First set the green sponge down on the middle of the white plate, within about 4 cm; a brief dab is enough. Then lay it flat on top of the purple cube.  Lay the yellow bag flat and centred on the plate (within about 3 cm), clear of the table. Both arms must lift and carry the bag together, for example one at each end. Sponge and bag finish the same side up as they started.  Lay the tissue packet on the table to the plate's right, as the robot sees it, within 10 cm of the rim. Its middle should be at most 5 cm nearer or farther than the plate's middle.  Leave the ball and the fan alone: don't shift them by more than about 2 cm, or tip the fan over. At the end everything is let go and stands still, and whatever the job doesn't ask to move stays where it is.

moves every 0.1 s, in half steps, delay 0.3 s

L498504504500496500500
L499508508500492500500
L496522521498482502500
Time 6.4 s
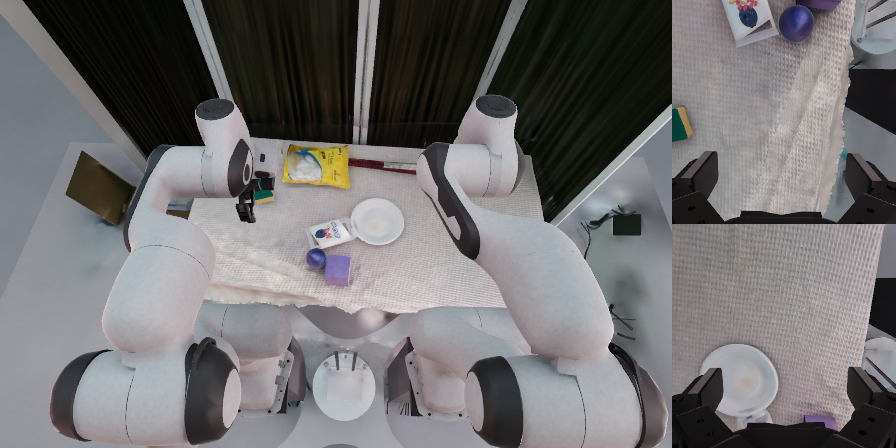C563 R567716376499600501500501400085e565633256 L444719375501600497498497400085e440632259

L495530531496474502500
L492538541496470502500
L491540545496466502500
L491542543496464504500
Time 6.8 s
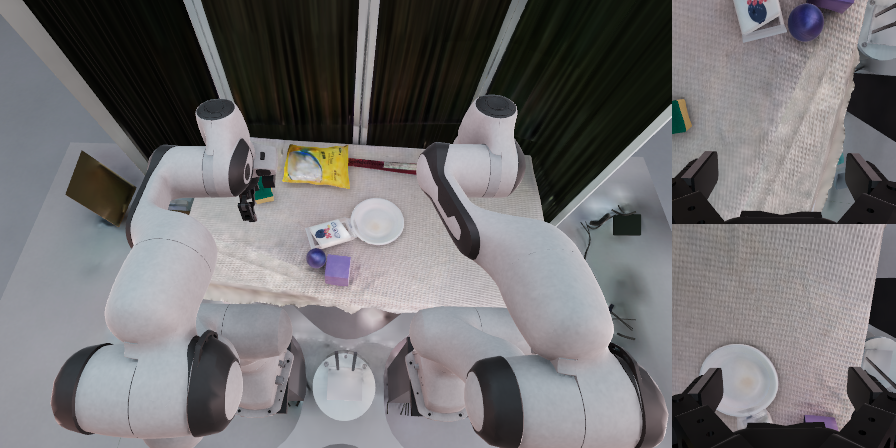C563 R567716376499600501500501400085e565633256 L443722378501600497510497401085e441631264

L493542545496464504500
L493540545498464504500
L493540545496462504500
L493542543496464502500
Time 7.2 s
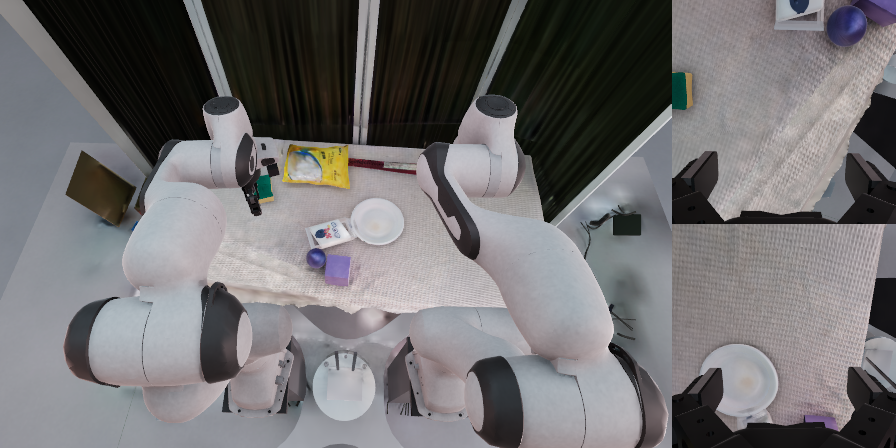C563 R567716376499600501500501400085e565633256 L441731387499600494536495407085e443626278

L493542545496464502500
L489540545496464504500
L491540543496464504500
L493540545496464504500
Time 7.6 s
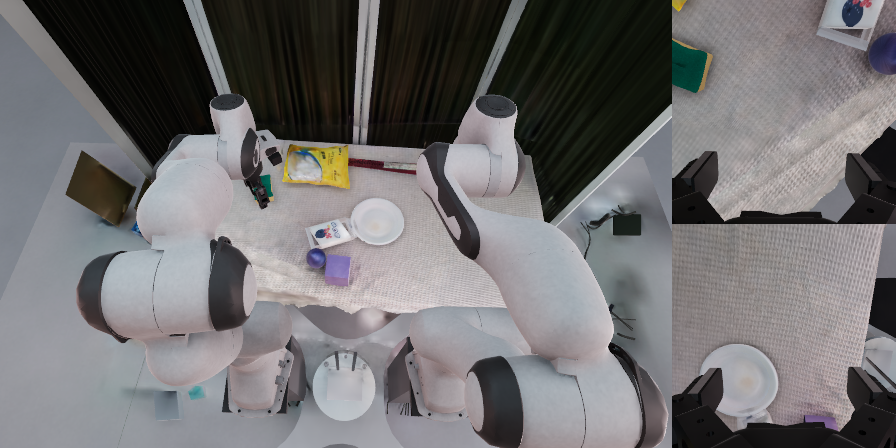C563 R567716376499600501500501400085e565633256 L439739396499600492560494420085e444625293

L491542543496464504500
L489542545496464504500
L491542545496464504500
L491542545496464504500
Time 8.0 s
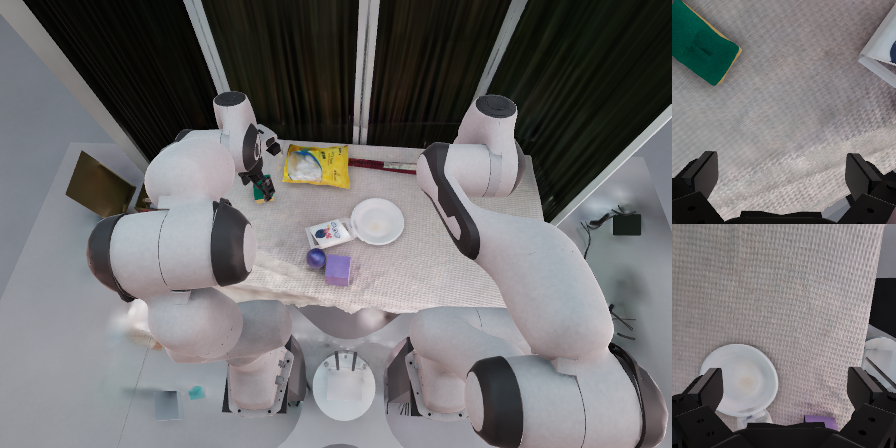C563 R567716376499600501500501400085e565633256 L437748404499599489580494440085e442626308

L491542545496464504500
L491542545496464504500
L489542543496464504500
L489542545496464504500
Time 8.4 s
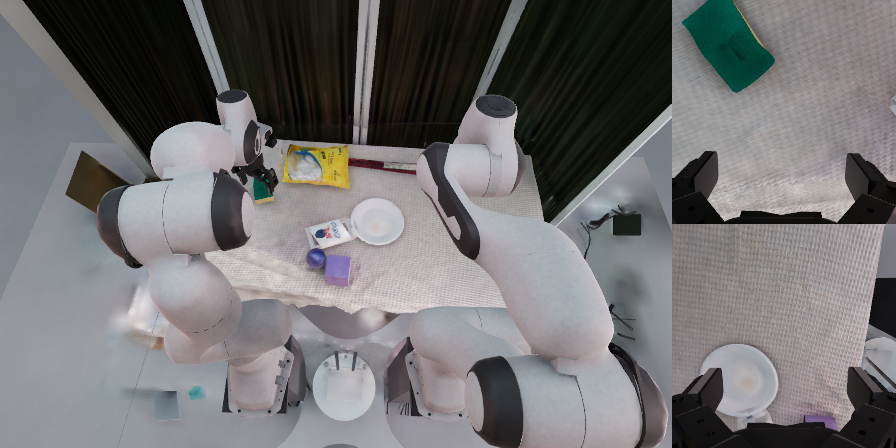C563 R567716376499600501500501400085e565633256 L436757413500599487593495464085e439629321

L491540545496464504500
L495524527498480502500
L496522523498484502500
L494520523498478502500
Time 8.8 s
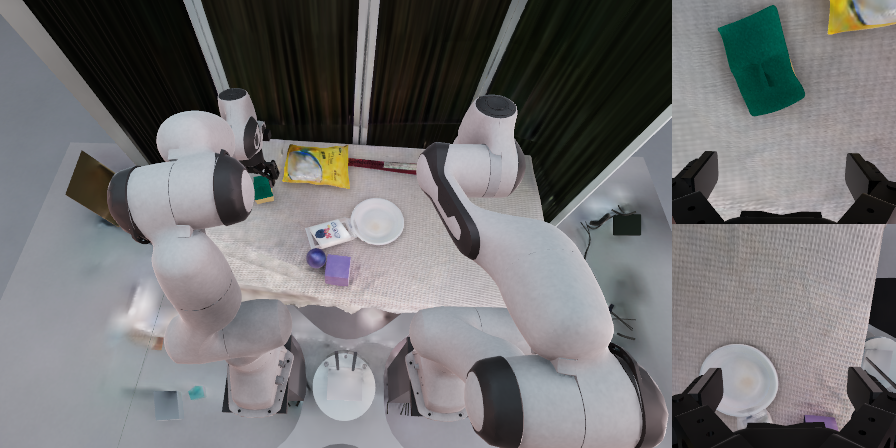C563 R567716376499600501500501400085e565633256 L433765422501599485599497490085e437634333

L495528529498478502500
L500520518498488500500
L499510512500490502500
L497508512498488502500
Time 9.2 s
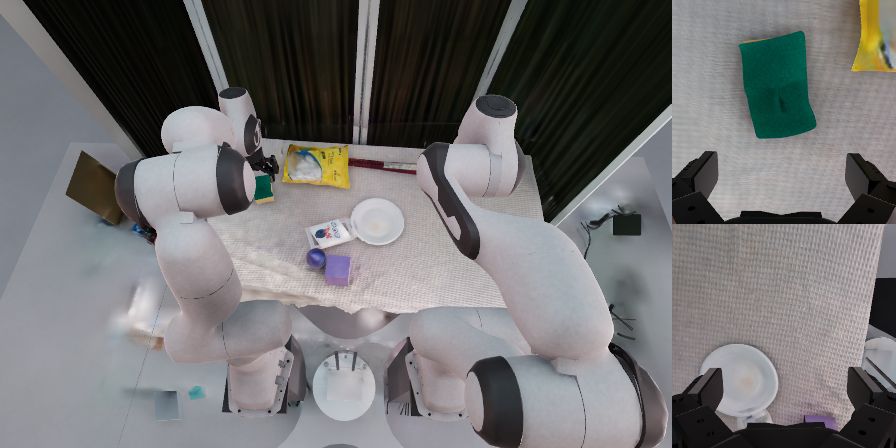C563 R567716376499600501500501400085e565633256 L432770427502599484600498504085e436638339

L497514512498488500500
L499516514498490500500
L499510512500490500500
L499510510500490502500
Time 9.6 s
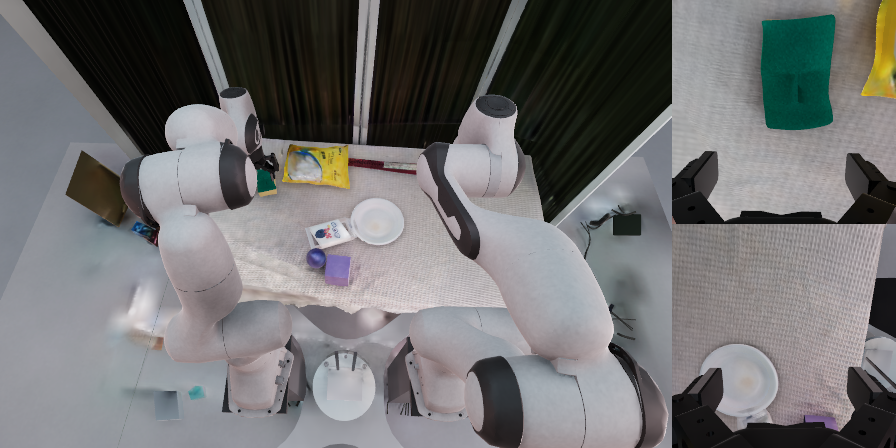C563 R567716376499600501500501400085e565633256 L432772429503599483599499512085e436641342

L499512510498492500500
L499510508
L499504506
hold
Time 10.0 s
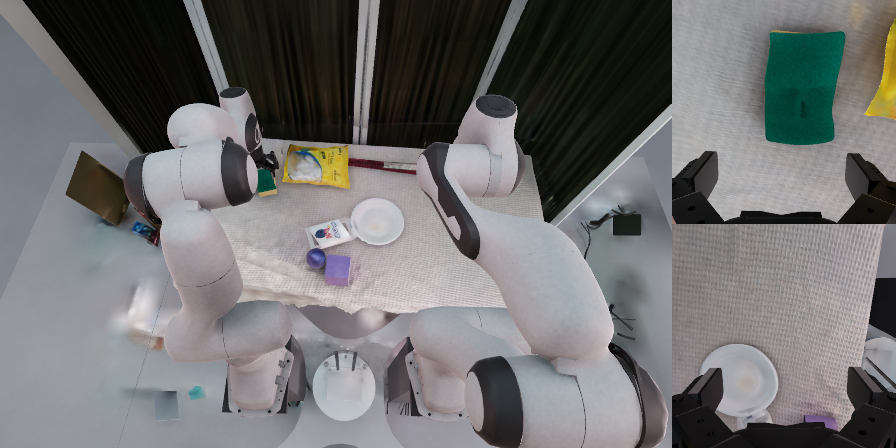C563 R567716376499600501500501400085e565633256 L431774431503599483598500518085e436642345

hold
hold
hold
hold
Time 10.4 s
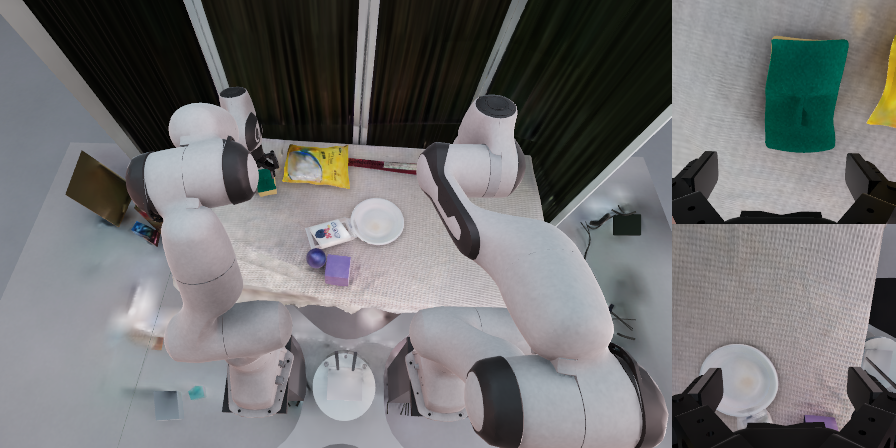C563 R567716376499600501500501400085e565633256 L431775432503598483598500519085e436644346

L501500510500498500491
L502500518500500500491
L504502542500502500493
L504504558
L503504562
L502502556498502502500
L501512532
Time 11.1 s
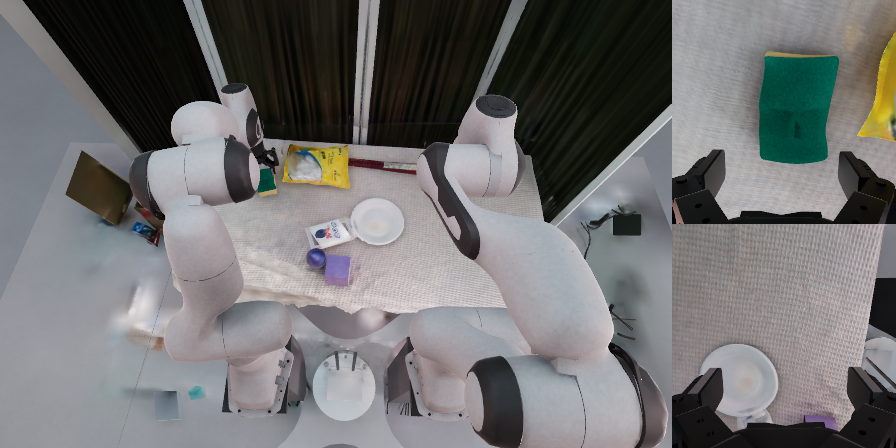C563 R567716376499600501500501400085e565633256 L432775439504599483598499518076e436647350

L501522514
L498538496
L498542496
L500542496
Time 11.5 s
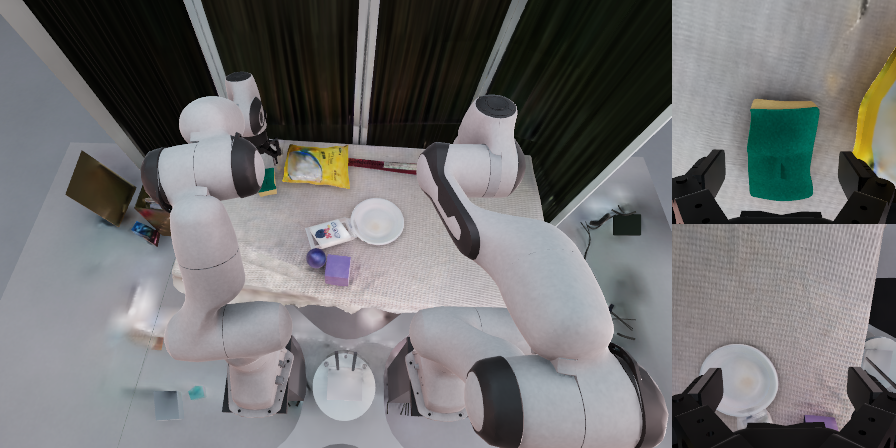C563 R567716376499600501500501400085e565633256 L433777446503598482599500517076e436653355

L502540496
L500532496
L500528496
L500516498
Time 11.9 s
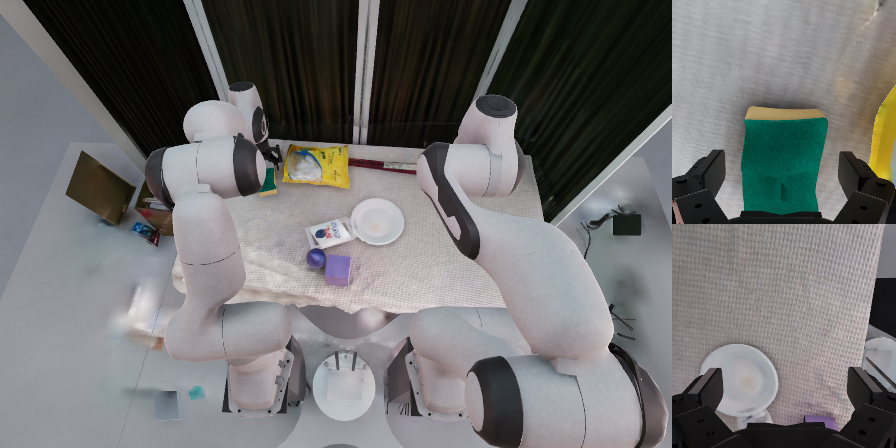C563 R567716376499600501500501400085e565633256 L433785445503598482598500517076e436655358

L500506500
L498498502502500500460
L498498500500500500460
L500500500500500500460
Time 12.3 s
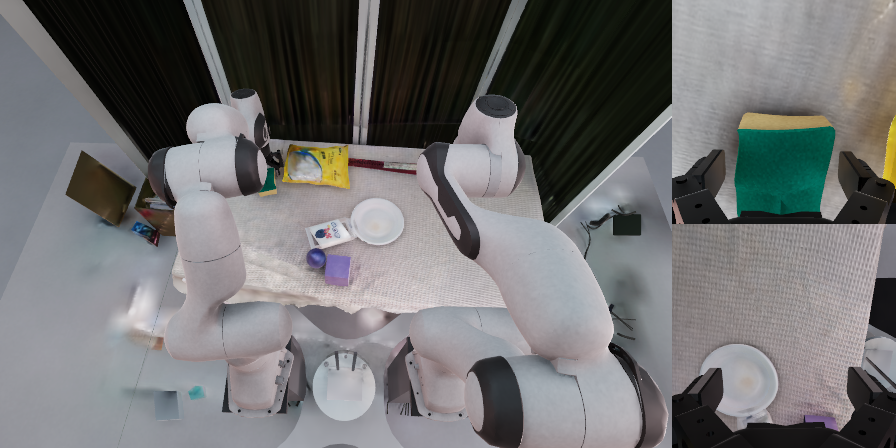C563 R567716376499600501500501400085e565633256 L433789444503598482598500517076e436657359

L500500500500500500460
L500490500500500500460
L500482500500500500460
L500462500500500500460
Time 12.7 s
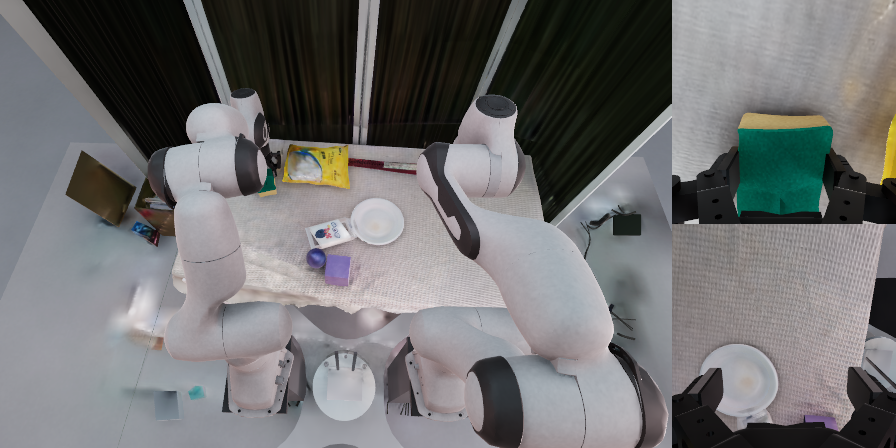C563 R567716376499600501500501400085e565633256 L433788444503598482598500517050e436656358

L500448498500500500460
L500444498
L502450498
L502476498
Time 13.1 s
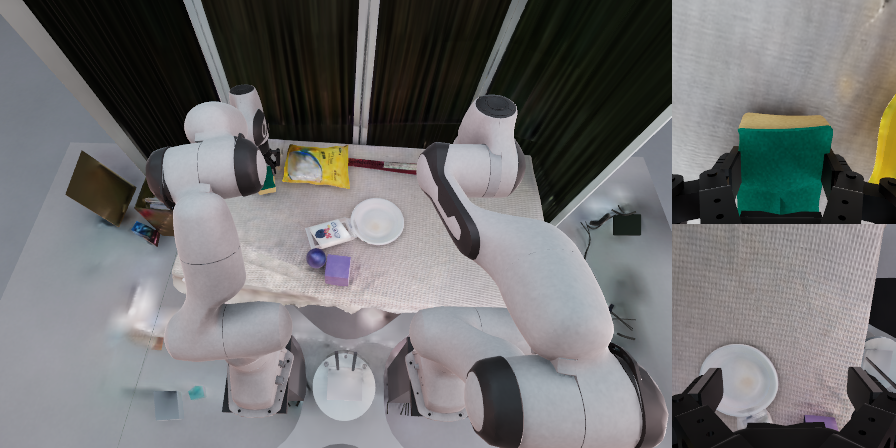C563 R567716376499600501500501400085e565633256 L433782445503599483598500517050e436654357

L502494498
L500504498
hold
hold
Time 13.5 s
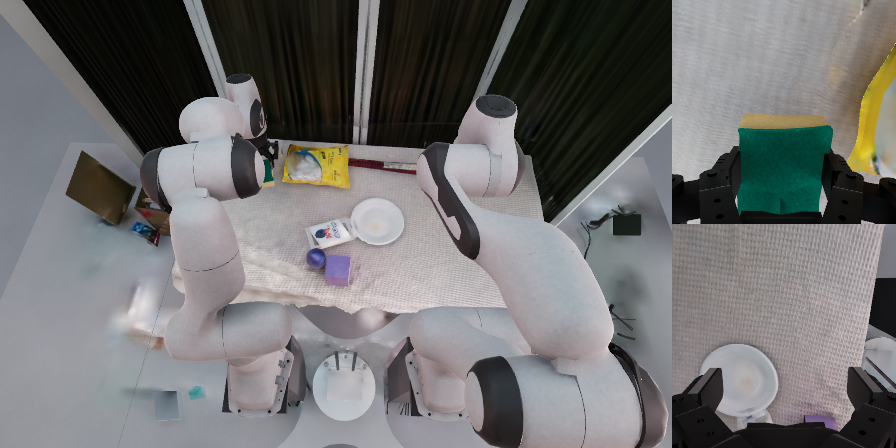C563 R567716376499600501500501400085e565633256 L433776444503598483598500517050e437651354

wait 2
L500488500
L500476500
L515460494
L529452487
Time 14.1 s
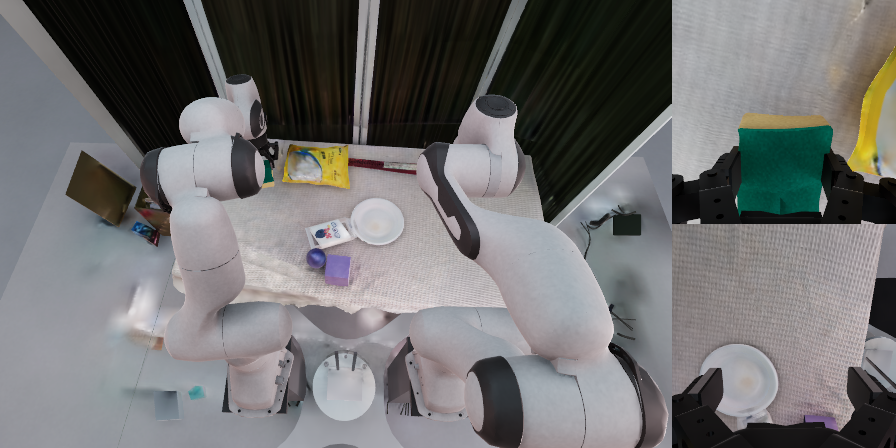C563 R567716376499600501500501400085e565633256 L433775445503598483598500517050e437650353

L552464476
L561478471
L556492474
L554496476
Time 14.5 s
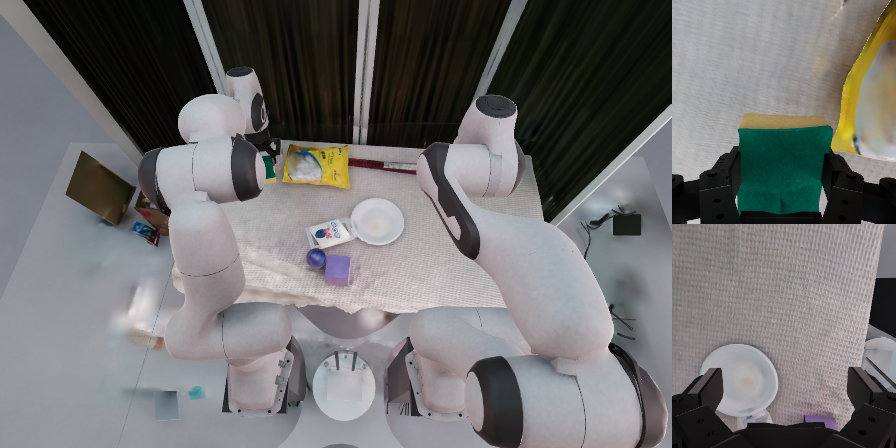C563 R567716376499600501500501400085e565633256 L438767443503598483599500517050e439647350

L558498474
L567500471
L544500481
L538500482
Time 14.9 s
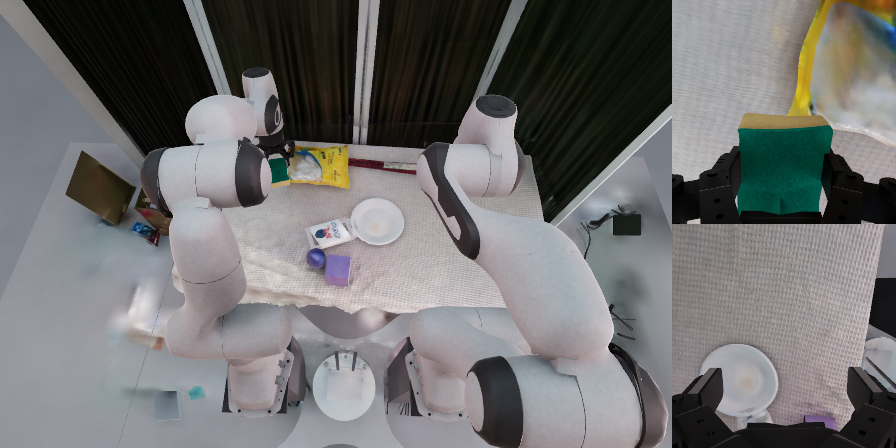C563 R567716376499600501500501400085e565633256 L451766438503598482599500517050e442643346

L546500479
L571500470
L550498481
L538498482
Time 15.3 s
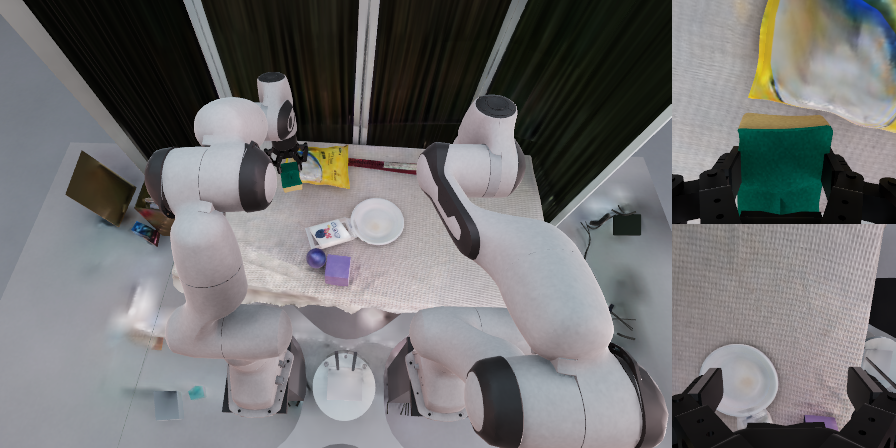C563 R567716376499600501500501400085e565633256 L461766433503598482599500517050e445641343

L544500479
L571502468
L550500479
L536498482
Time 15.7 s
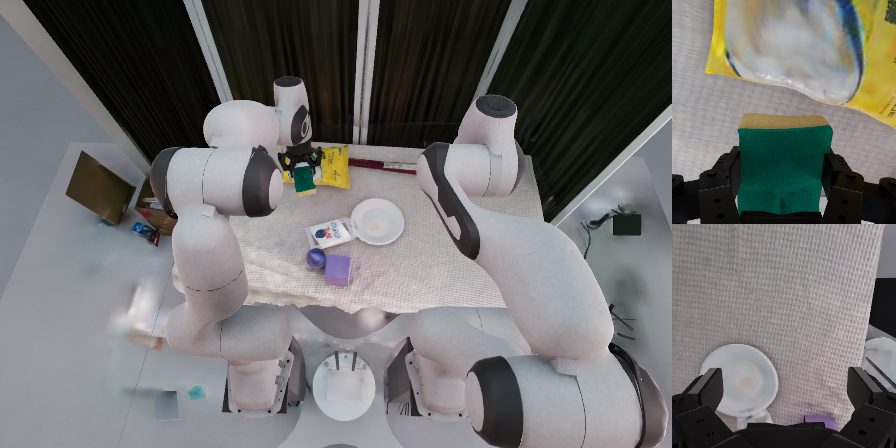C563 R567716376499600501500501400085e565633256 L472766429503598482598500517050e448640341

L542498481
L571500470
L552500478
L538500482500496500490
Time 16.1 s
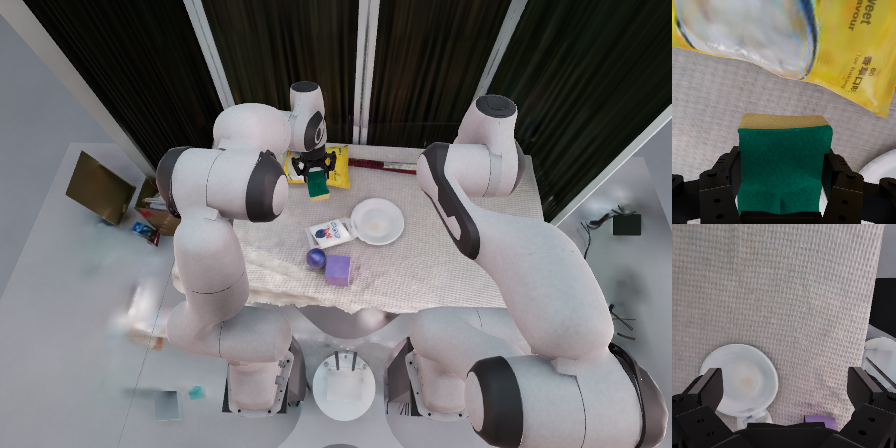C563 R567716376499600501500501400085e565633256 L482766425503598482598500517050e451639340

L542500481
L569500470
L552500478
L538500484
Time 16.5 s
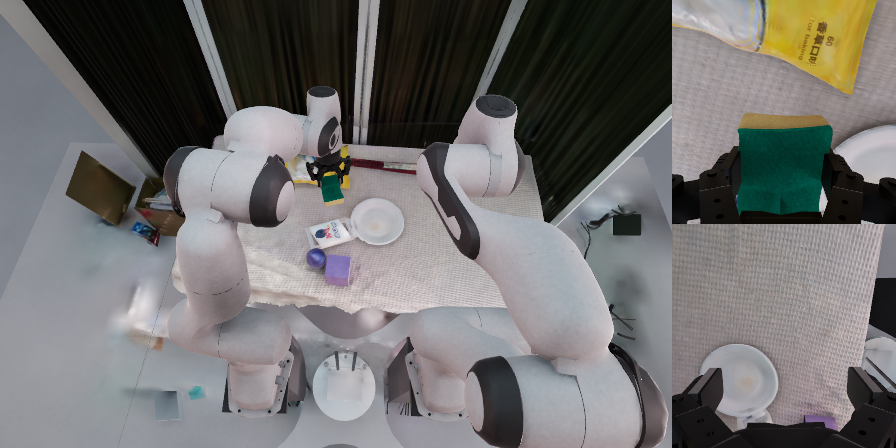C563 R567716376499600501500501400085e565633256 L493766420503598482598500519050e454639338

L542500481
L569500470
L552500478
L539508486
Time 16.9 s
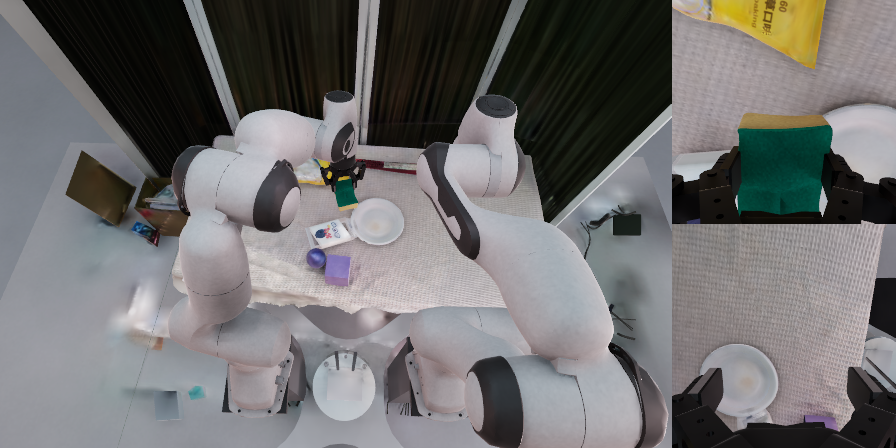C563 R567716376499600501500501400085e565633256 L504766416503598482598500519050e457639338

L543516485
L566520475
L564532477
L543544485
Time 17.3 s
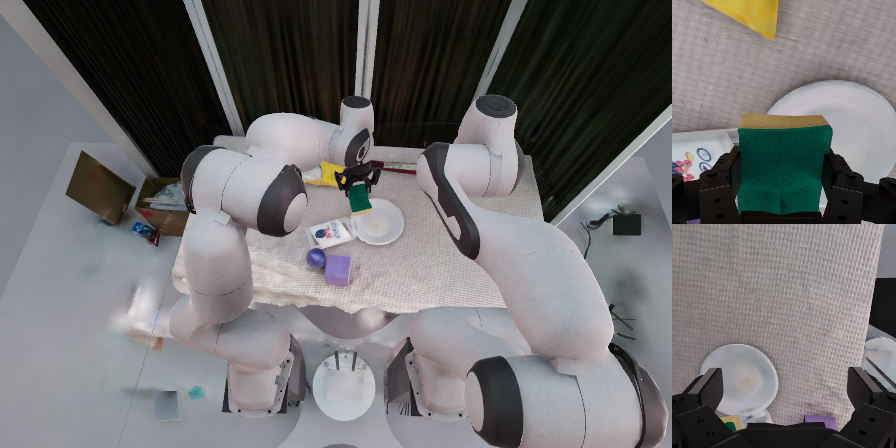C563 R567716376499600501500501400085e565633256 L515767411503598482598500519050e461640338

L527546491
L525552491
L522554496
L510556499
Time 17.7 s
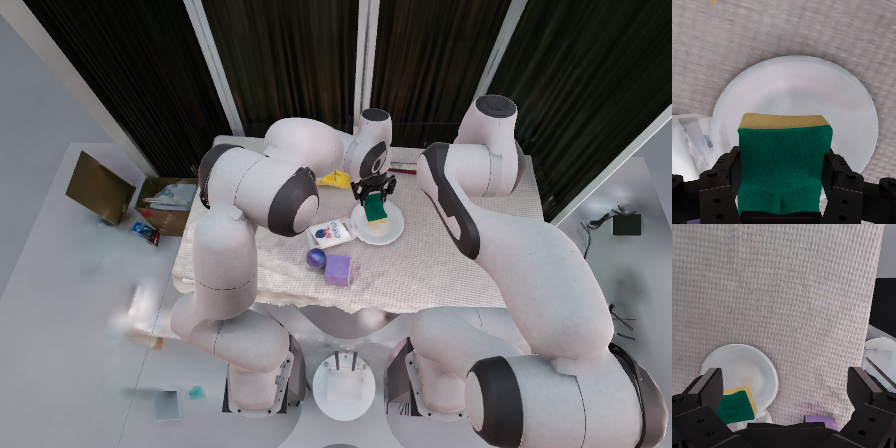C563 R567716376499600501500501400085e565633256 L525775407503598482598500519050e465644341

L502548502
L498526504
L500516504
L502512502
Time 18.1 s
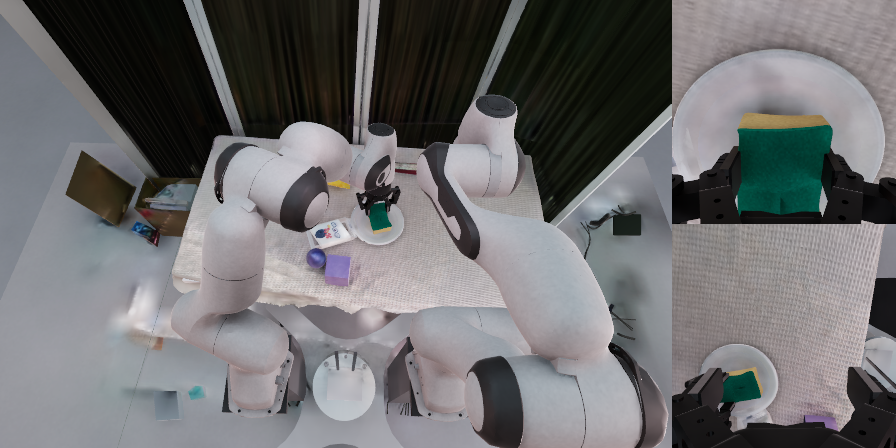C563 R567716376499600501500501400085e565633256 L528786406503598482598500519050e469649345

L500506500
hold
hold
L500492500
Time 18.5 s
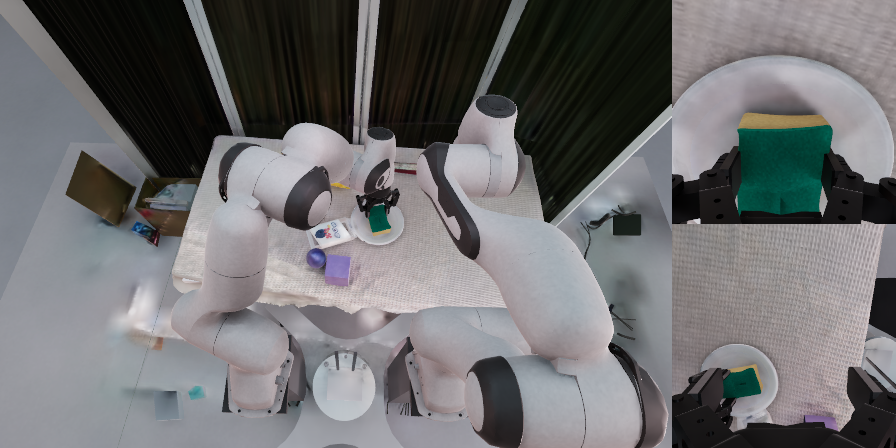C563 R567716376499600501500501400085e565633256 L528788406503598482598500519050e469650346

L500484500
L495466494
L488452485
L476440464
L464438448
L457450440
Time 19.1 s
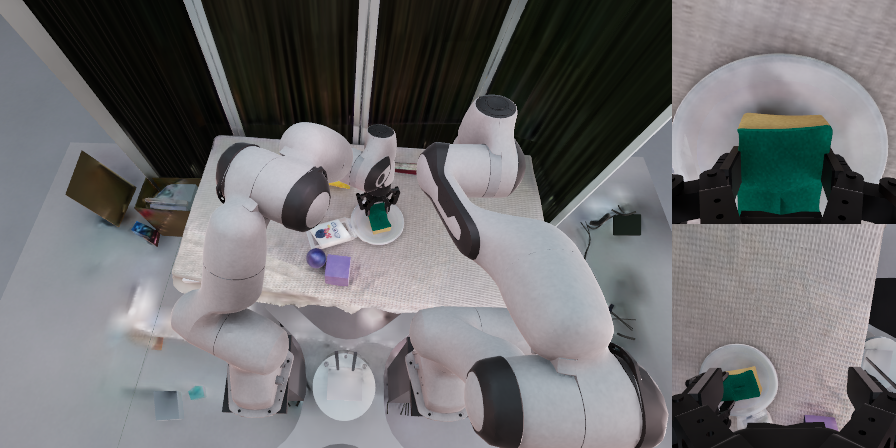C563 R567716376499600501500501400085e565633256 L527782406503598483598500519050e468646342

L460460444
L464468448
L478480466
L474482465
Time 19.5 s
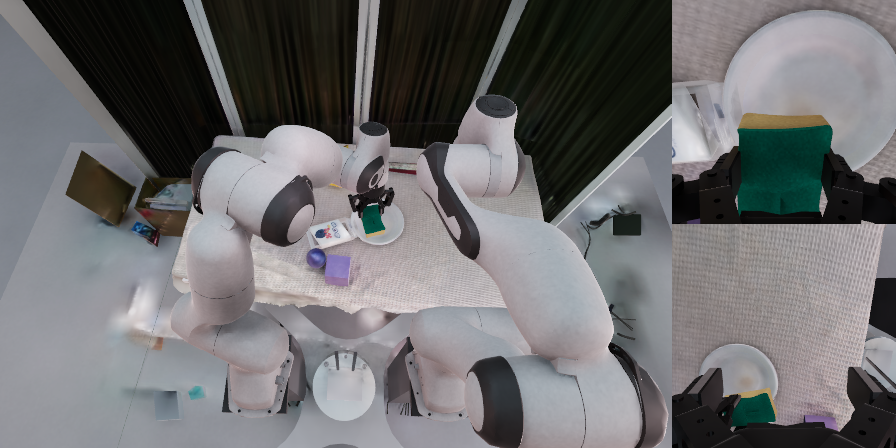C563 R567716376499600501500501400085e565633256 L520771395503598483598501519050e462637332

L469482457
L457476440
L474480463
L476492462
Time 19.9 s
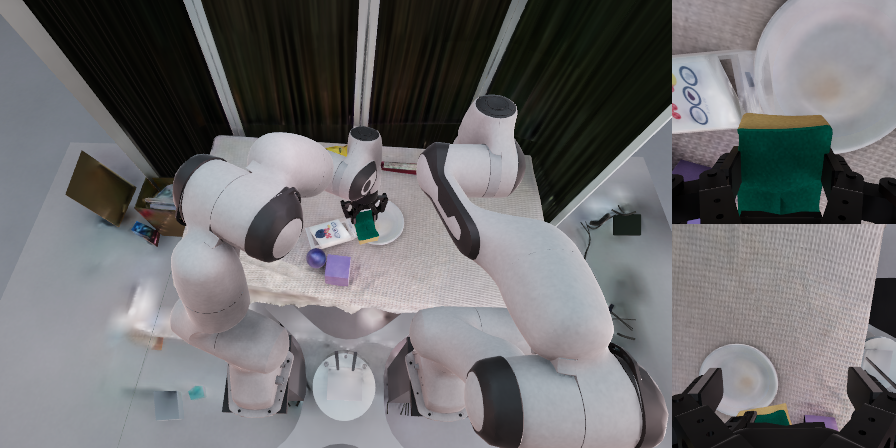C563 R567716376499600501500501400085e565633256 L514768387503598482598501519050e458632323

L469500457
L455494436
L472490461
L476498462502498500490
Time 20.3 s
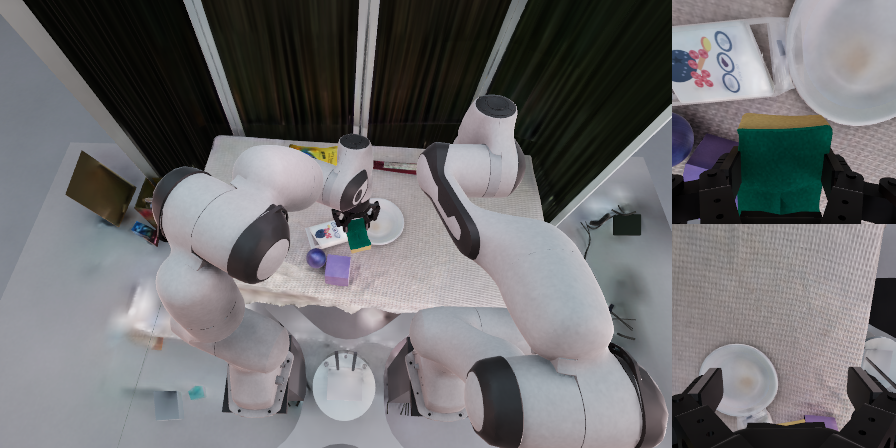C563 R567716376499600501500501400085e565633256 L508765378503598482598501519050e454628314

L472508461
L462508448
L476500466
L488508479
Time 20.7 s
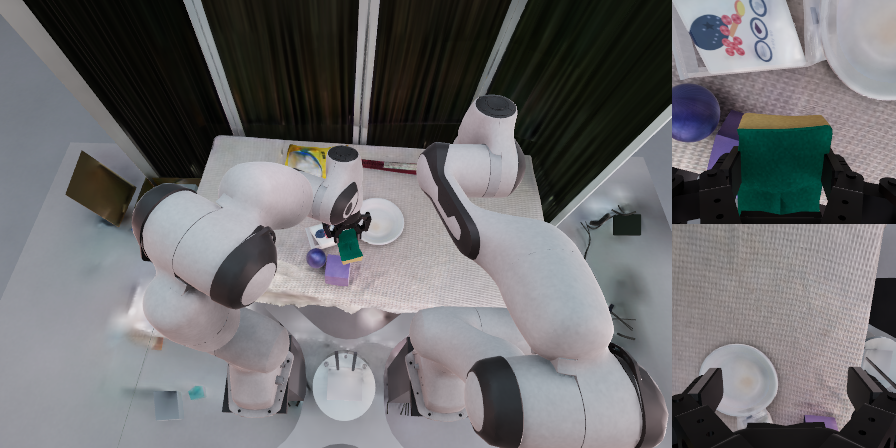C563 R567716376499600501500501400085e565633256 L501765369503598482598501520050e451626305

L488518483
L486520479
L490514483
L497510492
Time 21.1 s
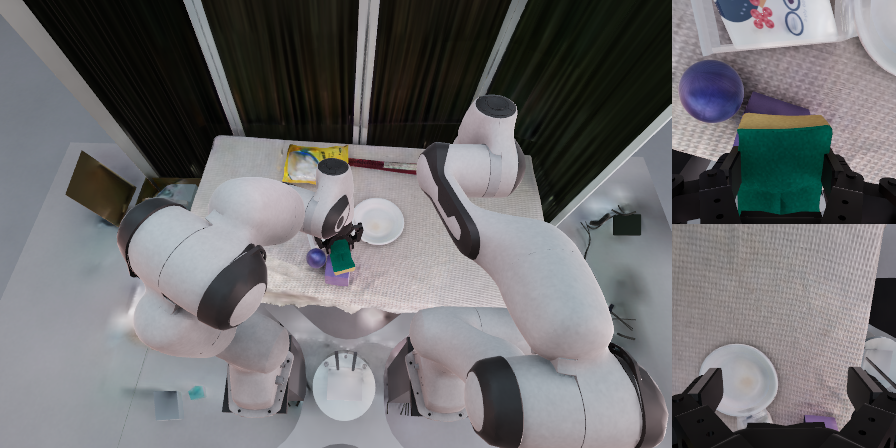C563 R567716376499600501500501400085e565633256 L497766363503598483598501520050e449625300

L500514496
L500516500
L500518498
L500516498
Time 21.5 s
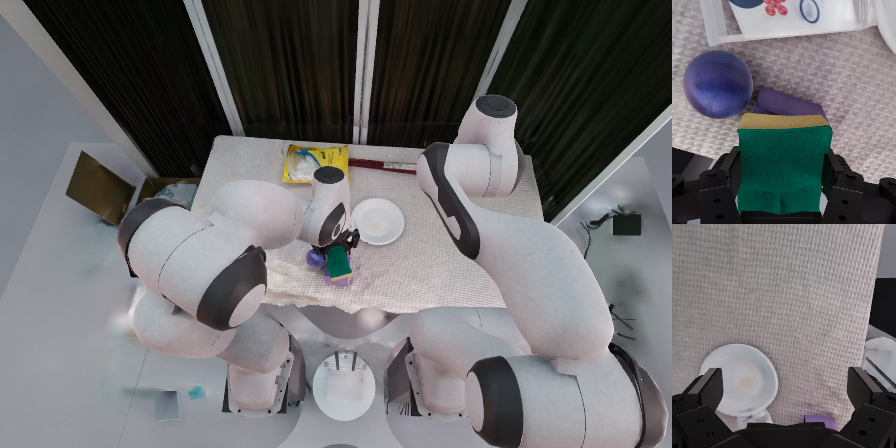C563 R567716376499600501500501400085e565633256 L495769361503599483598500520050e449625300

L500510498
L502506500
hold
hold
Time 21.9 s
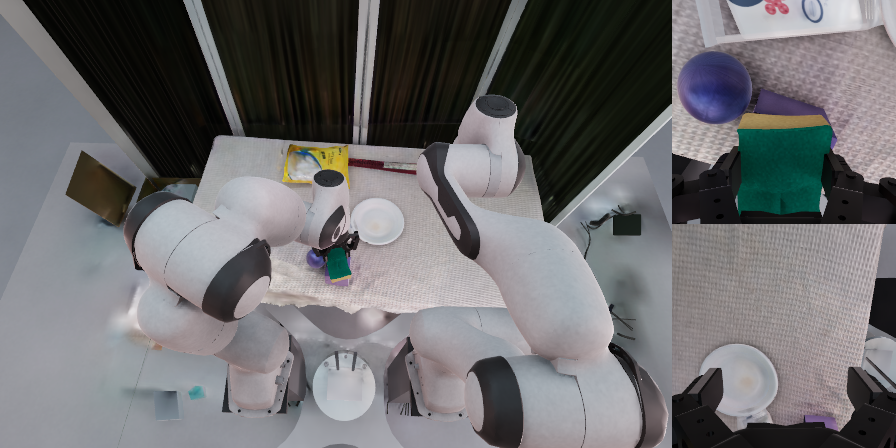C563 R567716376499600501500501400085e565633256 L495772361503599483598500520050e450625303

hold
R494504501 L500500500500500500535
R486508503 L500500500500500500535
R469520507500496500500 L500500500500500500535
R457530513 L500498500500500500527
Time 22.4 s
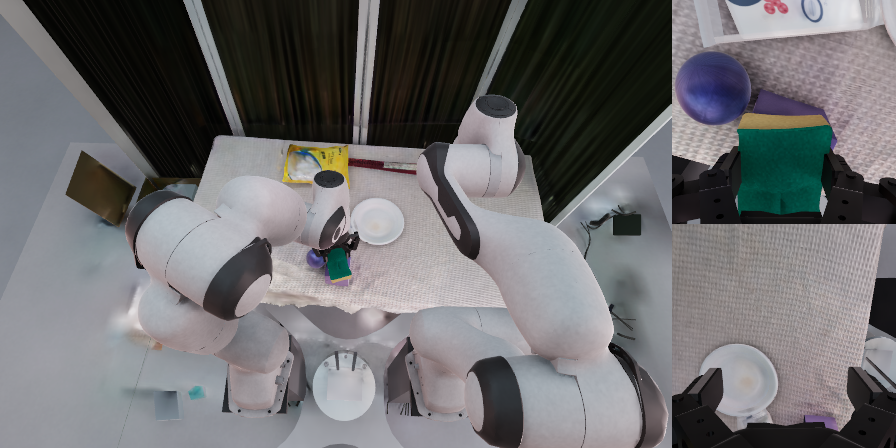C563 R567716376499600501500501400085e565632257 L495772361503599483598500520050e451625303

R445538514500494500500 L500486500500500500518
R441540516500494500500 L498474500500500500508
R461524510 L498476498
R463526510500498500500 L491474513502500496500
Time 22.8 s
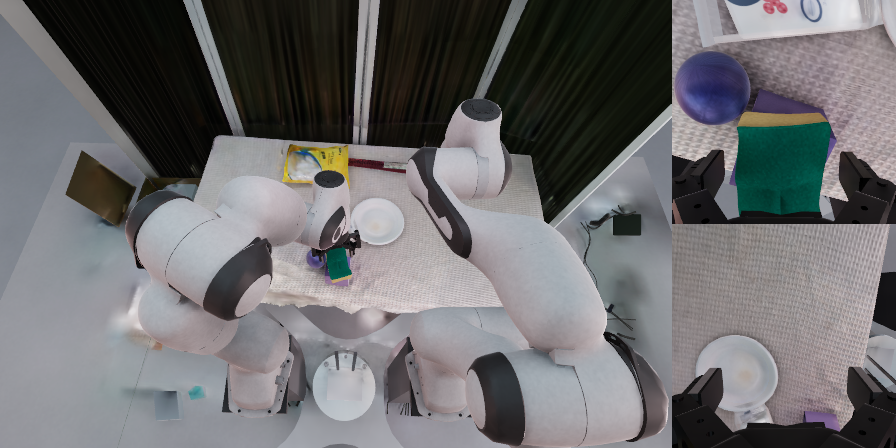C563 R559722377500600501503501400085e566631259 L496771361503599483598500520085e450625302

R455530513500494500500 L485470526501500492500
R459528510 L484474524501500492500
R465526510 L479484530503500490500
R467520510500498502500 L475496547506500485500
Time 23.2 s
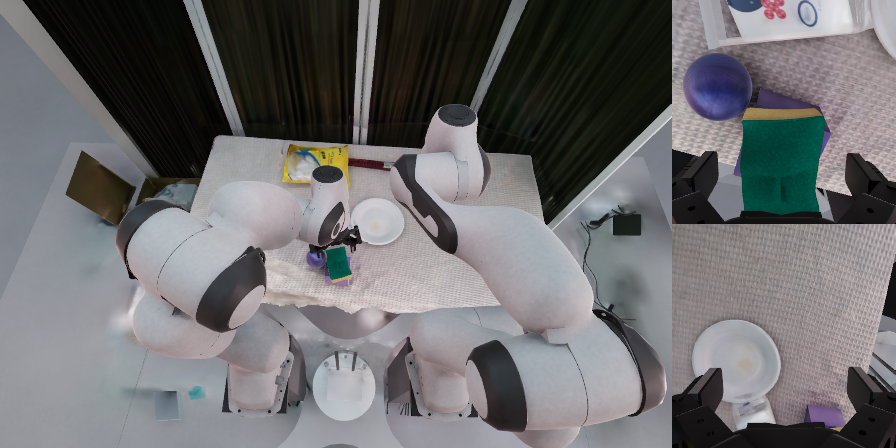C563 R550727379500600501507501400085e565629265 L494766364506599485598497520085e448625299

R457526511 L468496556506500483500
R457530513500496500500 L468498554504502483500
R465524512500496500500 L476500555504502483500
R459524510500496500500 L469502564506500481500
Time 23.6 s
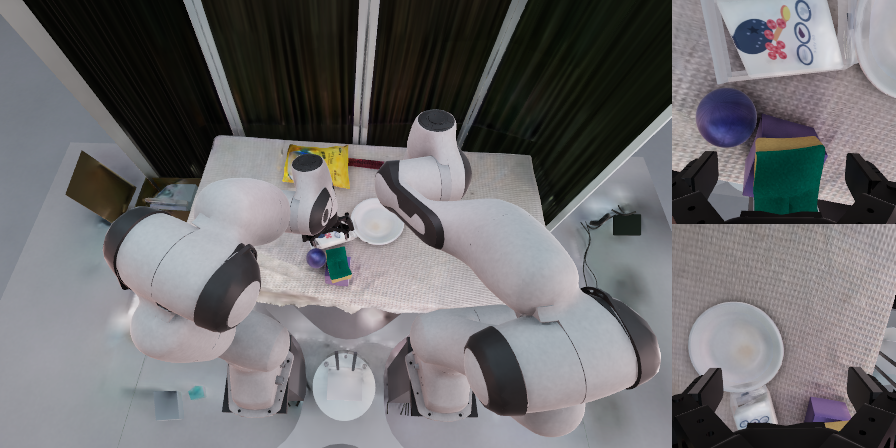C563 R542733381500600500509500400085e565627271 L488763373515598488597487520085e446625299

R471516507 L476502541503500488500
R473516509500498502500 L482500538505502487500
R469520509500496502500 L481498546506502485500
R455530511500494500500 L465498566508500481500
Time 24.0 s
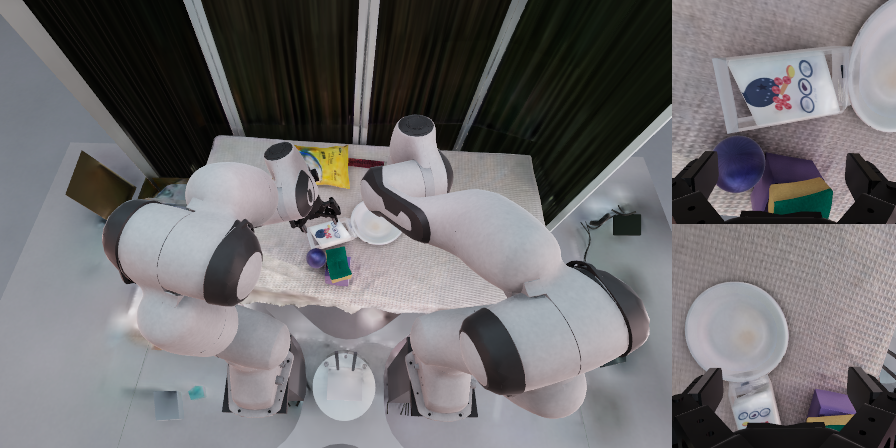C563 R535738383500600501512501401085e564626277 L482763384526596491595476519085e445625305

R471520509 L476502539503500488500
R475514509 L486500536503502488476
R473516509500498500500 L481498548504502485476
R457530511500494500500 L463500568506500479479
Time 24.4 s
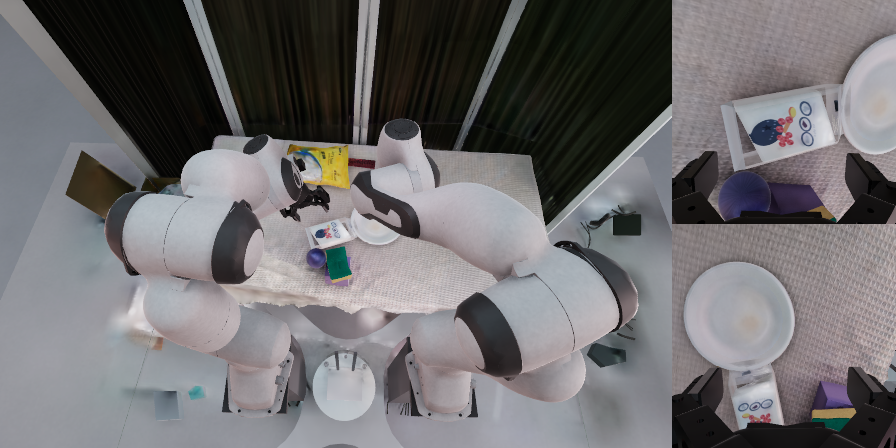C563 R528742384500600500514500401085e562625283 L477763394536593495592465517085e445626311

R473520509 L474502541503500488489
R477516511 L486500538505502487500
R471518509500498500500 L483496546506502485500
R457530511500496500500 L465498568506500479500
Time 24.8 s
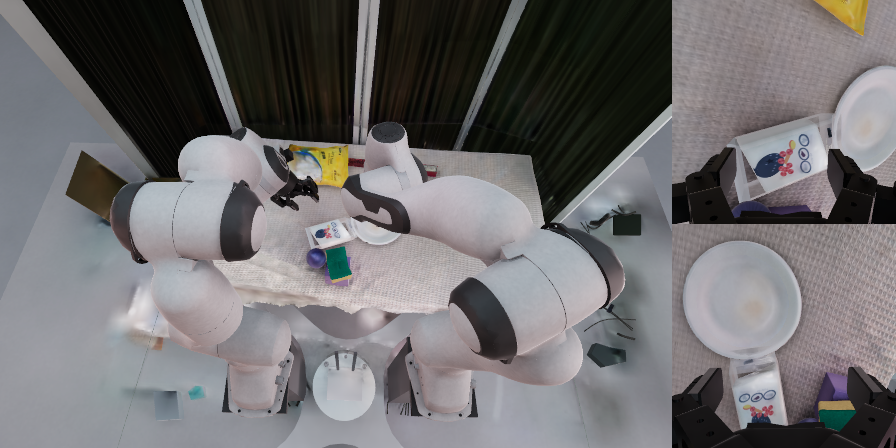C563 R522746386499600500517501401085e561625290 L472763404546589498588455515061e444628319

R473520509 L472502541503500488500
R477514511500498498500 L484500538505502487500
R469516509500496498500 L483496546506502485500
R457530511500494498500 L463500568506500479500
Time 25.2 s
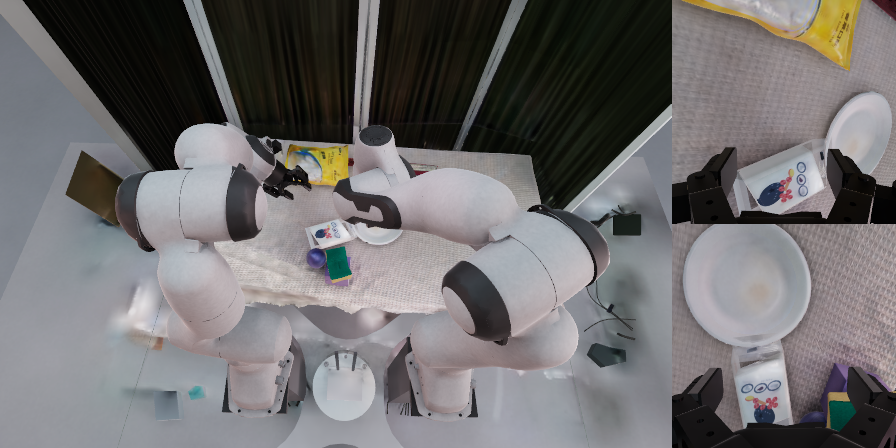C563 R516751387499600500519500402085e559625296 L466763414555584501583446513061e443631326

R473522509 L472504543503500488500
R477518509 L484502538505502487500
R469518509500498500500 L485500546506502485500
R455528511500496500500 L465506566506500481500
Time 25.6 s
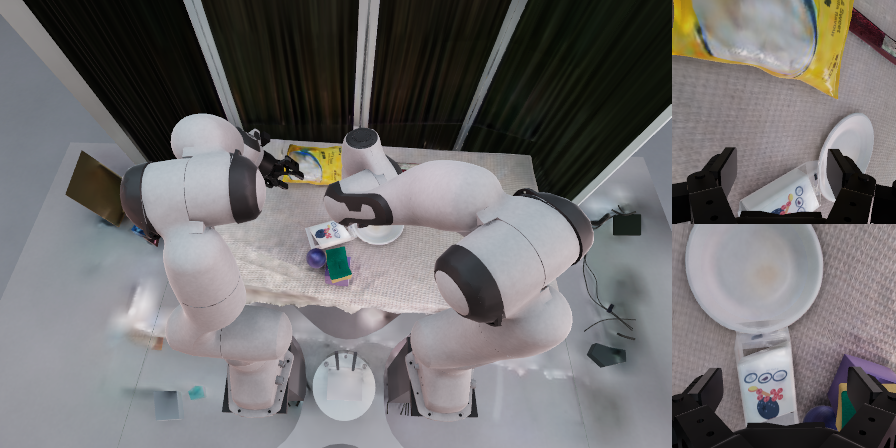C563 R510755389500600500522500402085e557626303 L461763425563577504577437511061e441636335

R459534510498496500500 L459518565506502481500
R465532510500496500500 L472520561506502481500
R465534508500496500500 L474520561506500479500
R468538503500496500500 L468526560506502479500
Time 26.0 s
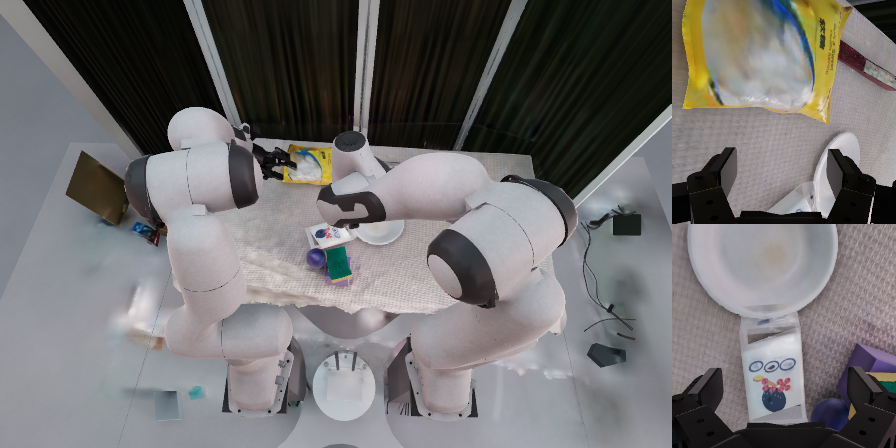C563 R503759390500600500524500403085e555628310 L455765435572569508569428507061e437643345

R472540499500496500500 L468528558508502481500
R474536501502496500500 L474528555506502483500
R482524502 L486518536503500490500
R486520501500498500500 L487512530503502490500
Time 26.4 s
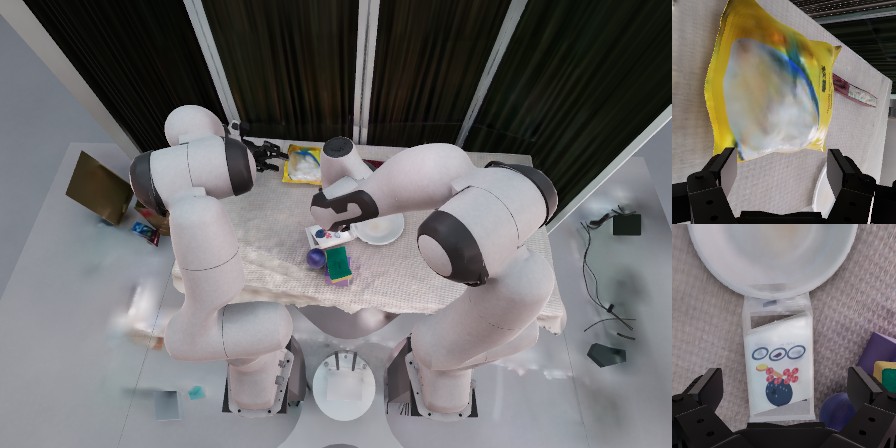C563 R496767390500600499527500404085e552630318 L449770447581558511558419503061e431654355

R490520501 L487508526503500492500
R488522499500498500500 L487512528503500492500
R490518501 L488516521501500494500
R492512503500498498500 L494506517501502494500
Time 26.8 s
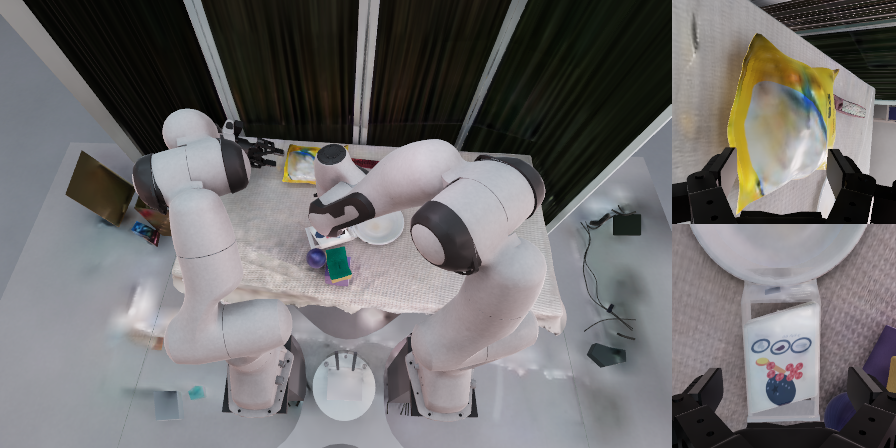C563 R493771390500600500529500404085e551632323 L446773454585551512551414500061e426663362

R494510503 L494504515
R494512501 L493506511500502496500
R496510500 L495506511500500496500
R494510501 L495506511502500496500
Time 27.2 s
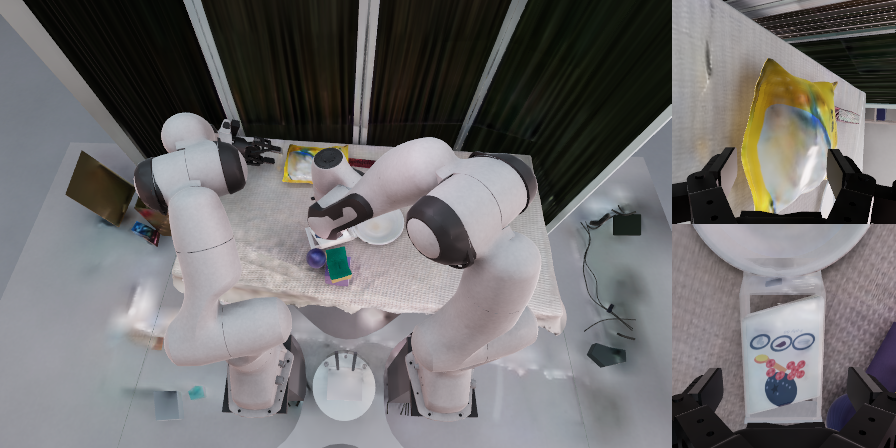C563 R491774390500600499530499405085e550634326 L444776458587547513548412499061e423669364

R492510501502498500500 L493504511502500496500
R496506502 L499500506
hold
hold
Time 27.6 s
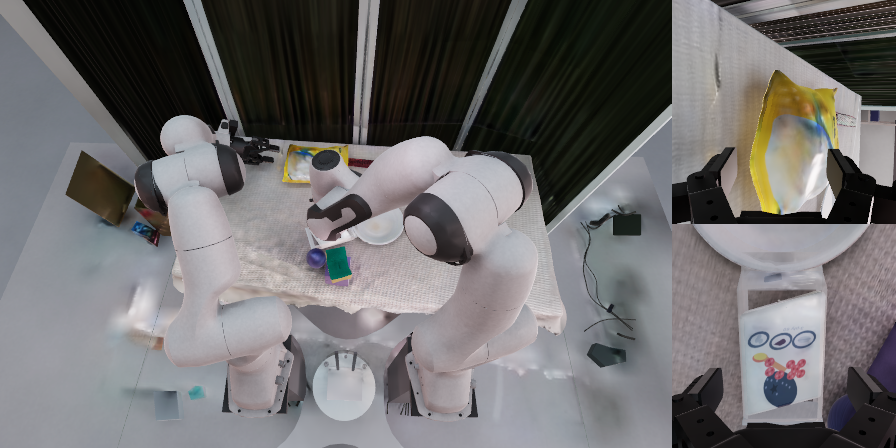C563 R490776390500600500530499405085e549635327 L443777460588545514545411498061e421672366

hold
hold
hold
hold
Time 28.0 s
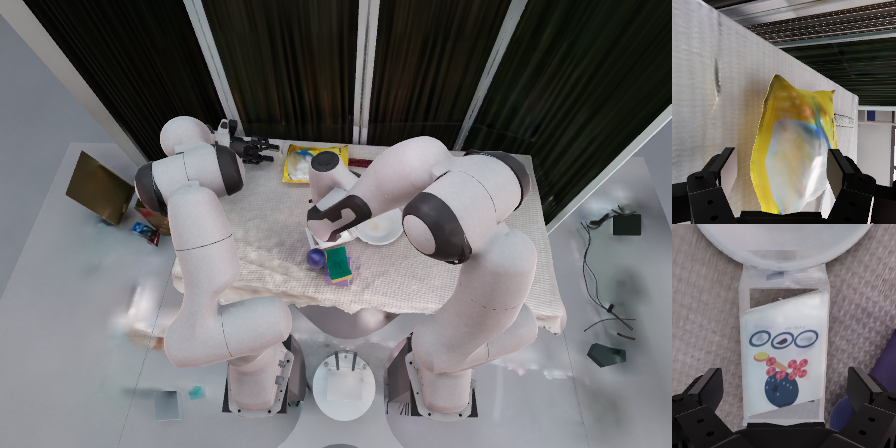C563 R490776390500600500531500405085e548635328 L443777461589544513545411498061e421673366

hold
R498510500
R498518500
R498534500500502500500
R498544502500504500500
R498546502
R498544502
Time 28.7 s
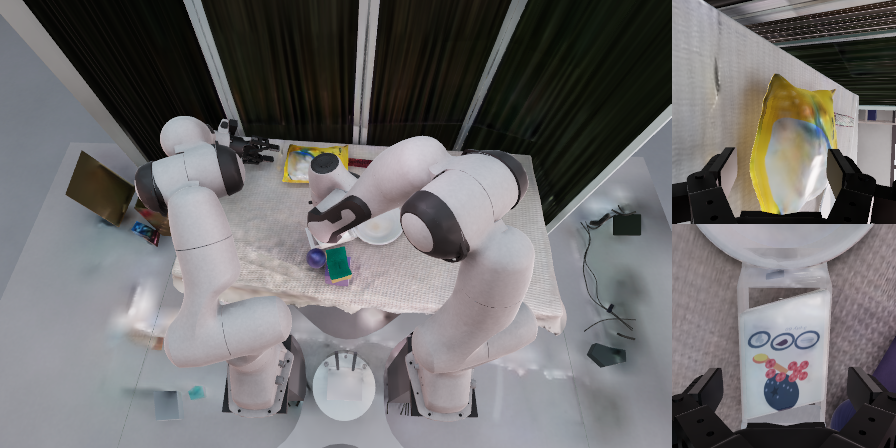C563 R490780390500600500530500405085e547637330 L443777461589544513545411498061e421673366

R498536502
R498532502
R498518500
R500504502
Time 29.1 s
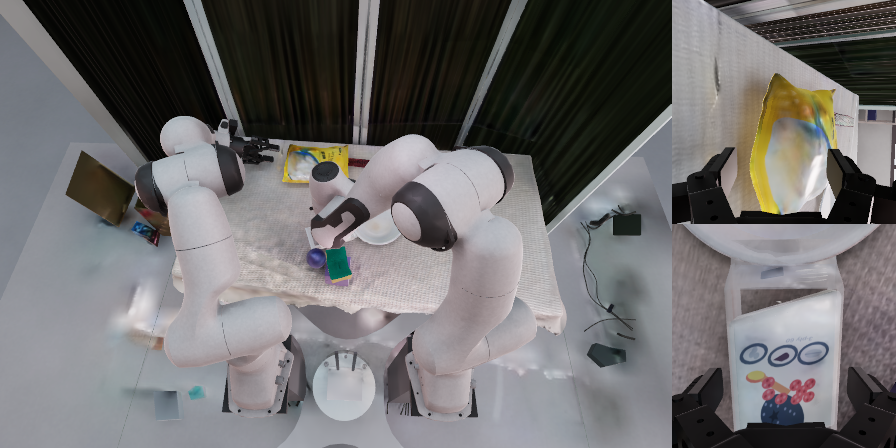C563 R490789390500600500529500404085e545641336 L443777461589544513545411498061e421673366

R500496500500500500460
R500496500500500500460
R502496498500500500460
R502496498500500500460
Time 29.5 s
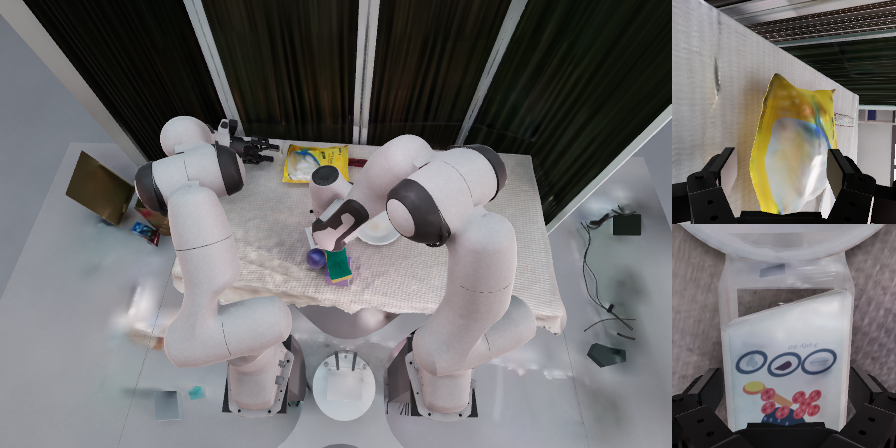C563 R490791390500600500529500404081e544642338 L443777461589544513545411498061e421673366

R502490498498500500460
R500482500500500500460
R500460500500500500460
R500448498
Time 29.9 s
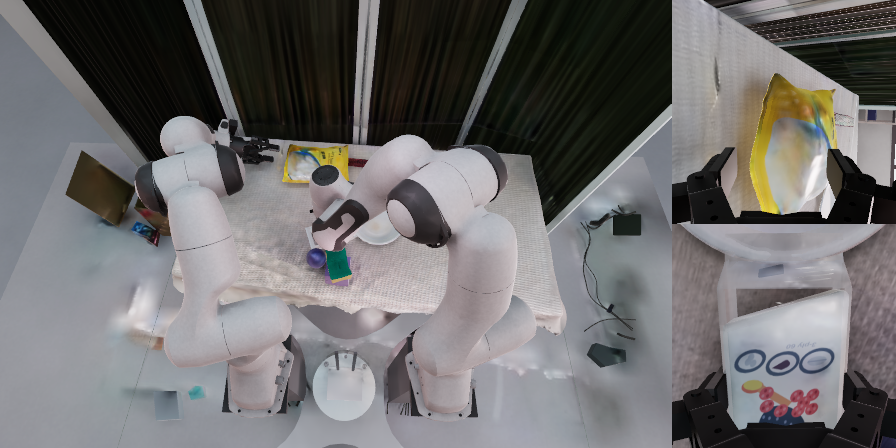C563 R490791390500600500529500404069e544641336 L443777461589544513545411498061e421673366

R502444496
R502450498
R502474498
R500492498
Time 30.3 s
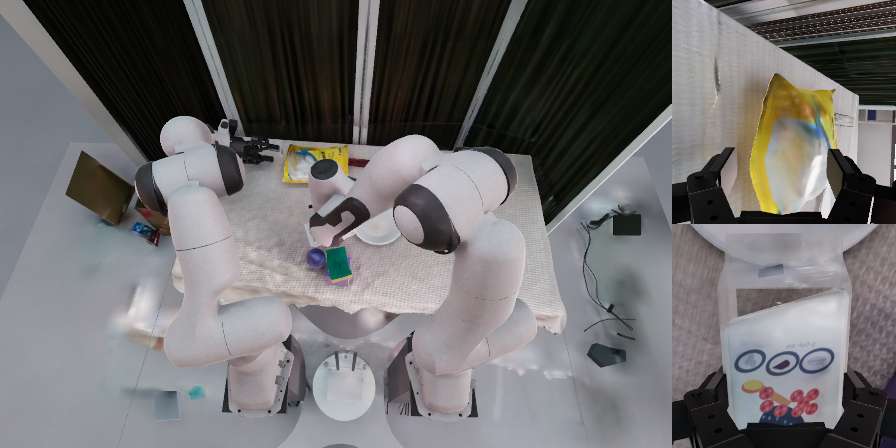C563 R490781390501600501529500404069e546638332 L443777461589544513545411498061e421673366

hold
hold
hold
hold
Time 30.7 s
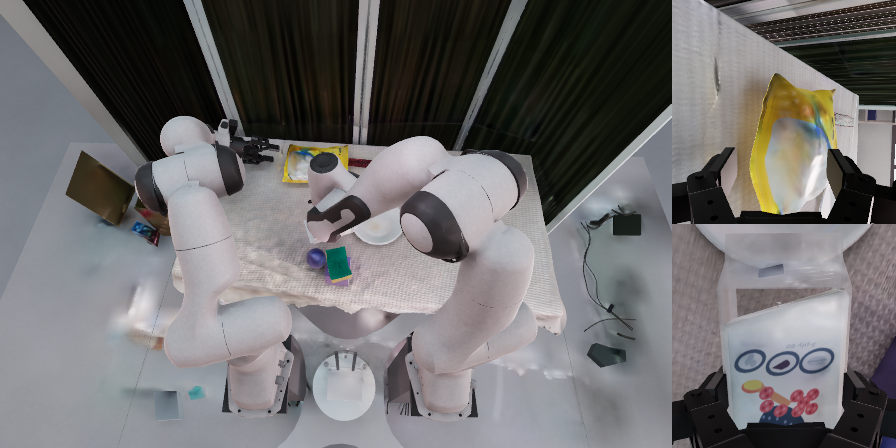C563 R490778390501600500529500404069e548636329 L443777461589544513545411498061e421673366

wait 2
R509496505500496502490
R519494512500492500490
R545488521500486500490
R559486526500480500490
R546488517500486500490
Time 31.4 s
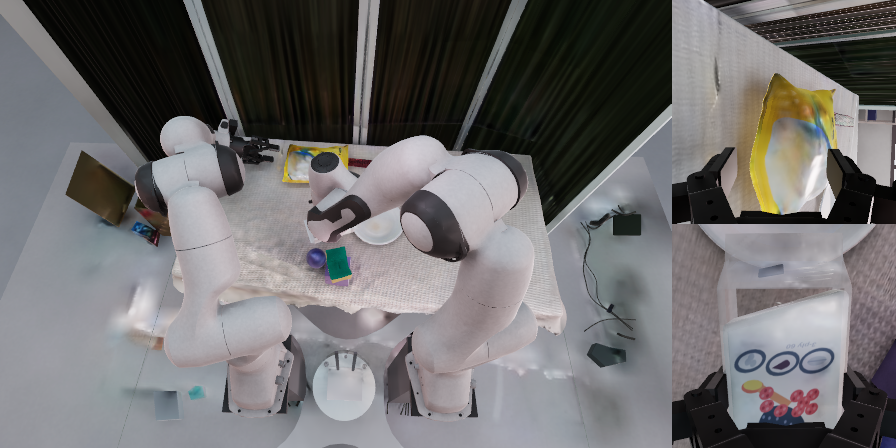C563 R491778391500600500532500405069e549635329 L443777461589544513545411498061e421673366

R545494511498484500490
R551496509498478500490
R572494516500478500490
R576496516502478500490
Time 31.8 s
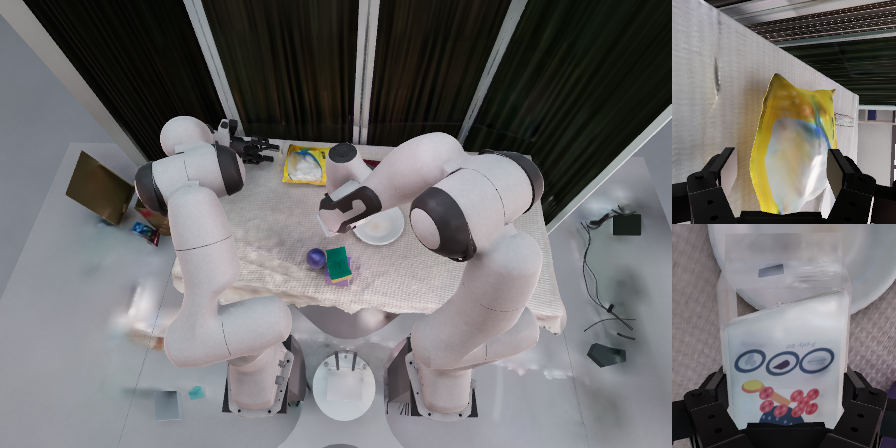C563 R501776395500600500544500410069e553634327 L443777461589544513545411498061e421673366

R565502505500476500490
R569504505500478500490
R574502510500478500490
R571502508500476500490
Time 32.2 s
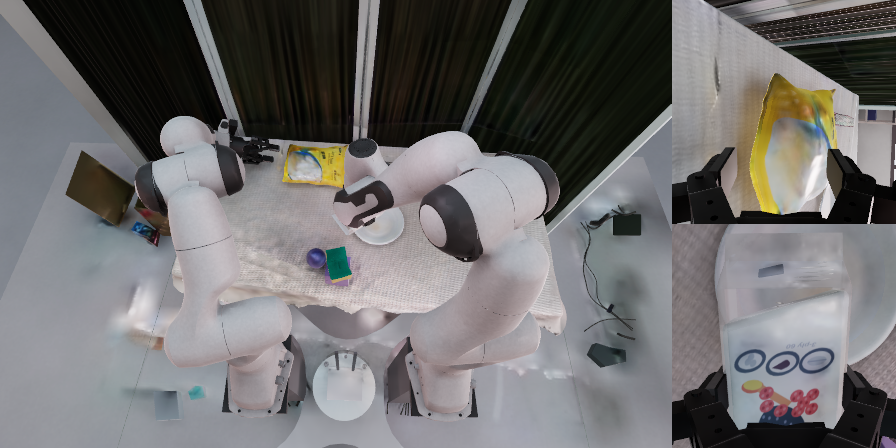C563 R515776398500600500559500419069e557633326 L443777461589544513545411498061e421673366

R569502507500478500490
R571500508502478500490
R571502506500476500490
R571502506500478500490
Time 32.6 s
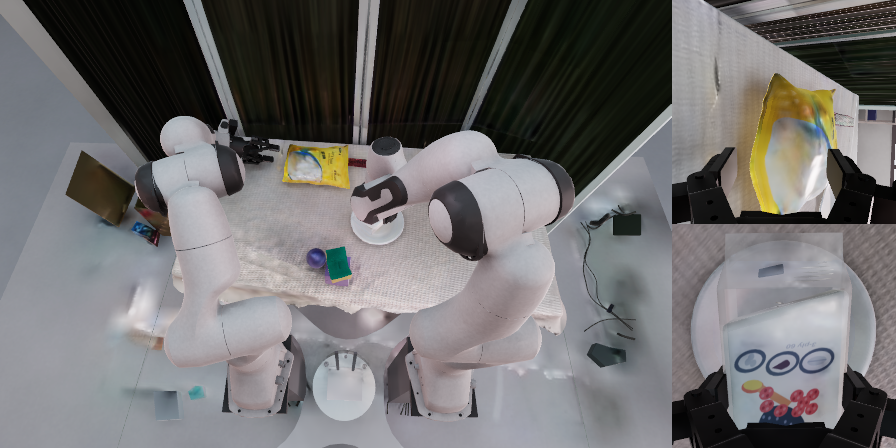C563 R530776401500600499572500430069e561632325 L443777461589544513545411498061e421673366

R571502508500478500490
R571502508500476500490
R569502507500476500490
R569504509500478500490
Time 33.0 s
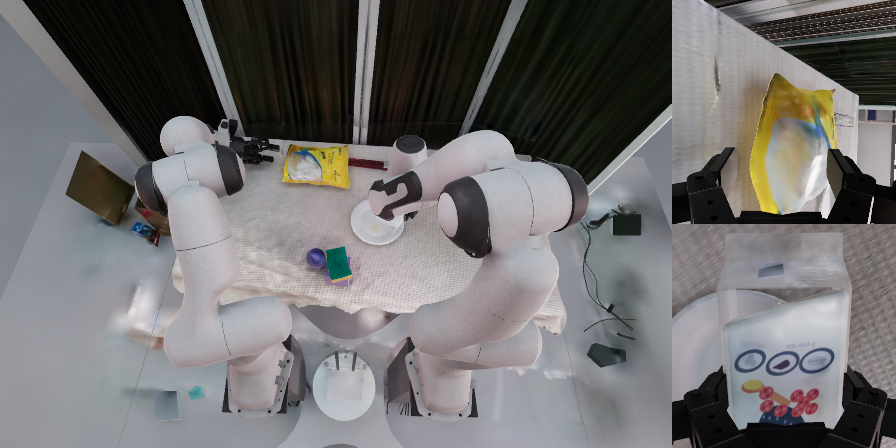C563 R545777403500600500583500444069e565631325 L443777461589544513545411498061e421673366

R571504508500478500490
R569506509500478500490
R561516510500480500490
R551524509500482500490
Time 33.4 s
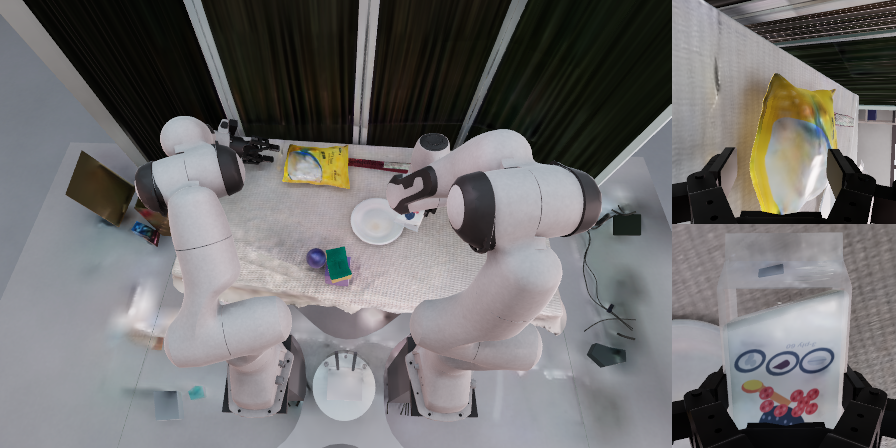C563 R560778404500600499591500459069e569632325 L443777461589544513545411498061e421673366

R537524506500488500490
R523526506502494500490
R510526503
R504530502500498500490
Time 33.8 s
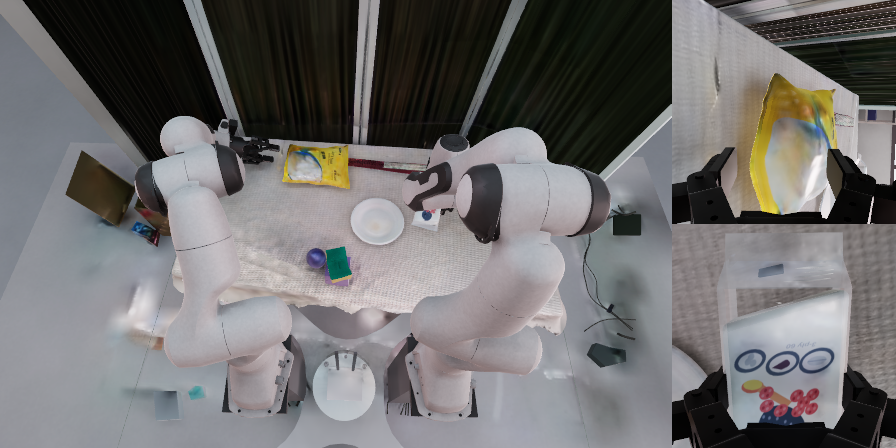C563 R571782405500600499595500470069e573634329 L443777461589544513545411498061e421673366

R506524501
R504510504
R502510502
R500512500
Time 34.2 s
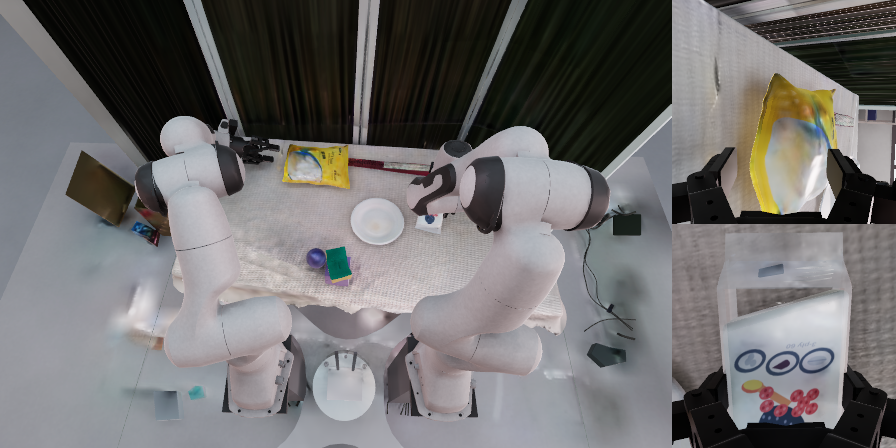C563 R572787406499600500596501472069e575636332 L443777461589544513545411498061e421673366

R500516502
R502516502
R502514502
R500508500
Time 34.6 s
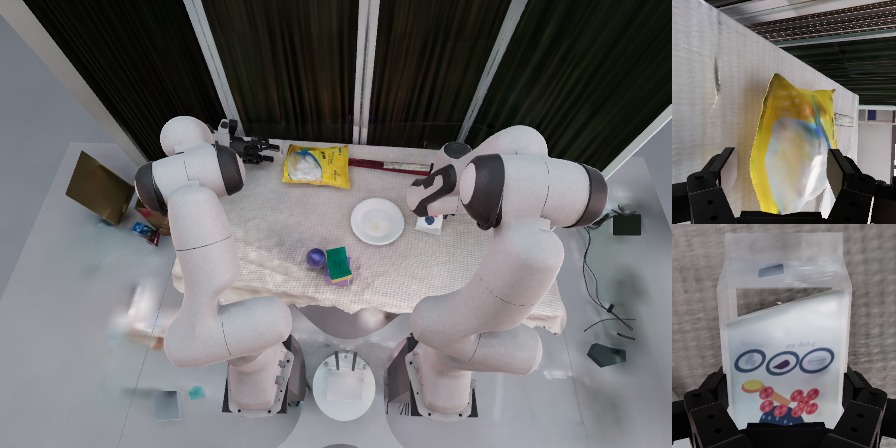C563 R572789406499600500596501472069e576637335 L443777461589544513545411498061e421673366

hold
hold
hold
hold
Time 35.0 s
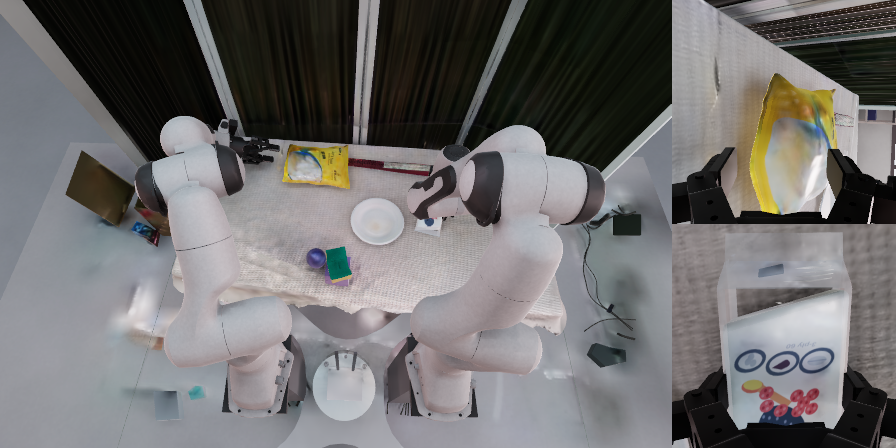C563 R572791406499600500596501472069e576638336 L443777461589544513545411498061e421673366

hold
hold
hold
hold
R500500500500498500516
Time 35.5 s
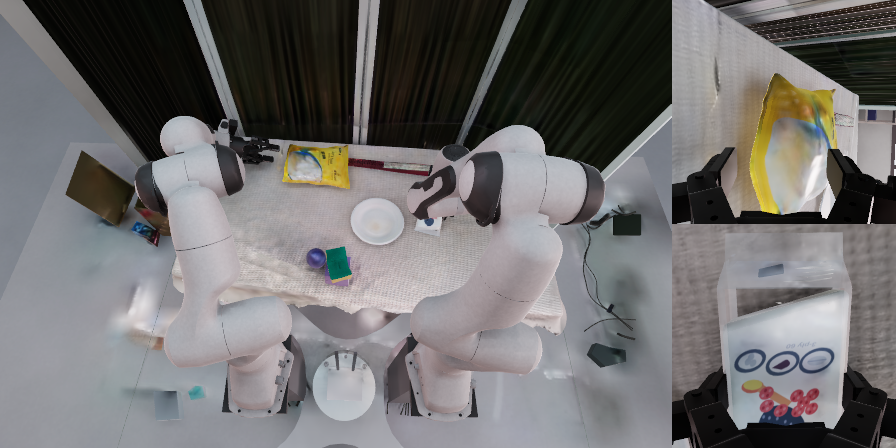C563 R573791406500600500596500472069e576638336 L443777461589544513545411498061e421673366

R500500500500498500516
R500500500500500500516
R500500500500500500510
hold
hold
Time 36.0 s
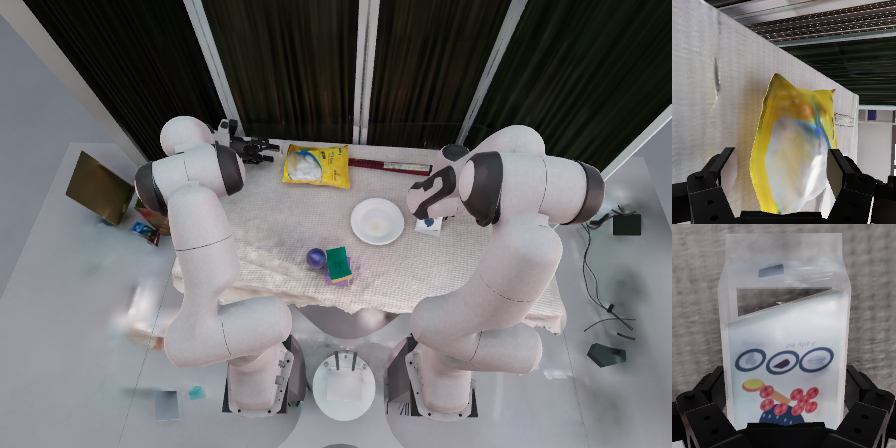C563 R573791406500600500596500472084e576638336 L443777461589544513545411498061e421673366

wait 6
R500498500
R500484500
R500470500
R490452505501500506500
R483446508501498510500
R464448520504498520500
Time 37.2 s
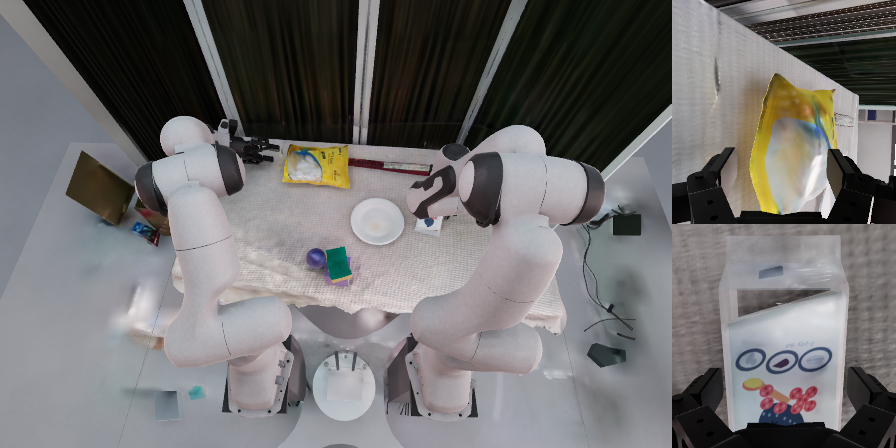C563 R573788406500600500596500473085e575637334 L443777461589544513545411498061e421673366

R451454529507496527500
R440468537508496533500
R442478536506496534500
R455488529505496526500
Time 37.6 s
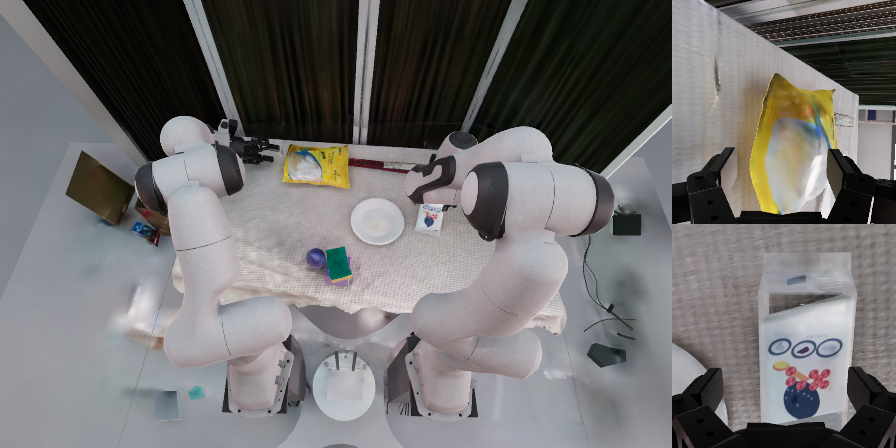C563 R566777410488599503596512475085e575634328 L443777461589544513545411498061e421673366

R453496531507498525476
R447498534507498527476
R451498531507496525479
R453498535507496525489
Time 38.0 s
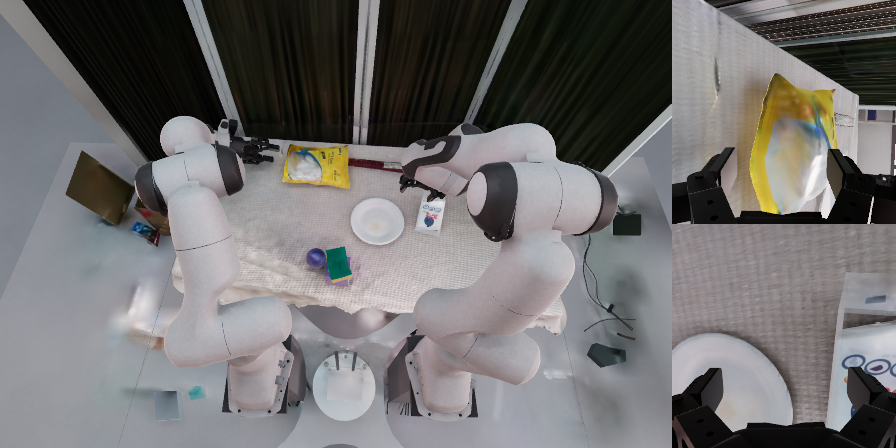C563 R556774416469595506592531478081e578635330 L443777461589544513545411498061e421673366

R449498536507498527500
R449500534507498525500
R453502533507498525500
R448498536507496527500
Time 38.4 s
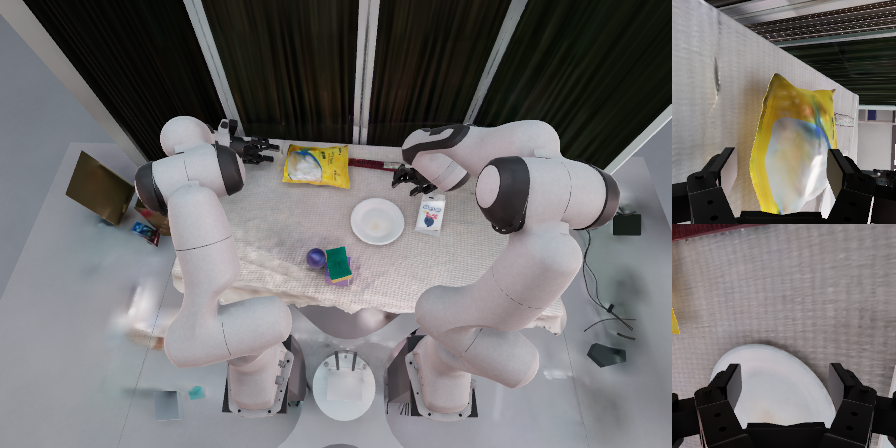C563 R544773423451587509585549482060e583639334 L443777461589544513545411498061e421673366

R451496535507498525500
R455500535505498526500
R449498534507496527500
R453496533507498525500
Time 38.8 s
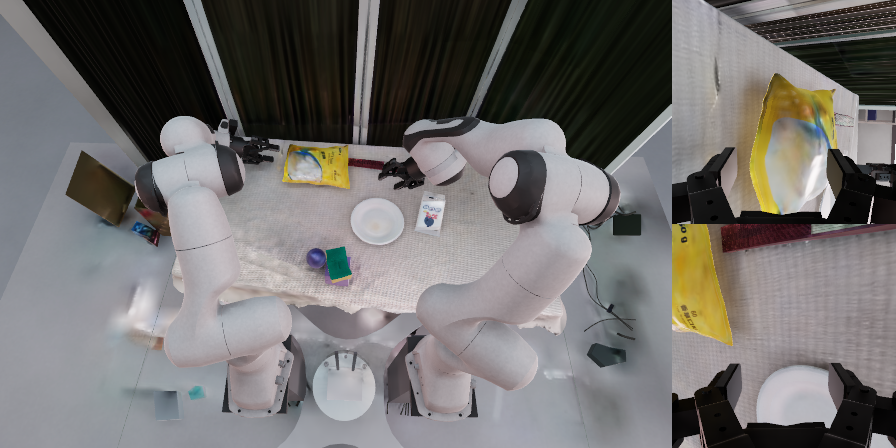C563 R534774430436576511575565486060e591646341 L443777461589544513545411498061e421673366

R457504535507500523500
R457504531507498523500
R453506533507498525500
R480506520503500514500
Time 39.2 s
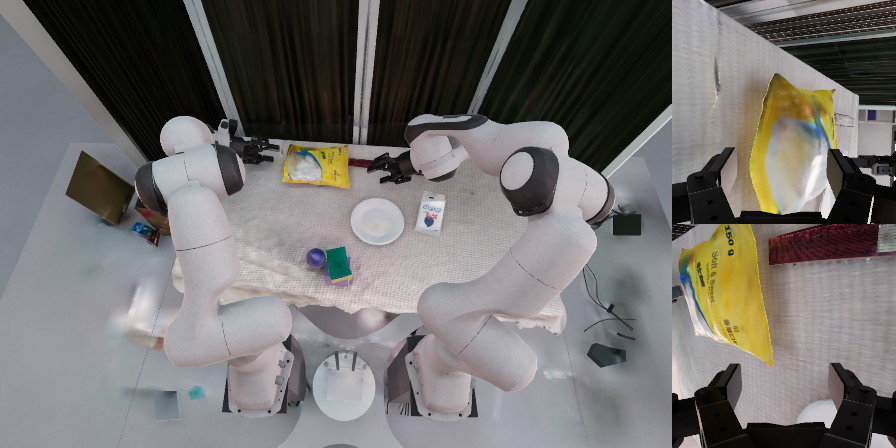C563 R525774435424564512564577491060e598656347 L443777461589544513545411498061e421673366

R486504516503500510500
R481502514503498510500
R478508516503500514500
R486512516503500510500
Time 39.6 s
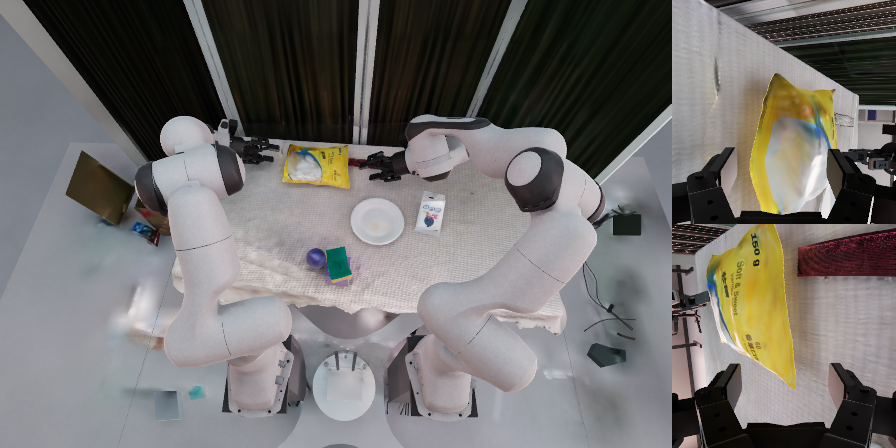C563 R518775440417555513554584494060e603665352 L443777461589544513545411498061e421673366

R491504513503500508500
R489500511501500508500
R489504509501500508500
R489508511503500508500
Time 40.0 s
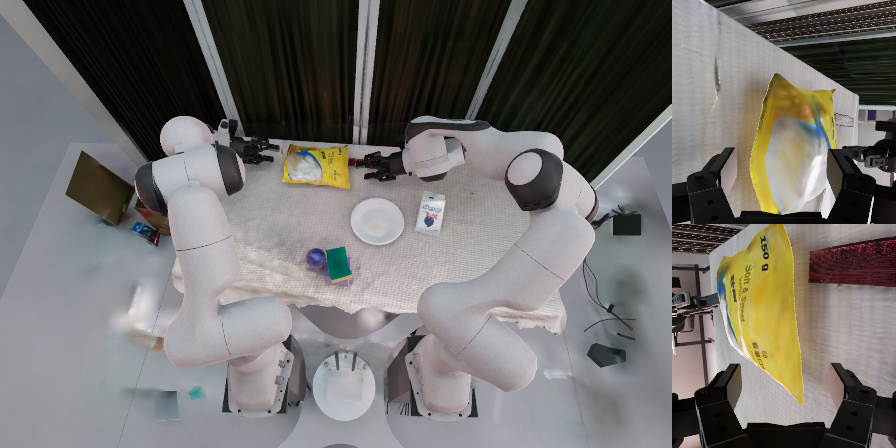C563 R515776442413548513548588496060e605670354 L443777461589544513545411498061e421673366

R489504513503500506500
R493500509
R498500504
hold
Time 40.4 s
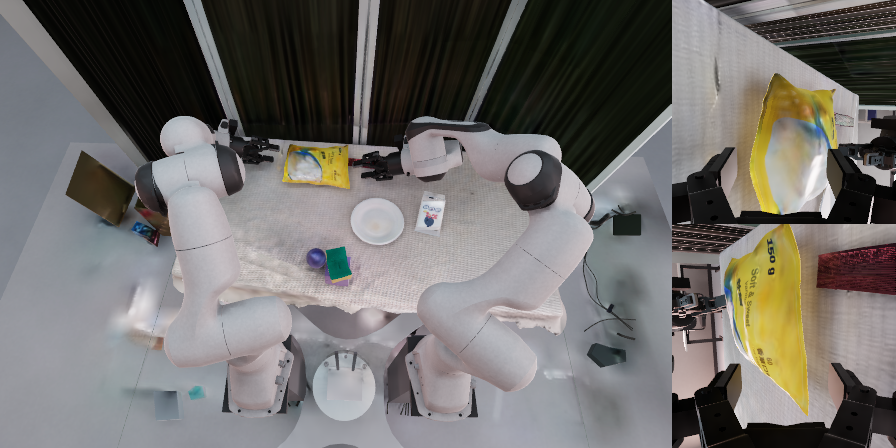C563 R512778444411544513544590497060e605673356 L443777461589544513545411498061e421673366

R504500502
R504498502
hold
hold
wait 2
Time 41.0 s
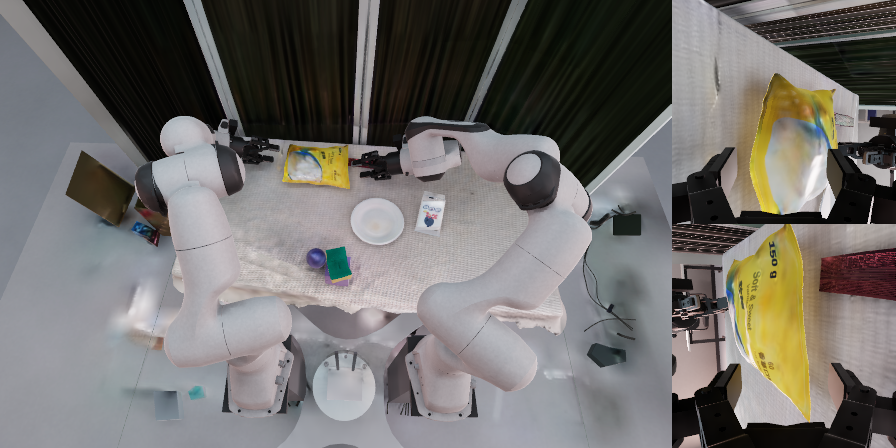C563 R512778444411543513543590497060e605675356 L443777461589544513545411498061e421673366

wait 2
R494504501 L506504501
R488508499 L512508501
R472518503 L528518503
R462526506500504500500 L541526504500502500500
R459524508 L545524505
R462518506 L541518506
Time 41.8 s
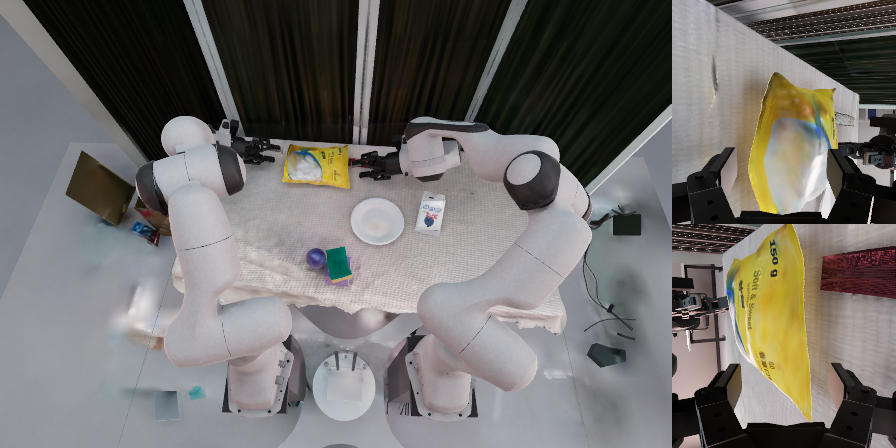C563 R510779444411543513543590497060e605676357 L445778461589544513545411498061e422674366

R467506508 L535508504
R467504510 L534506500
R469504507 L532502501
R473506507 L528500501
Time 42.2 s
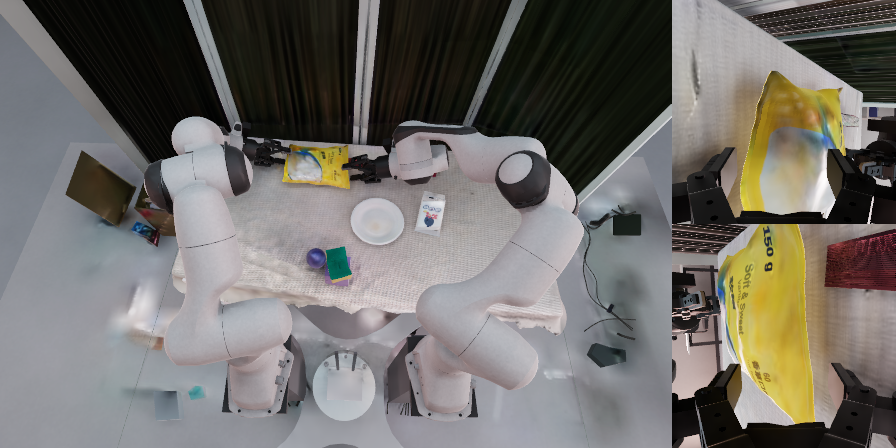C563 R502782444411543514543590497060e602680360 L454782461589544511545411498061e425675368

R487502505500502500471 L514500501502500500478
R496498504500502500471 L502500500500500500478
R500494504500500500475 L498498502500500500481
R498494502500500500484 L500498502500500498491
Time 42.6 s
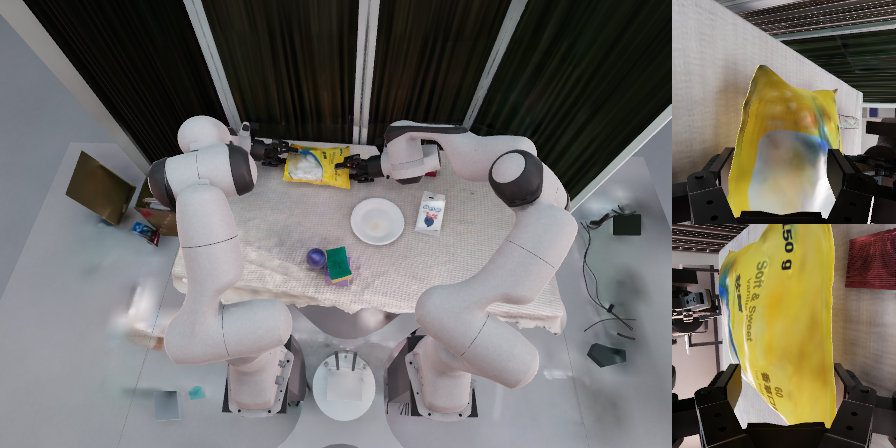C563 R497783445411544514544590497056e600681362 L459783461589545511545411497058e427675368

R498494500500500500492 L504500500
R498496500500500500494
R496486500500500500494 L502490500
R496476500500500500494 L500480500
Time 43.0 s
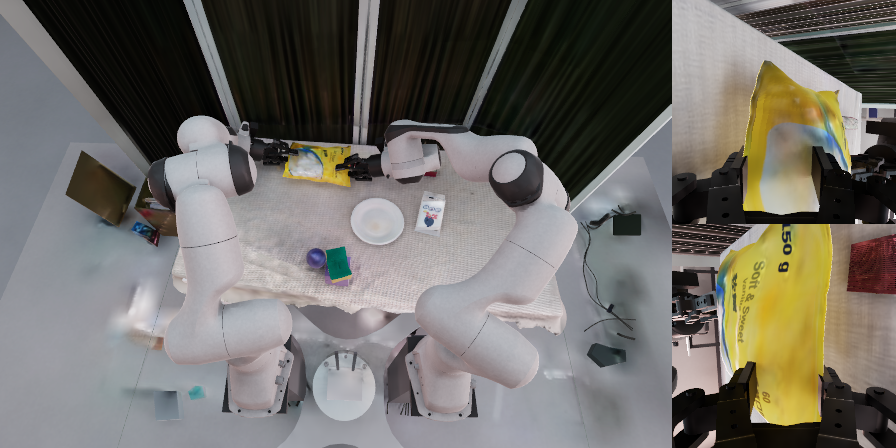C563 R498782445411543514543590497037e600680362 L458782461589544512545411498040e427674368

R494452501 L500456500
R494436499 L500440498
R496432498 L500436498
R496438496 L500442496
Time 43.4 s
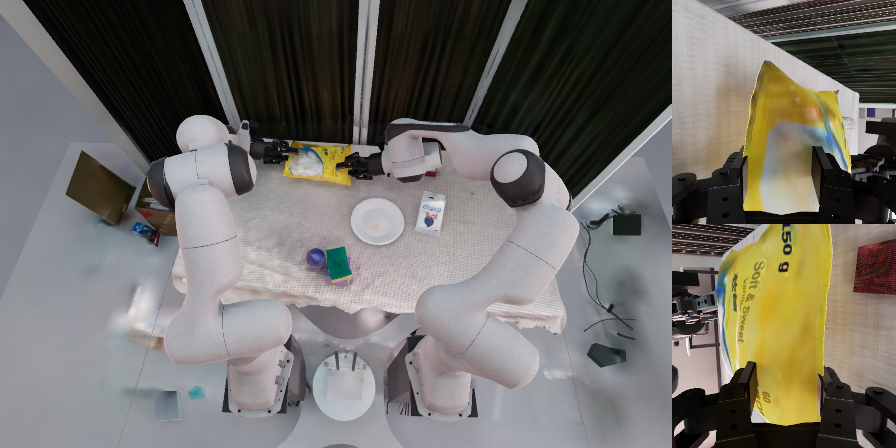C563 R498778445411543515543590497037e600677360 L459778462589544512544410497040e427672367

R496468496 L500474496
R494490499 L500494496
R494502501 L498506498
R494502501 L498504500
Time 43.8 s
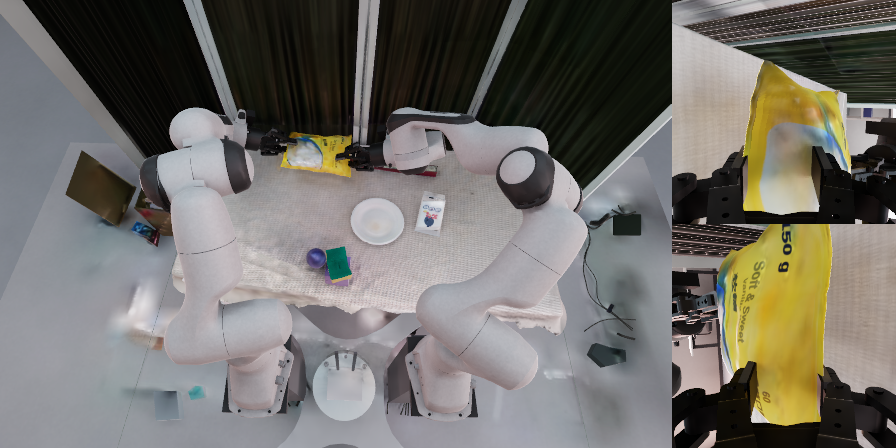C563 R498766445411543515543590497037e600670357 L459766462589544512544410497040e427666364

R494498503
R494498503
R494498503
R496500500
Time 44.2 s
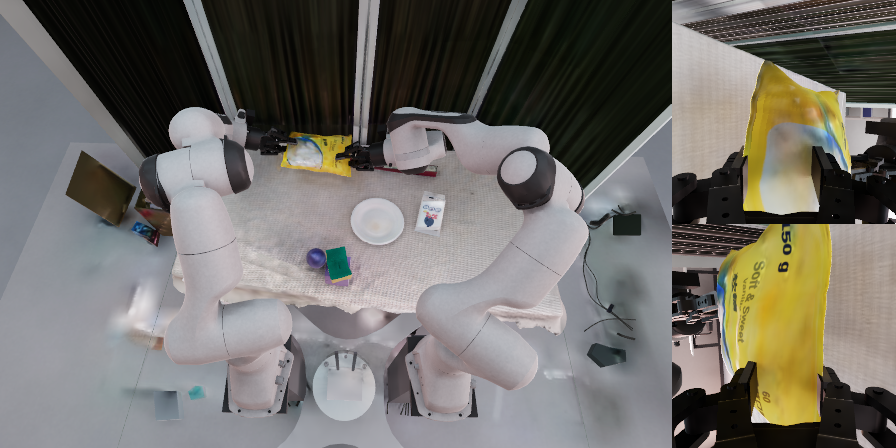C563 R498766445411543514543590496037e600670357 L459767462589544512544410498040e427665363

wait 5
R505500491 L511502491
R514500482500502500490 L520502484500502502500
R532500460500506500490 L541502465500506500500
R545498447502508500490 L554502456500508500500
R539498452500508500490 L548502459500508500500
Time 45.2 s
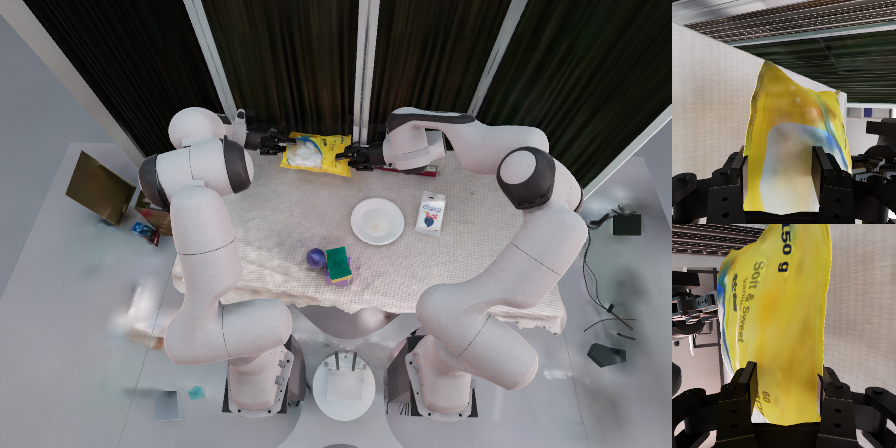C563 R499767444411543514543590496037e602669355 L459768460589544511545411498040e428664363

R535498454500506500490 L544502459500506500500
R535498452500506500490 L546500459500506500500
R544498441500508500490 L555504450500508500500
R536498456502506500490 L544502463500506500500
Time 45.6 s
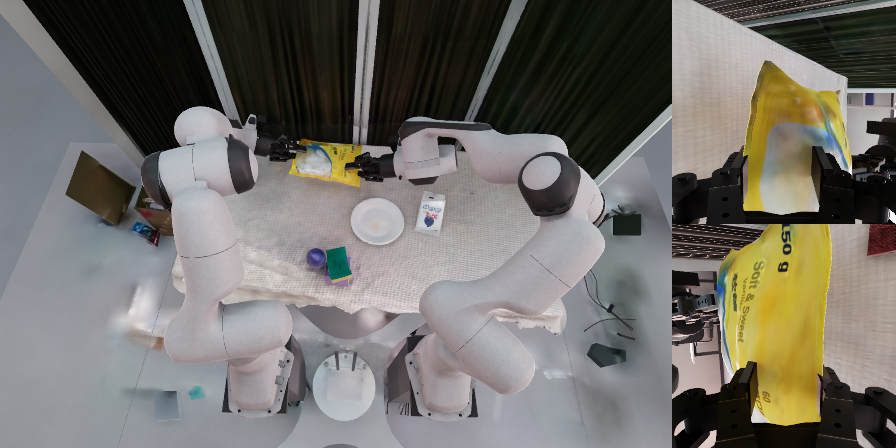C563 R507768435412543519543590494037e609667349 L468768453589545507545411495040e431660361

R532498458502506500490 L541500465502506500500
R531498454500506500490 L542502459500506498500
R544498441500508500490 L555504448500508500500
R538496458500506500490 L546500463
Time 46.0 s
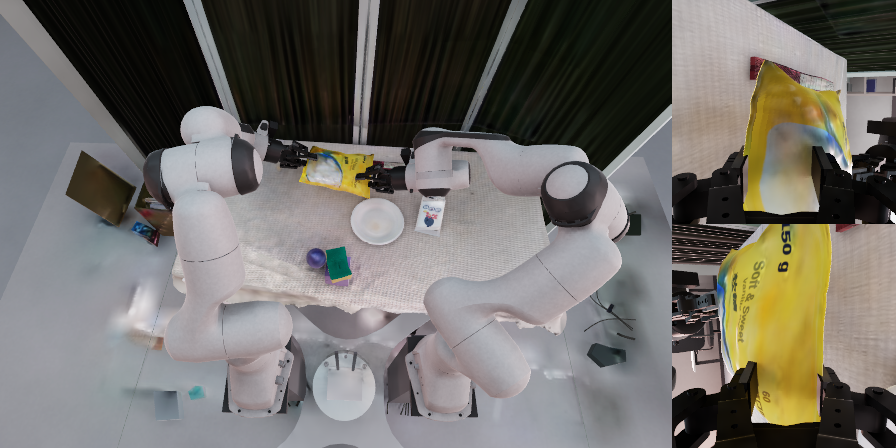C563 R515768425413543523543590493037e617664340 L477769445589545502545411493040e435657359

R530496461500506500490 L541498465500504500500
R529498455500506500490 L542502459500506498500
R544500441500508500490 L557504448500508498500
R538498458500508502490 L548500463500506500500
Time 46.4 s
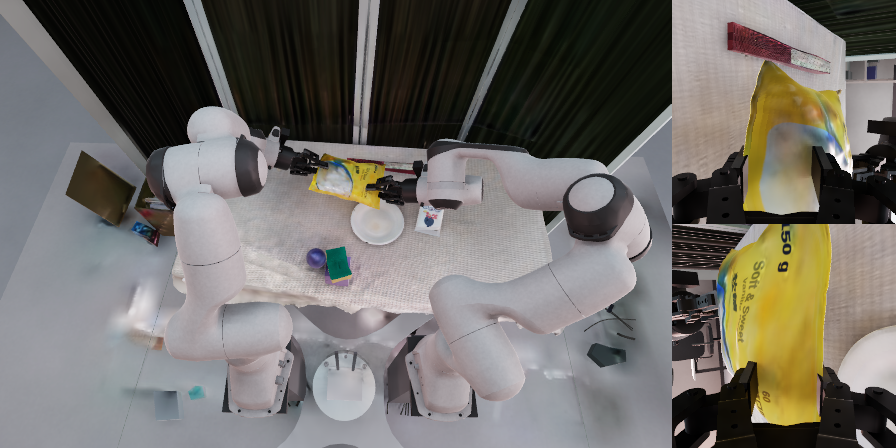C563 R523768416414543527542590490037e623663331 L486769438589545498545411491039e438654356

R530494461500506502490 L543498465500504500500
R530496457500506500490 L542500461500506498500
R544498441500508500490 L557504448500508498500
R536498456500506500490 L546500461
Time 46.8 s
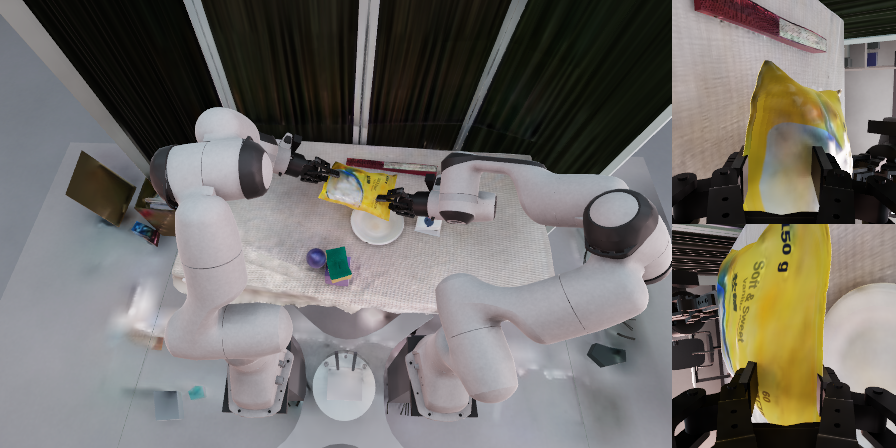C563 R530769406415543531542590488036e628661321 L495770430589545494544411489039e441651355

R528500461500506502490 L540502464500504500500
R524504463500504500490 L537508466500504500500
R534508456500506500490 L546512461500506498500
R521502474 L533506474
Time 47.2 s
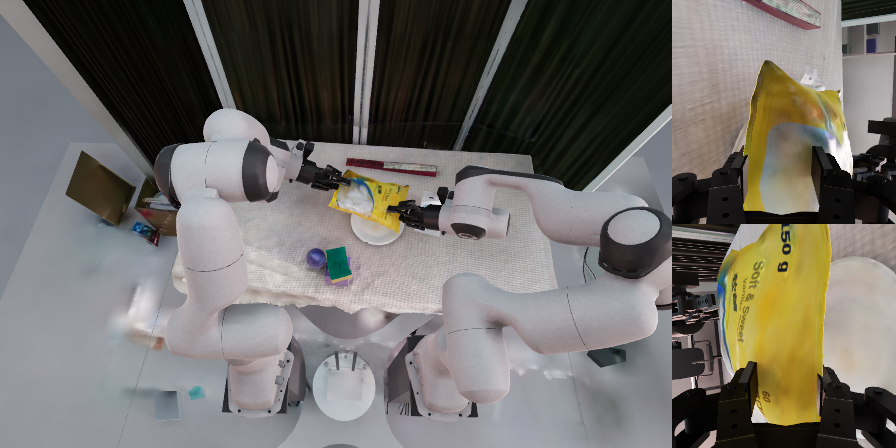C563 R538770397417544535541590486036e630659311 L503771422589545490543411487039e443650353

R507510487 L517512486
R501518492500500502490 L509520489
R505524489 L515526486500502500500
R507518491 L517518490
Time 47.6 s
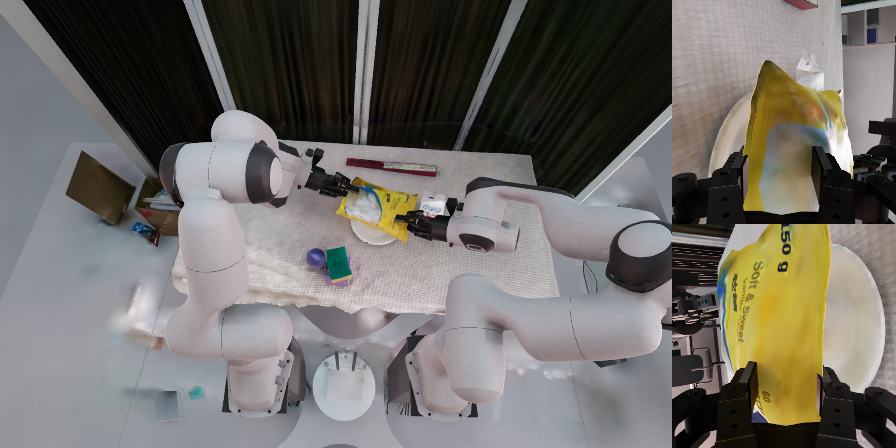C563 R543772391419544538542590485036e631658305 L509773417589545487543411485039e445650353

R500510498 L510512497
R496510500 L504512498
R496512500 L504516498
R496514500 L504516498
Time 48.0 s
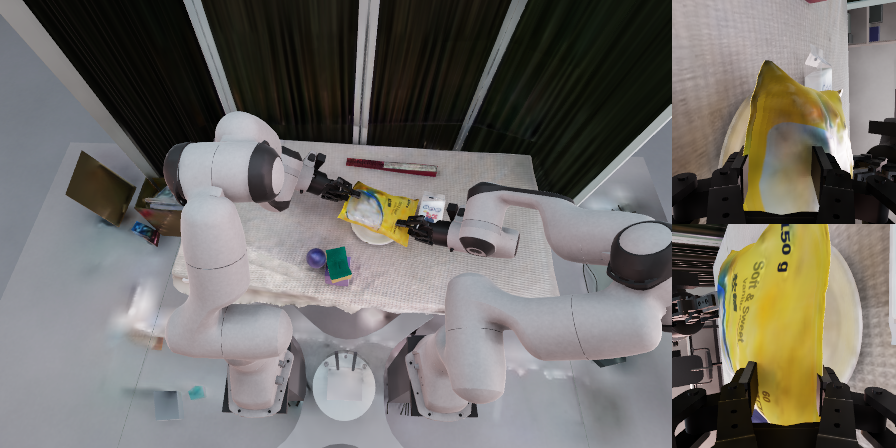C563 R545776389419544539541590485036e633661306 L511777415588545486543411485039e446652355

R496512502 L504514498
R496510502e501508512 L504512498
R496504502e499500508 L504506500
R496498502 L506500499
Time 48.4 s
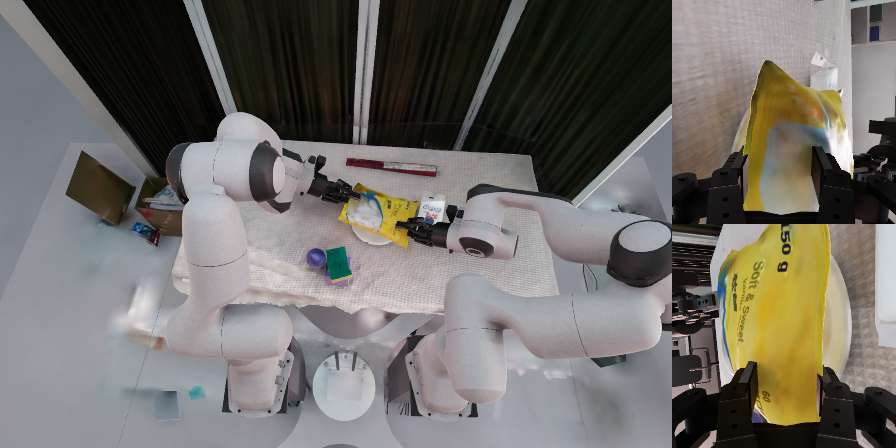C563 R544779389419544538541590485036e634663307 L511780415588545486543411485039e446654356

R496496500 L506498497
R496496498 L506498495
R496496498 L506498495
R496496498 L506498495
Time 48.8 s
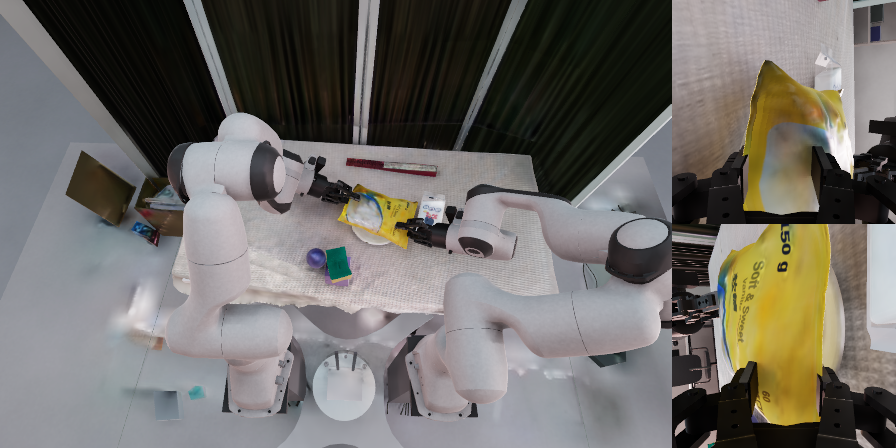C563 R544780389419544538541590485036e634664308 L511781416588545486543411485039e446654357

R496496498 L506498495
R496496498 L506498495
R496496498 L506498495
R496496498 L506498495
R496496498 L506498495
R496496498 L506498495
R496496498 L506498495
R498494498500500502514 L504496498500500498510
R500494498500500502508 L502496498500500498510
R508492495500500502515 L492494501500500498513
R519496490498502500505 L481492508500498498506
R533496484498502500510 L465490516500498498510
R540498480500500500506 L460490516500498498506
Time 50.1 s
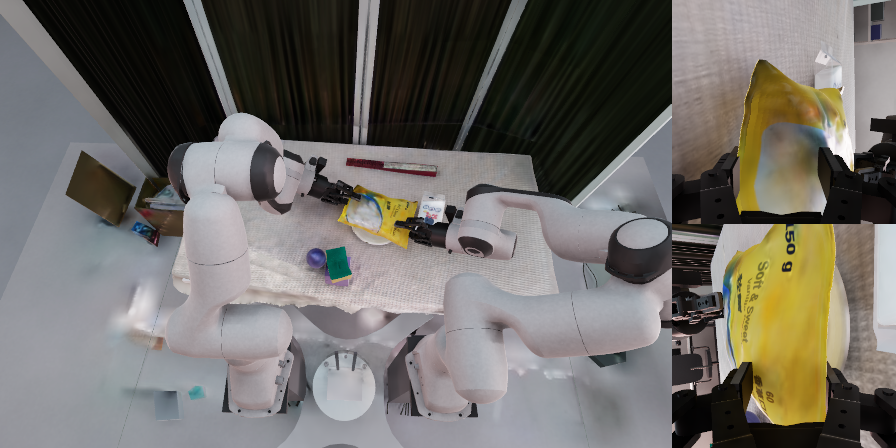C563 R544779389418543538541590486046e634663308 L511781415588545486543411485050e446654357

R534496482500500502506 L465490514
R525494485 L475490509
R531480485 L469474509
R544464483 L455458515
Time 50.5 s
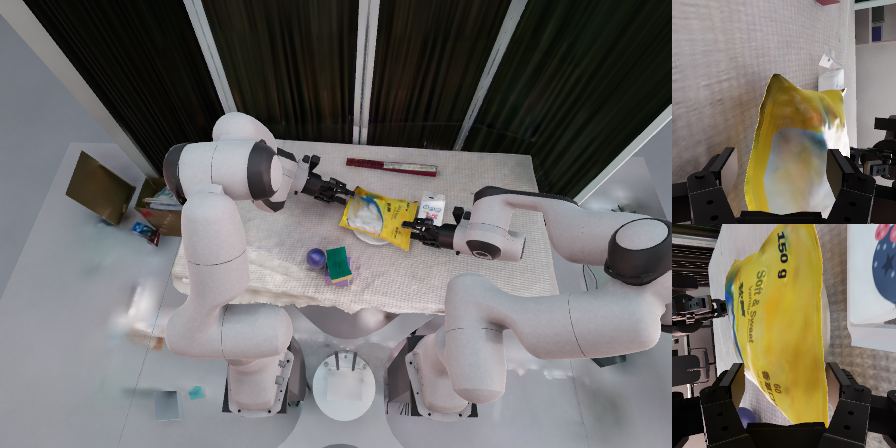C563 R551779387419544539541590486057e631657304 L504781417588545487543411484061e444654357

R555434484498500502528 L443428514498500496524
R549418485498500502528 L444414506498500496524
R545408487498500500525e377402457 L452402501500500498522
R545404487498500500516e367414460 L456400499500498500512
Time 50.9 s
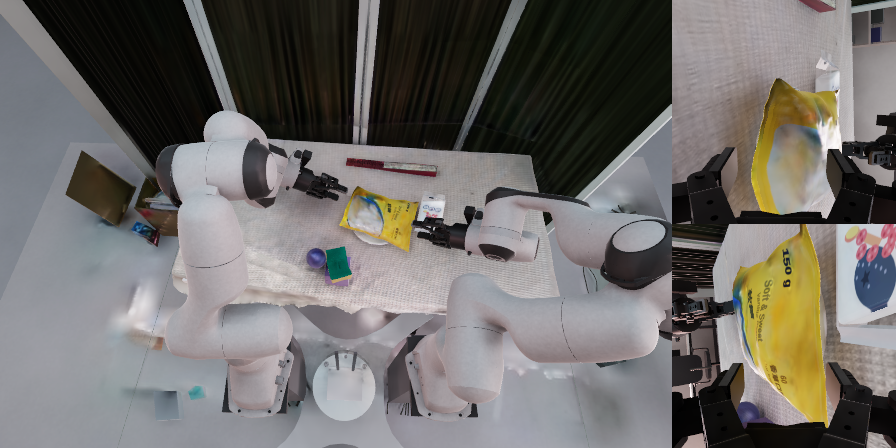C563 R559771386419543539541590486060e621648299 L497773420588545486543411485063e441650353

R525442489496500500507 L474438499
R509482493 L490480497
R499506494 L502510498
R501506494
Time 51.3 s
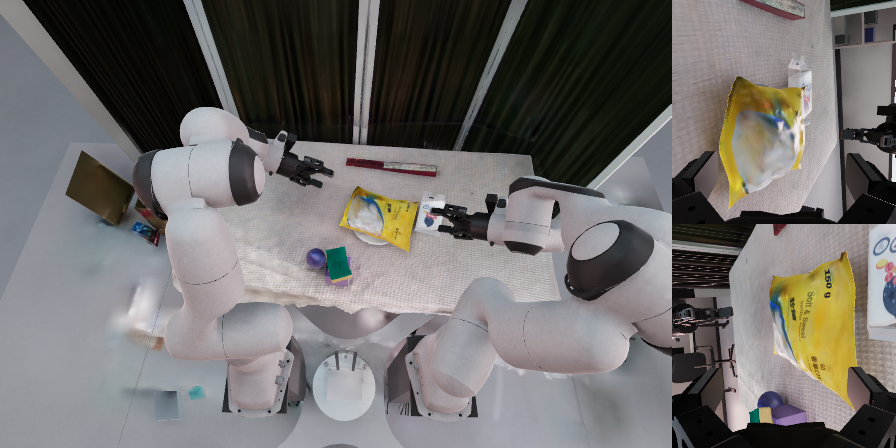C563 R567754385418544538541590486085e604634292 L488755420588546487543411484085e439643346

R506502495 L495490507
R503502494 L496492504
R502502496 L498496500
hold
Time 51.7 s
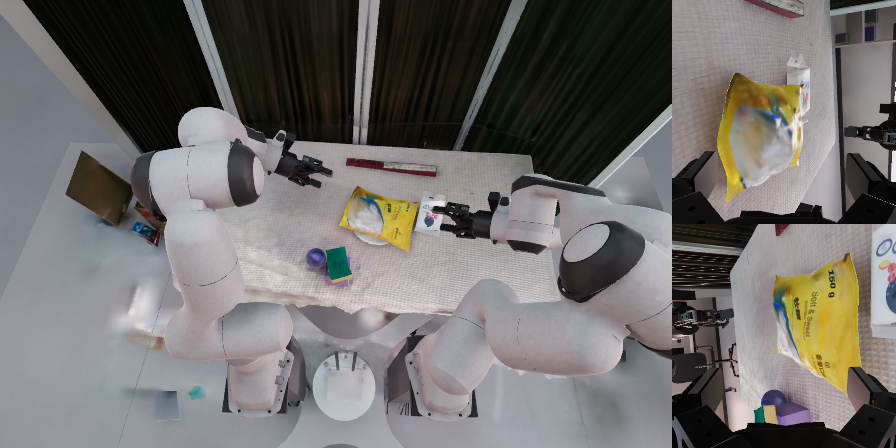C563 R567755385419544538542590485085e601632291 L489757420588545486543411484085e438642345

hold
hold
hold
hold
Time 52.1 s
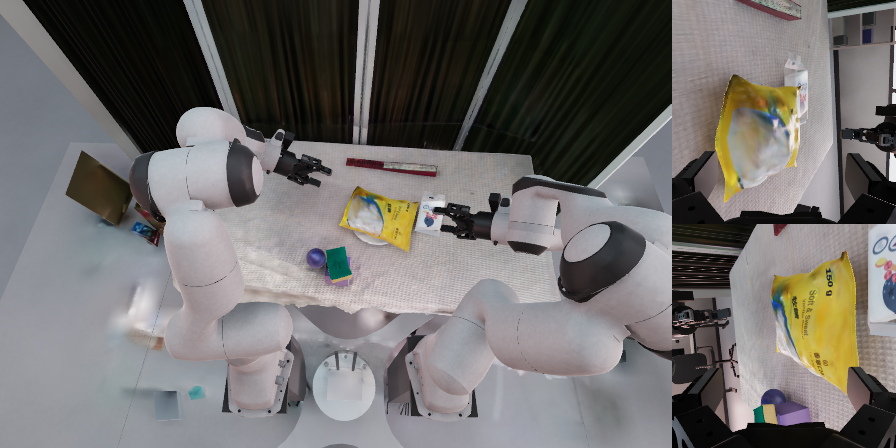C563 R567755384419544538541590485085e601632291 L488756420588545487543411485085e438642345

hold
hold
hold
hold
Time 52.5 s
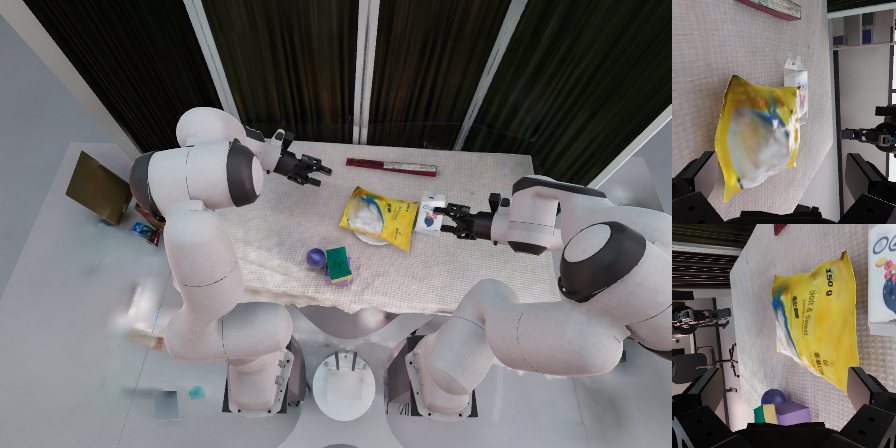C563 R567755384419544538541590485085e601632291 L488756420589545487543411485085e438642345

hold
hold
hold
hold
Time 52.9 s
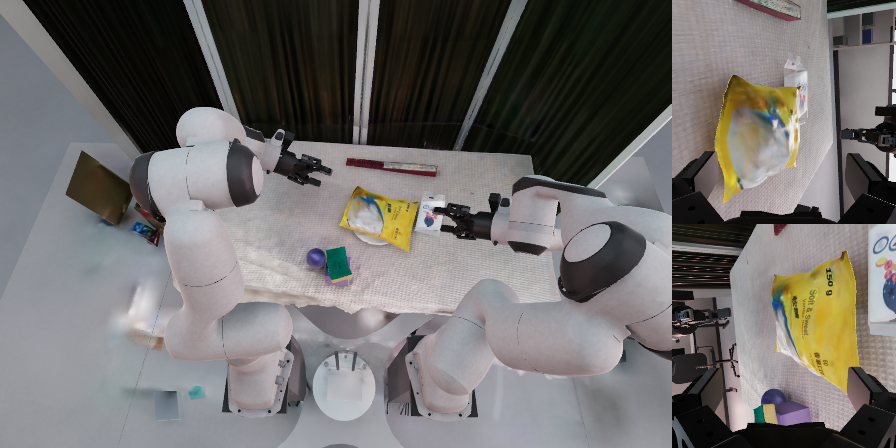C563 R567755384419544538541590485085e601632291 L488756420589545487543411485085e438642345

hold
hold
hold
hold
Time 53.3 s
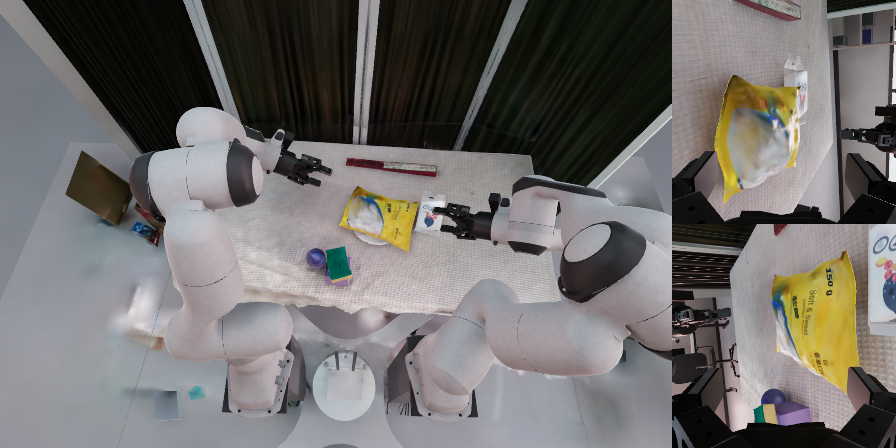C563 R567755384419544538541590485085e601632291 L488756420589545487543411485085e438642345

done
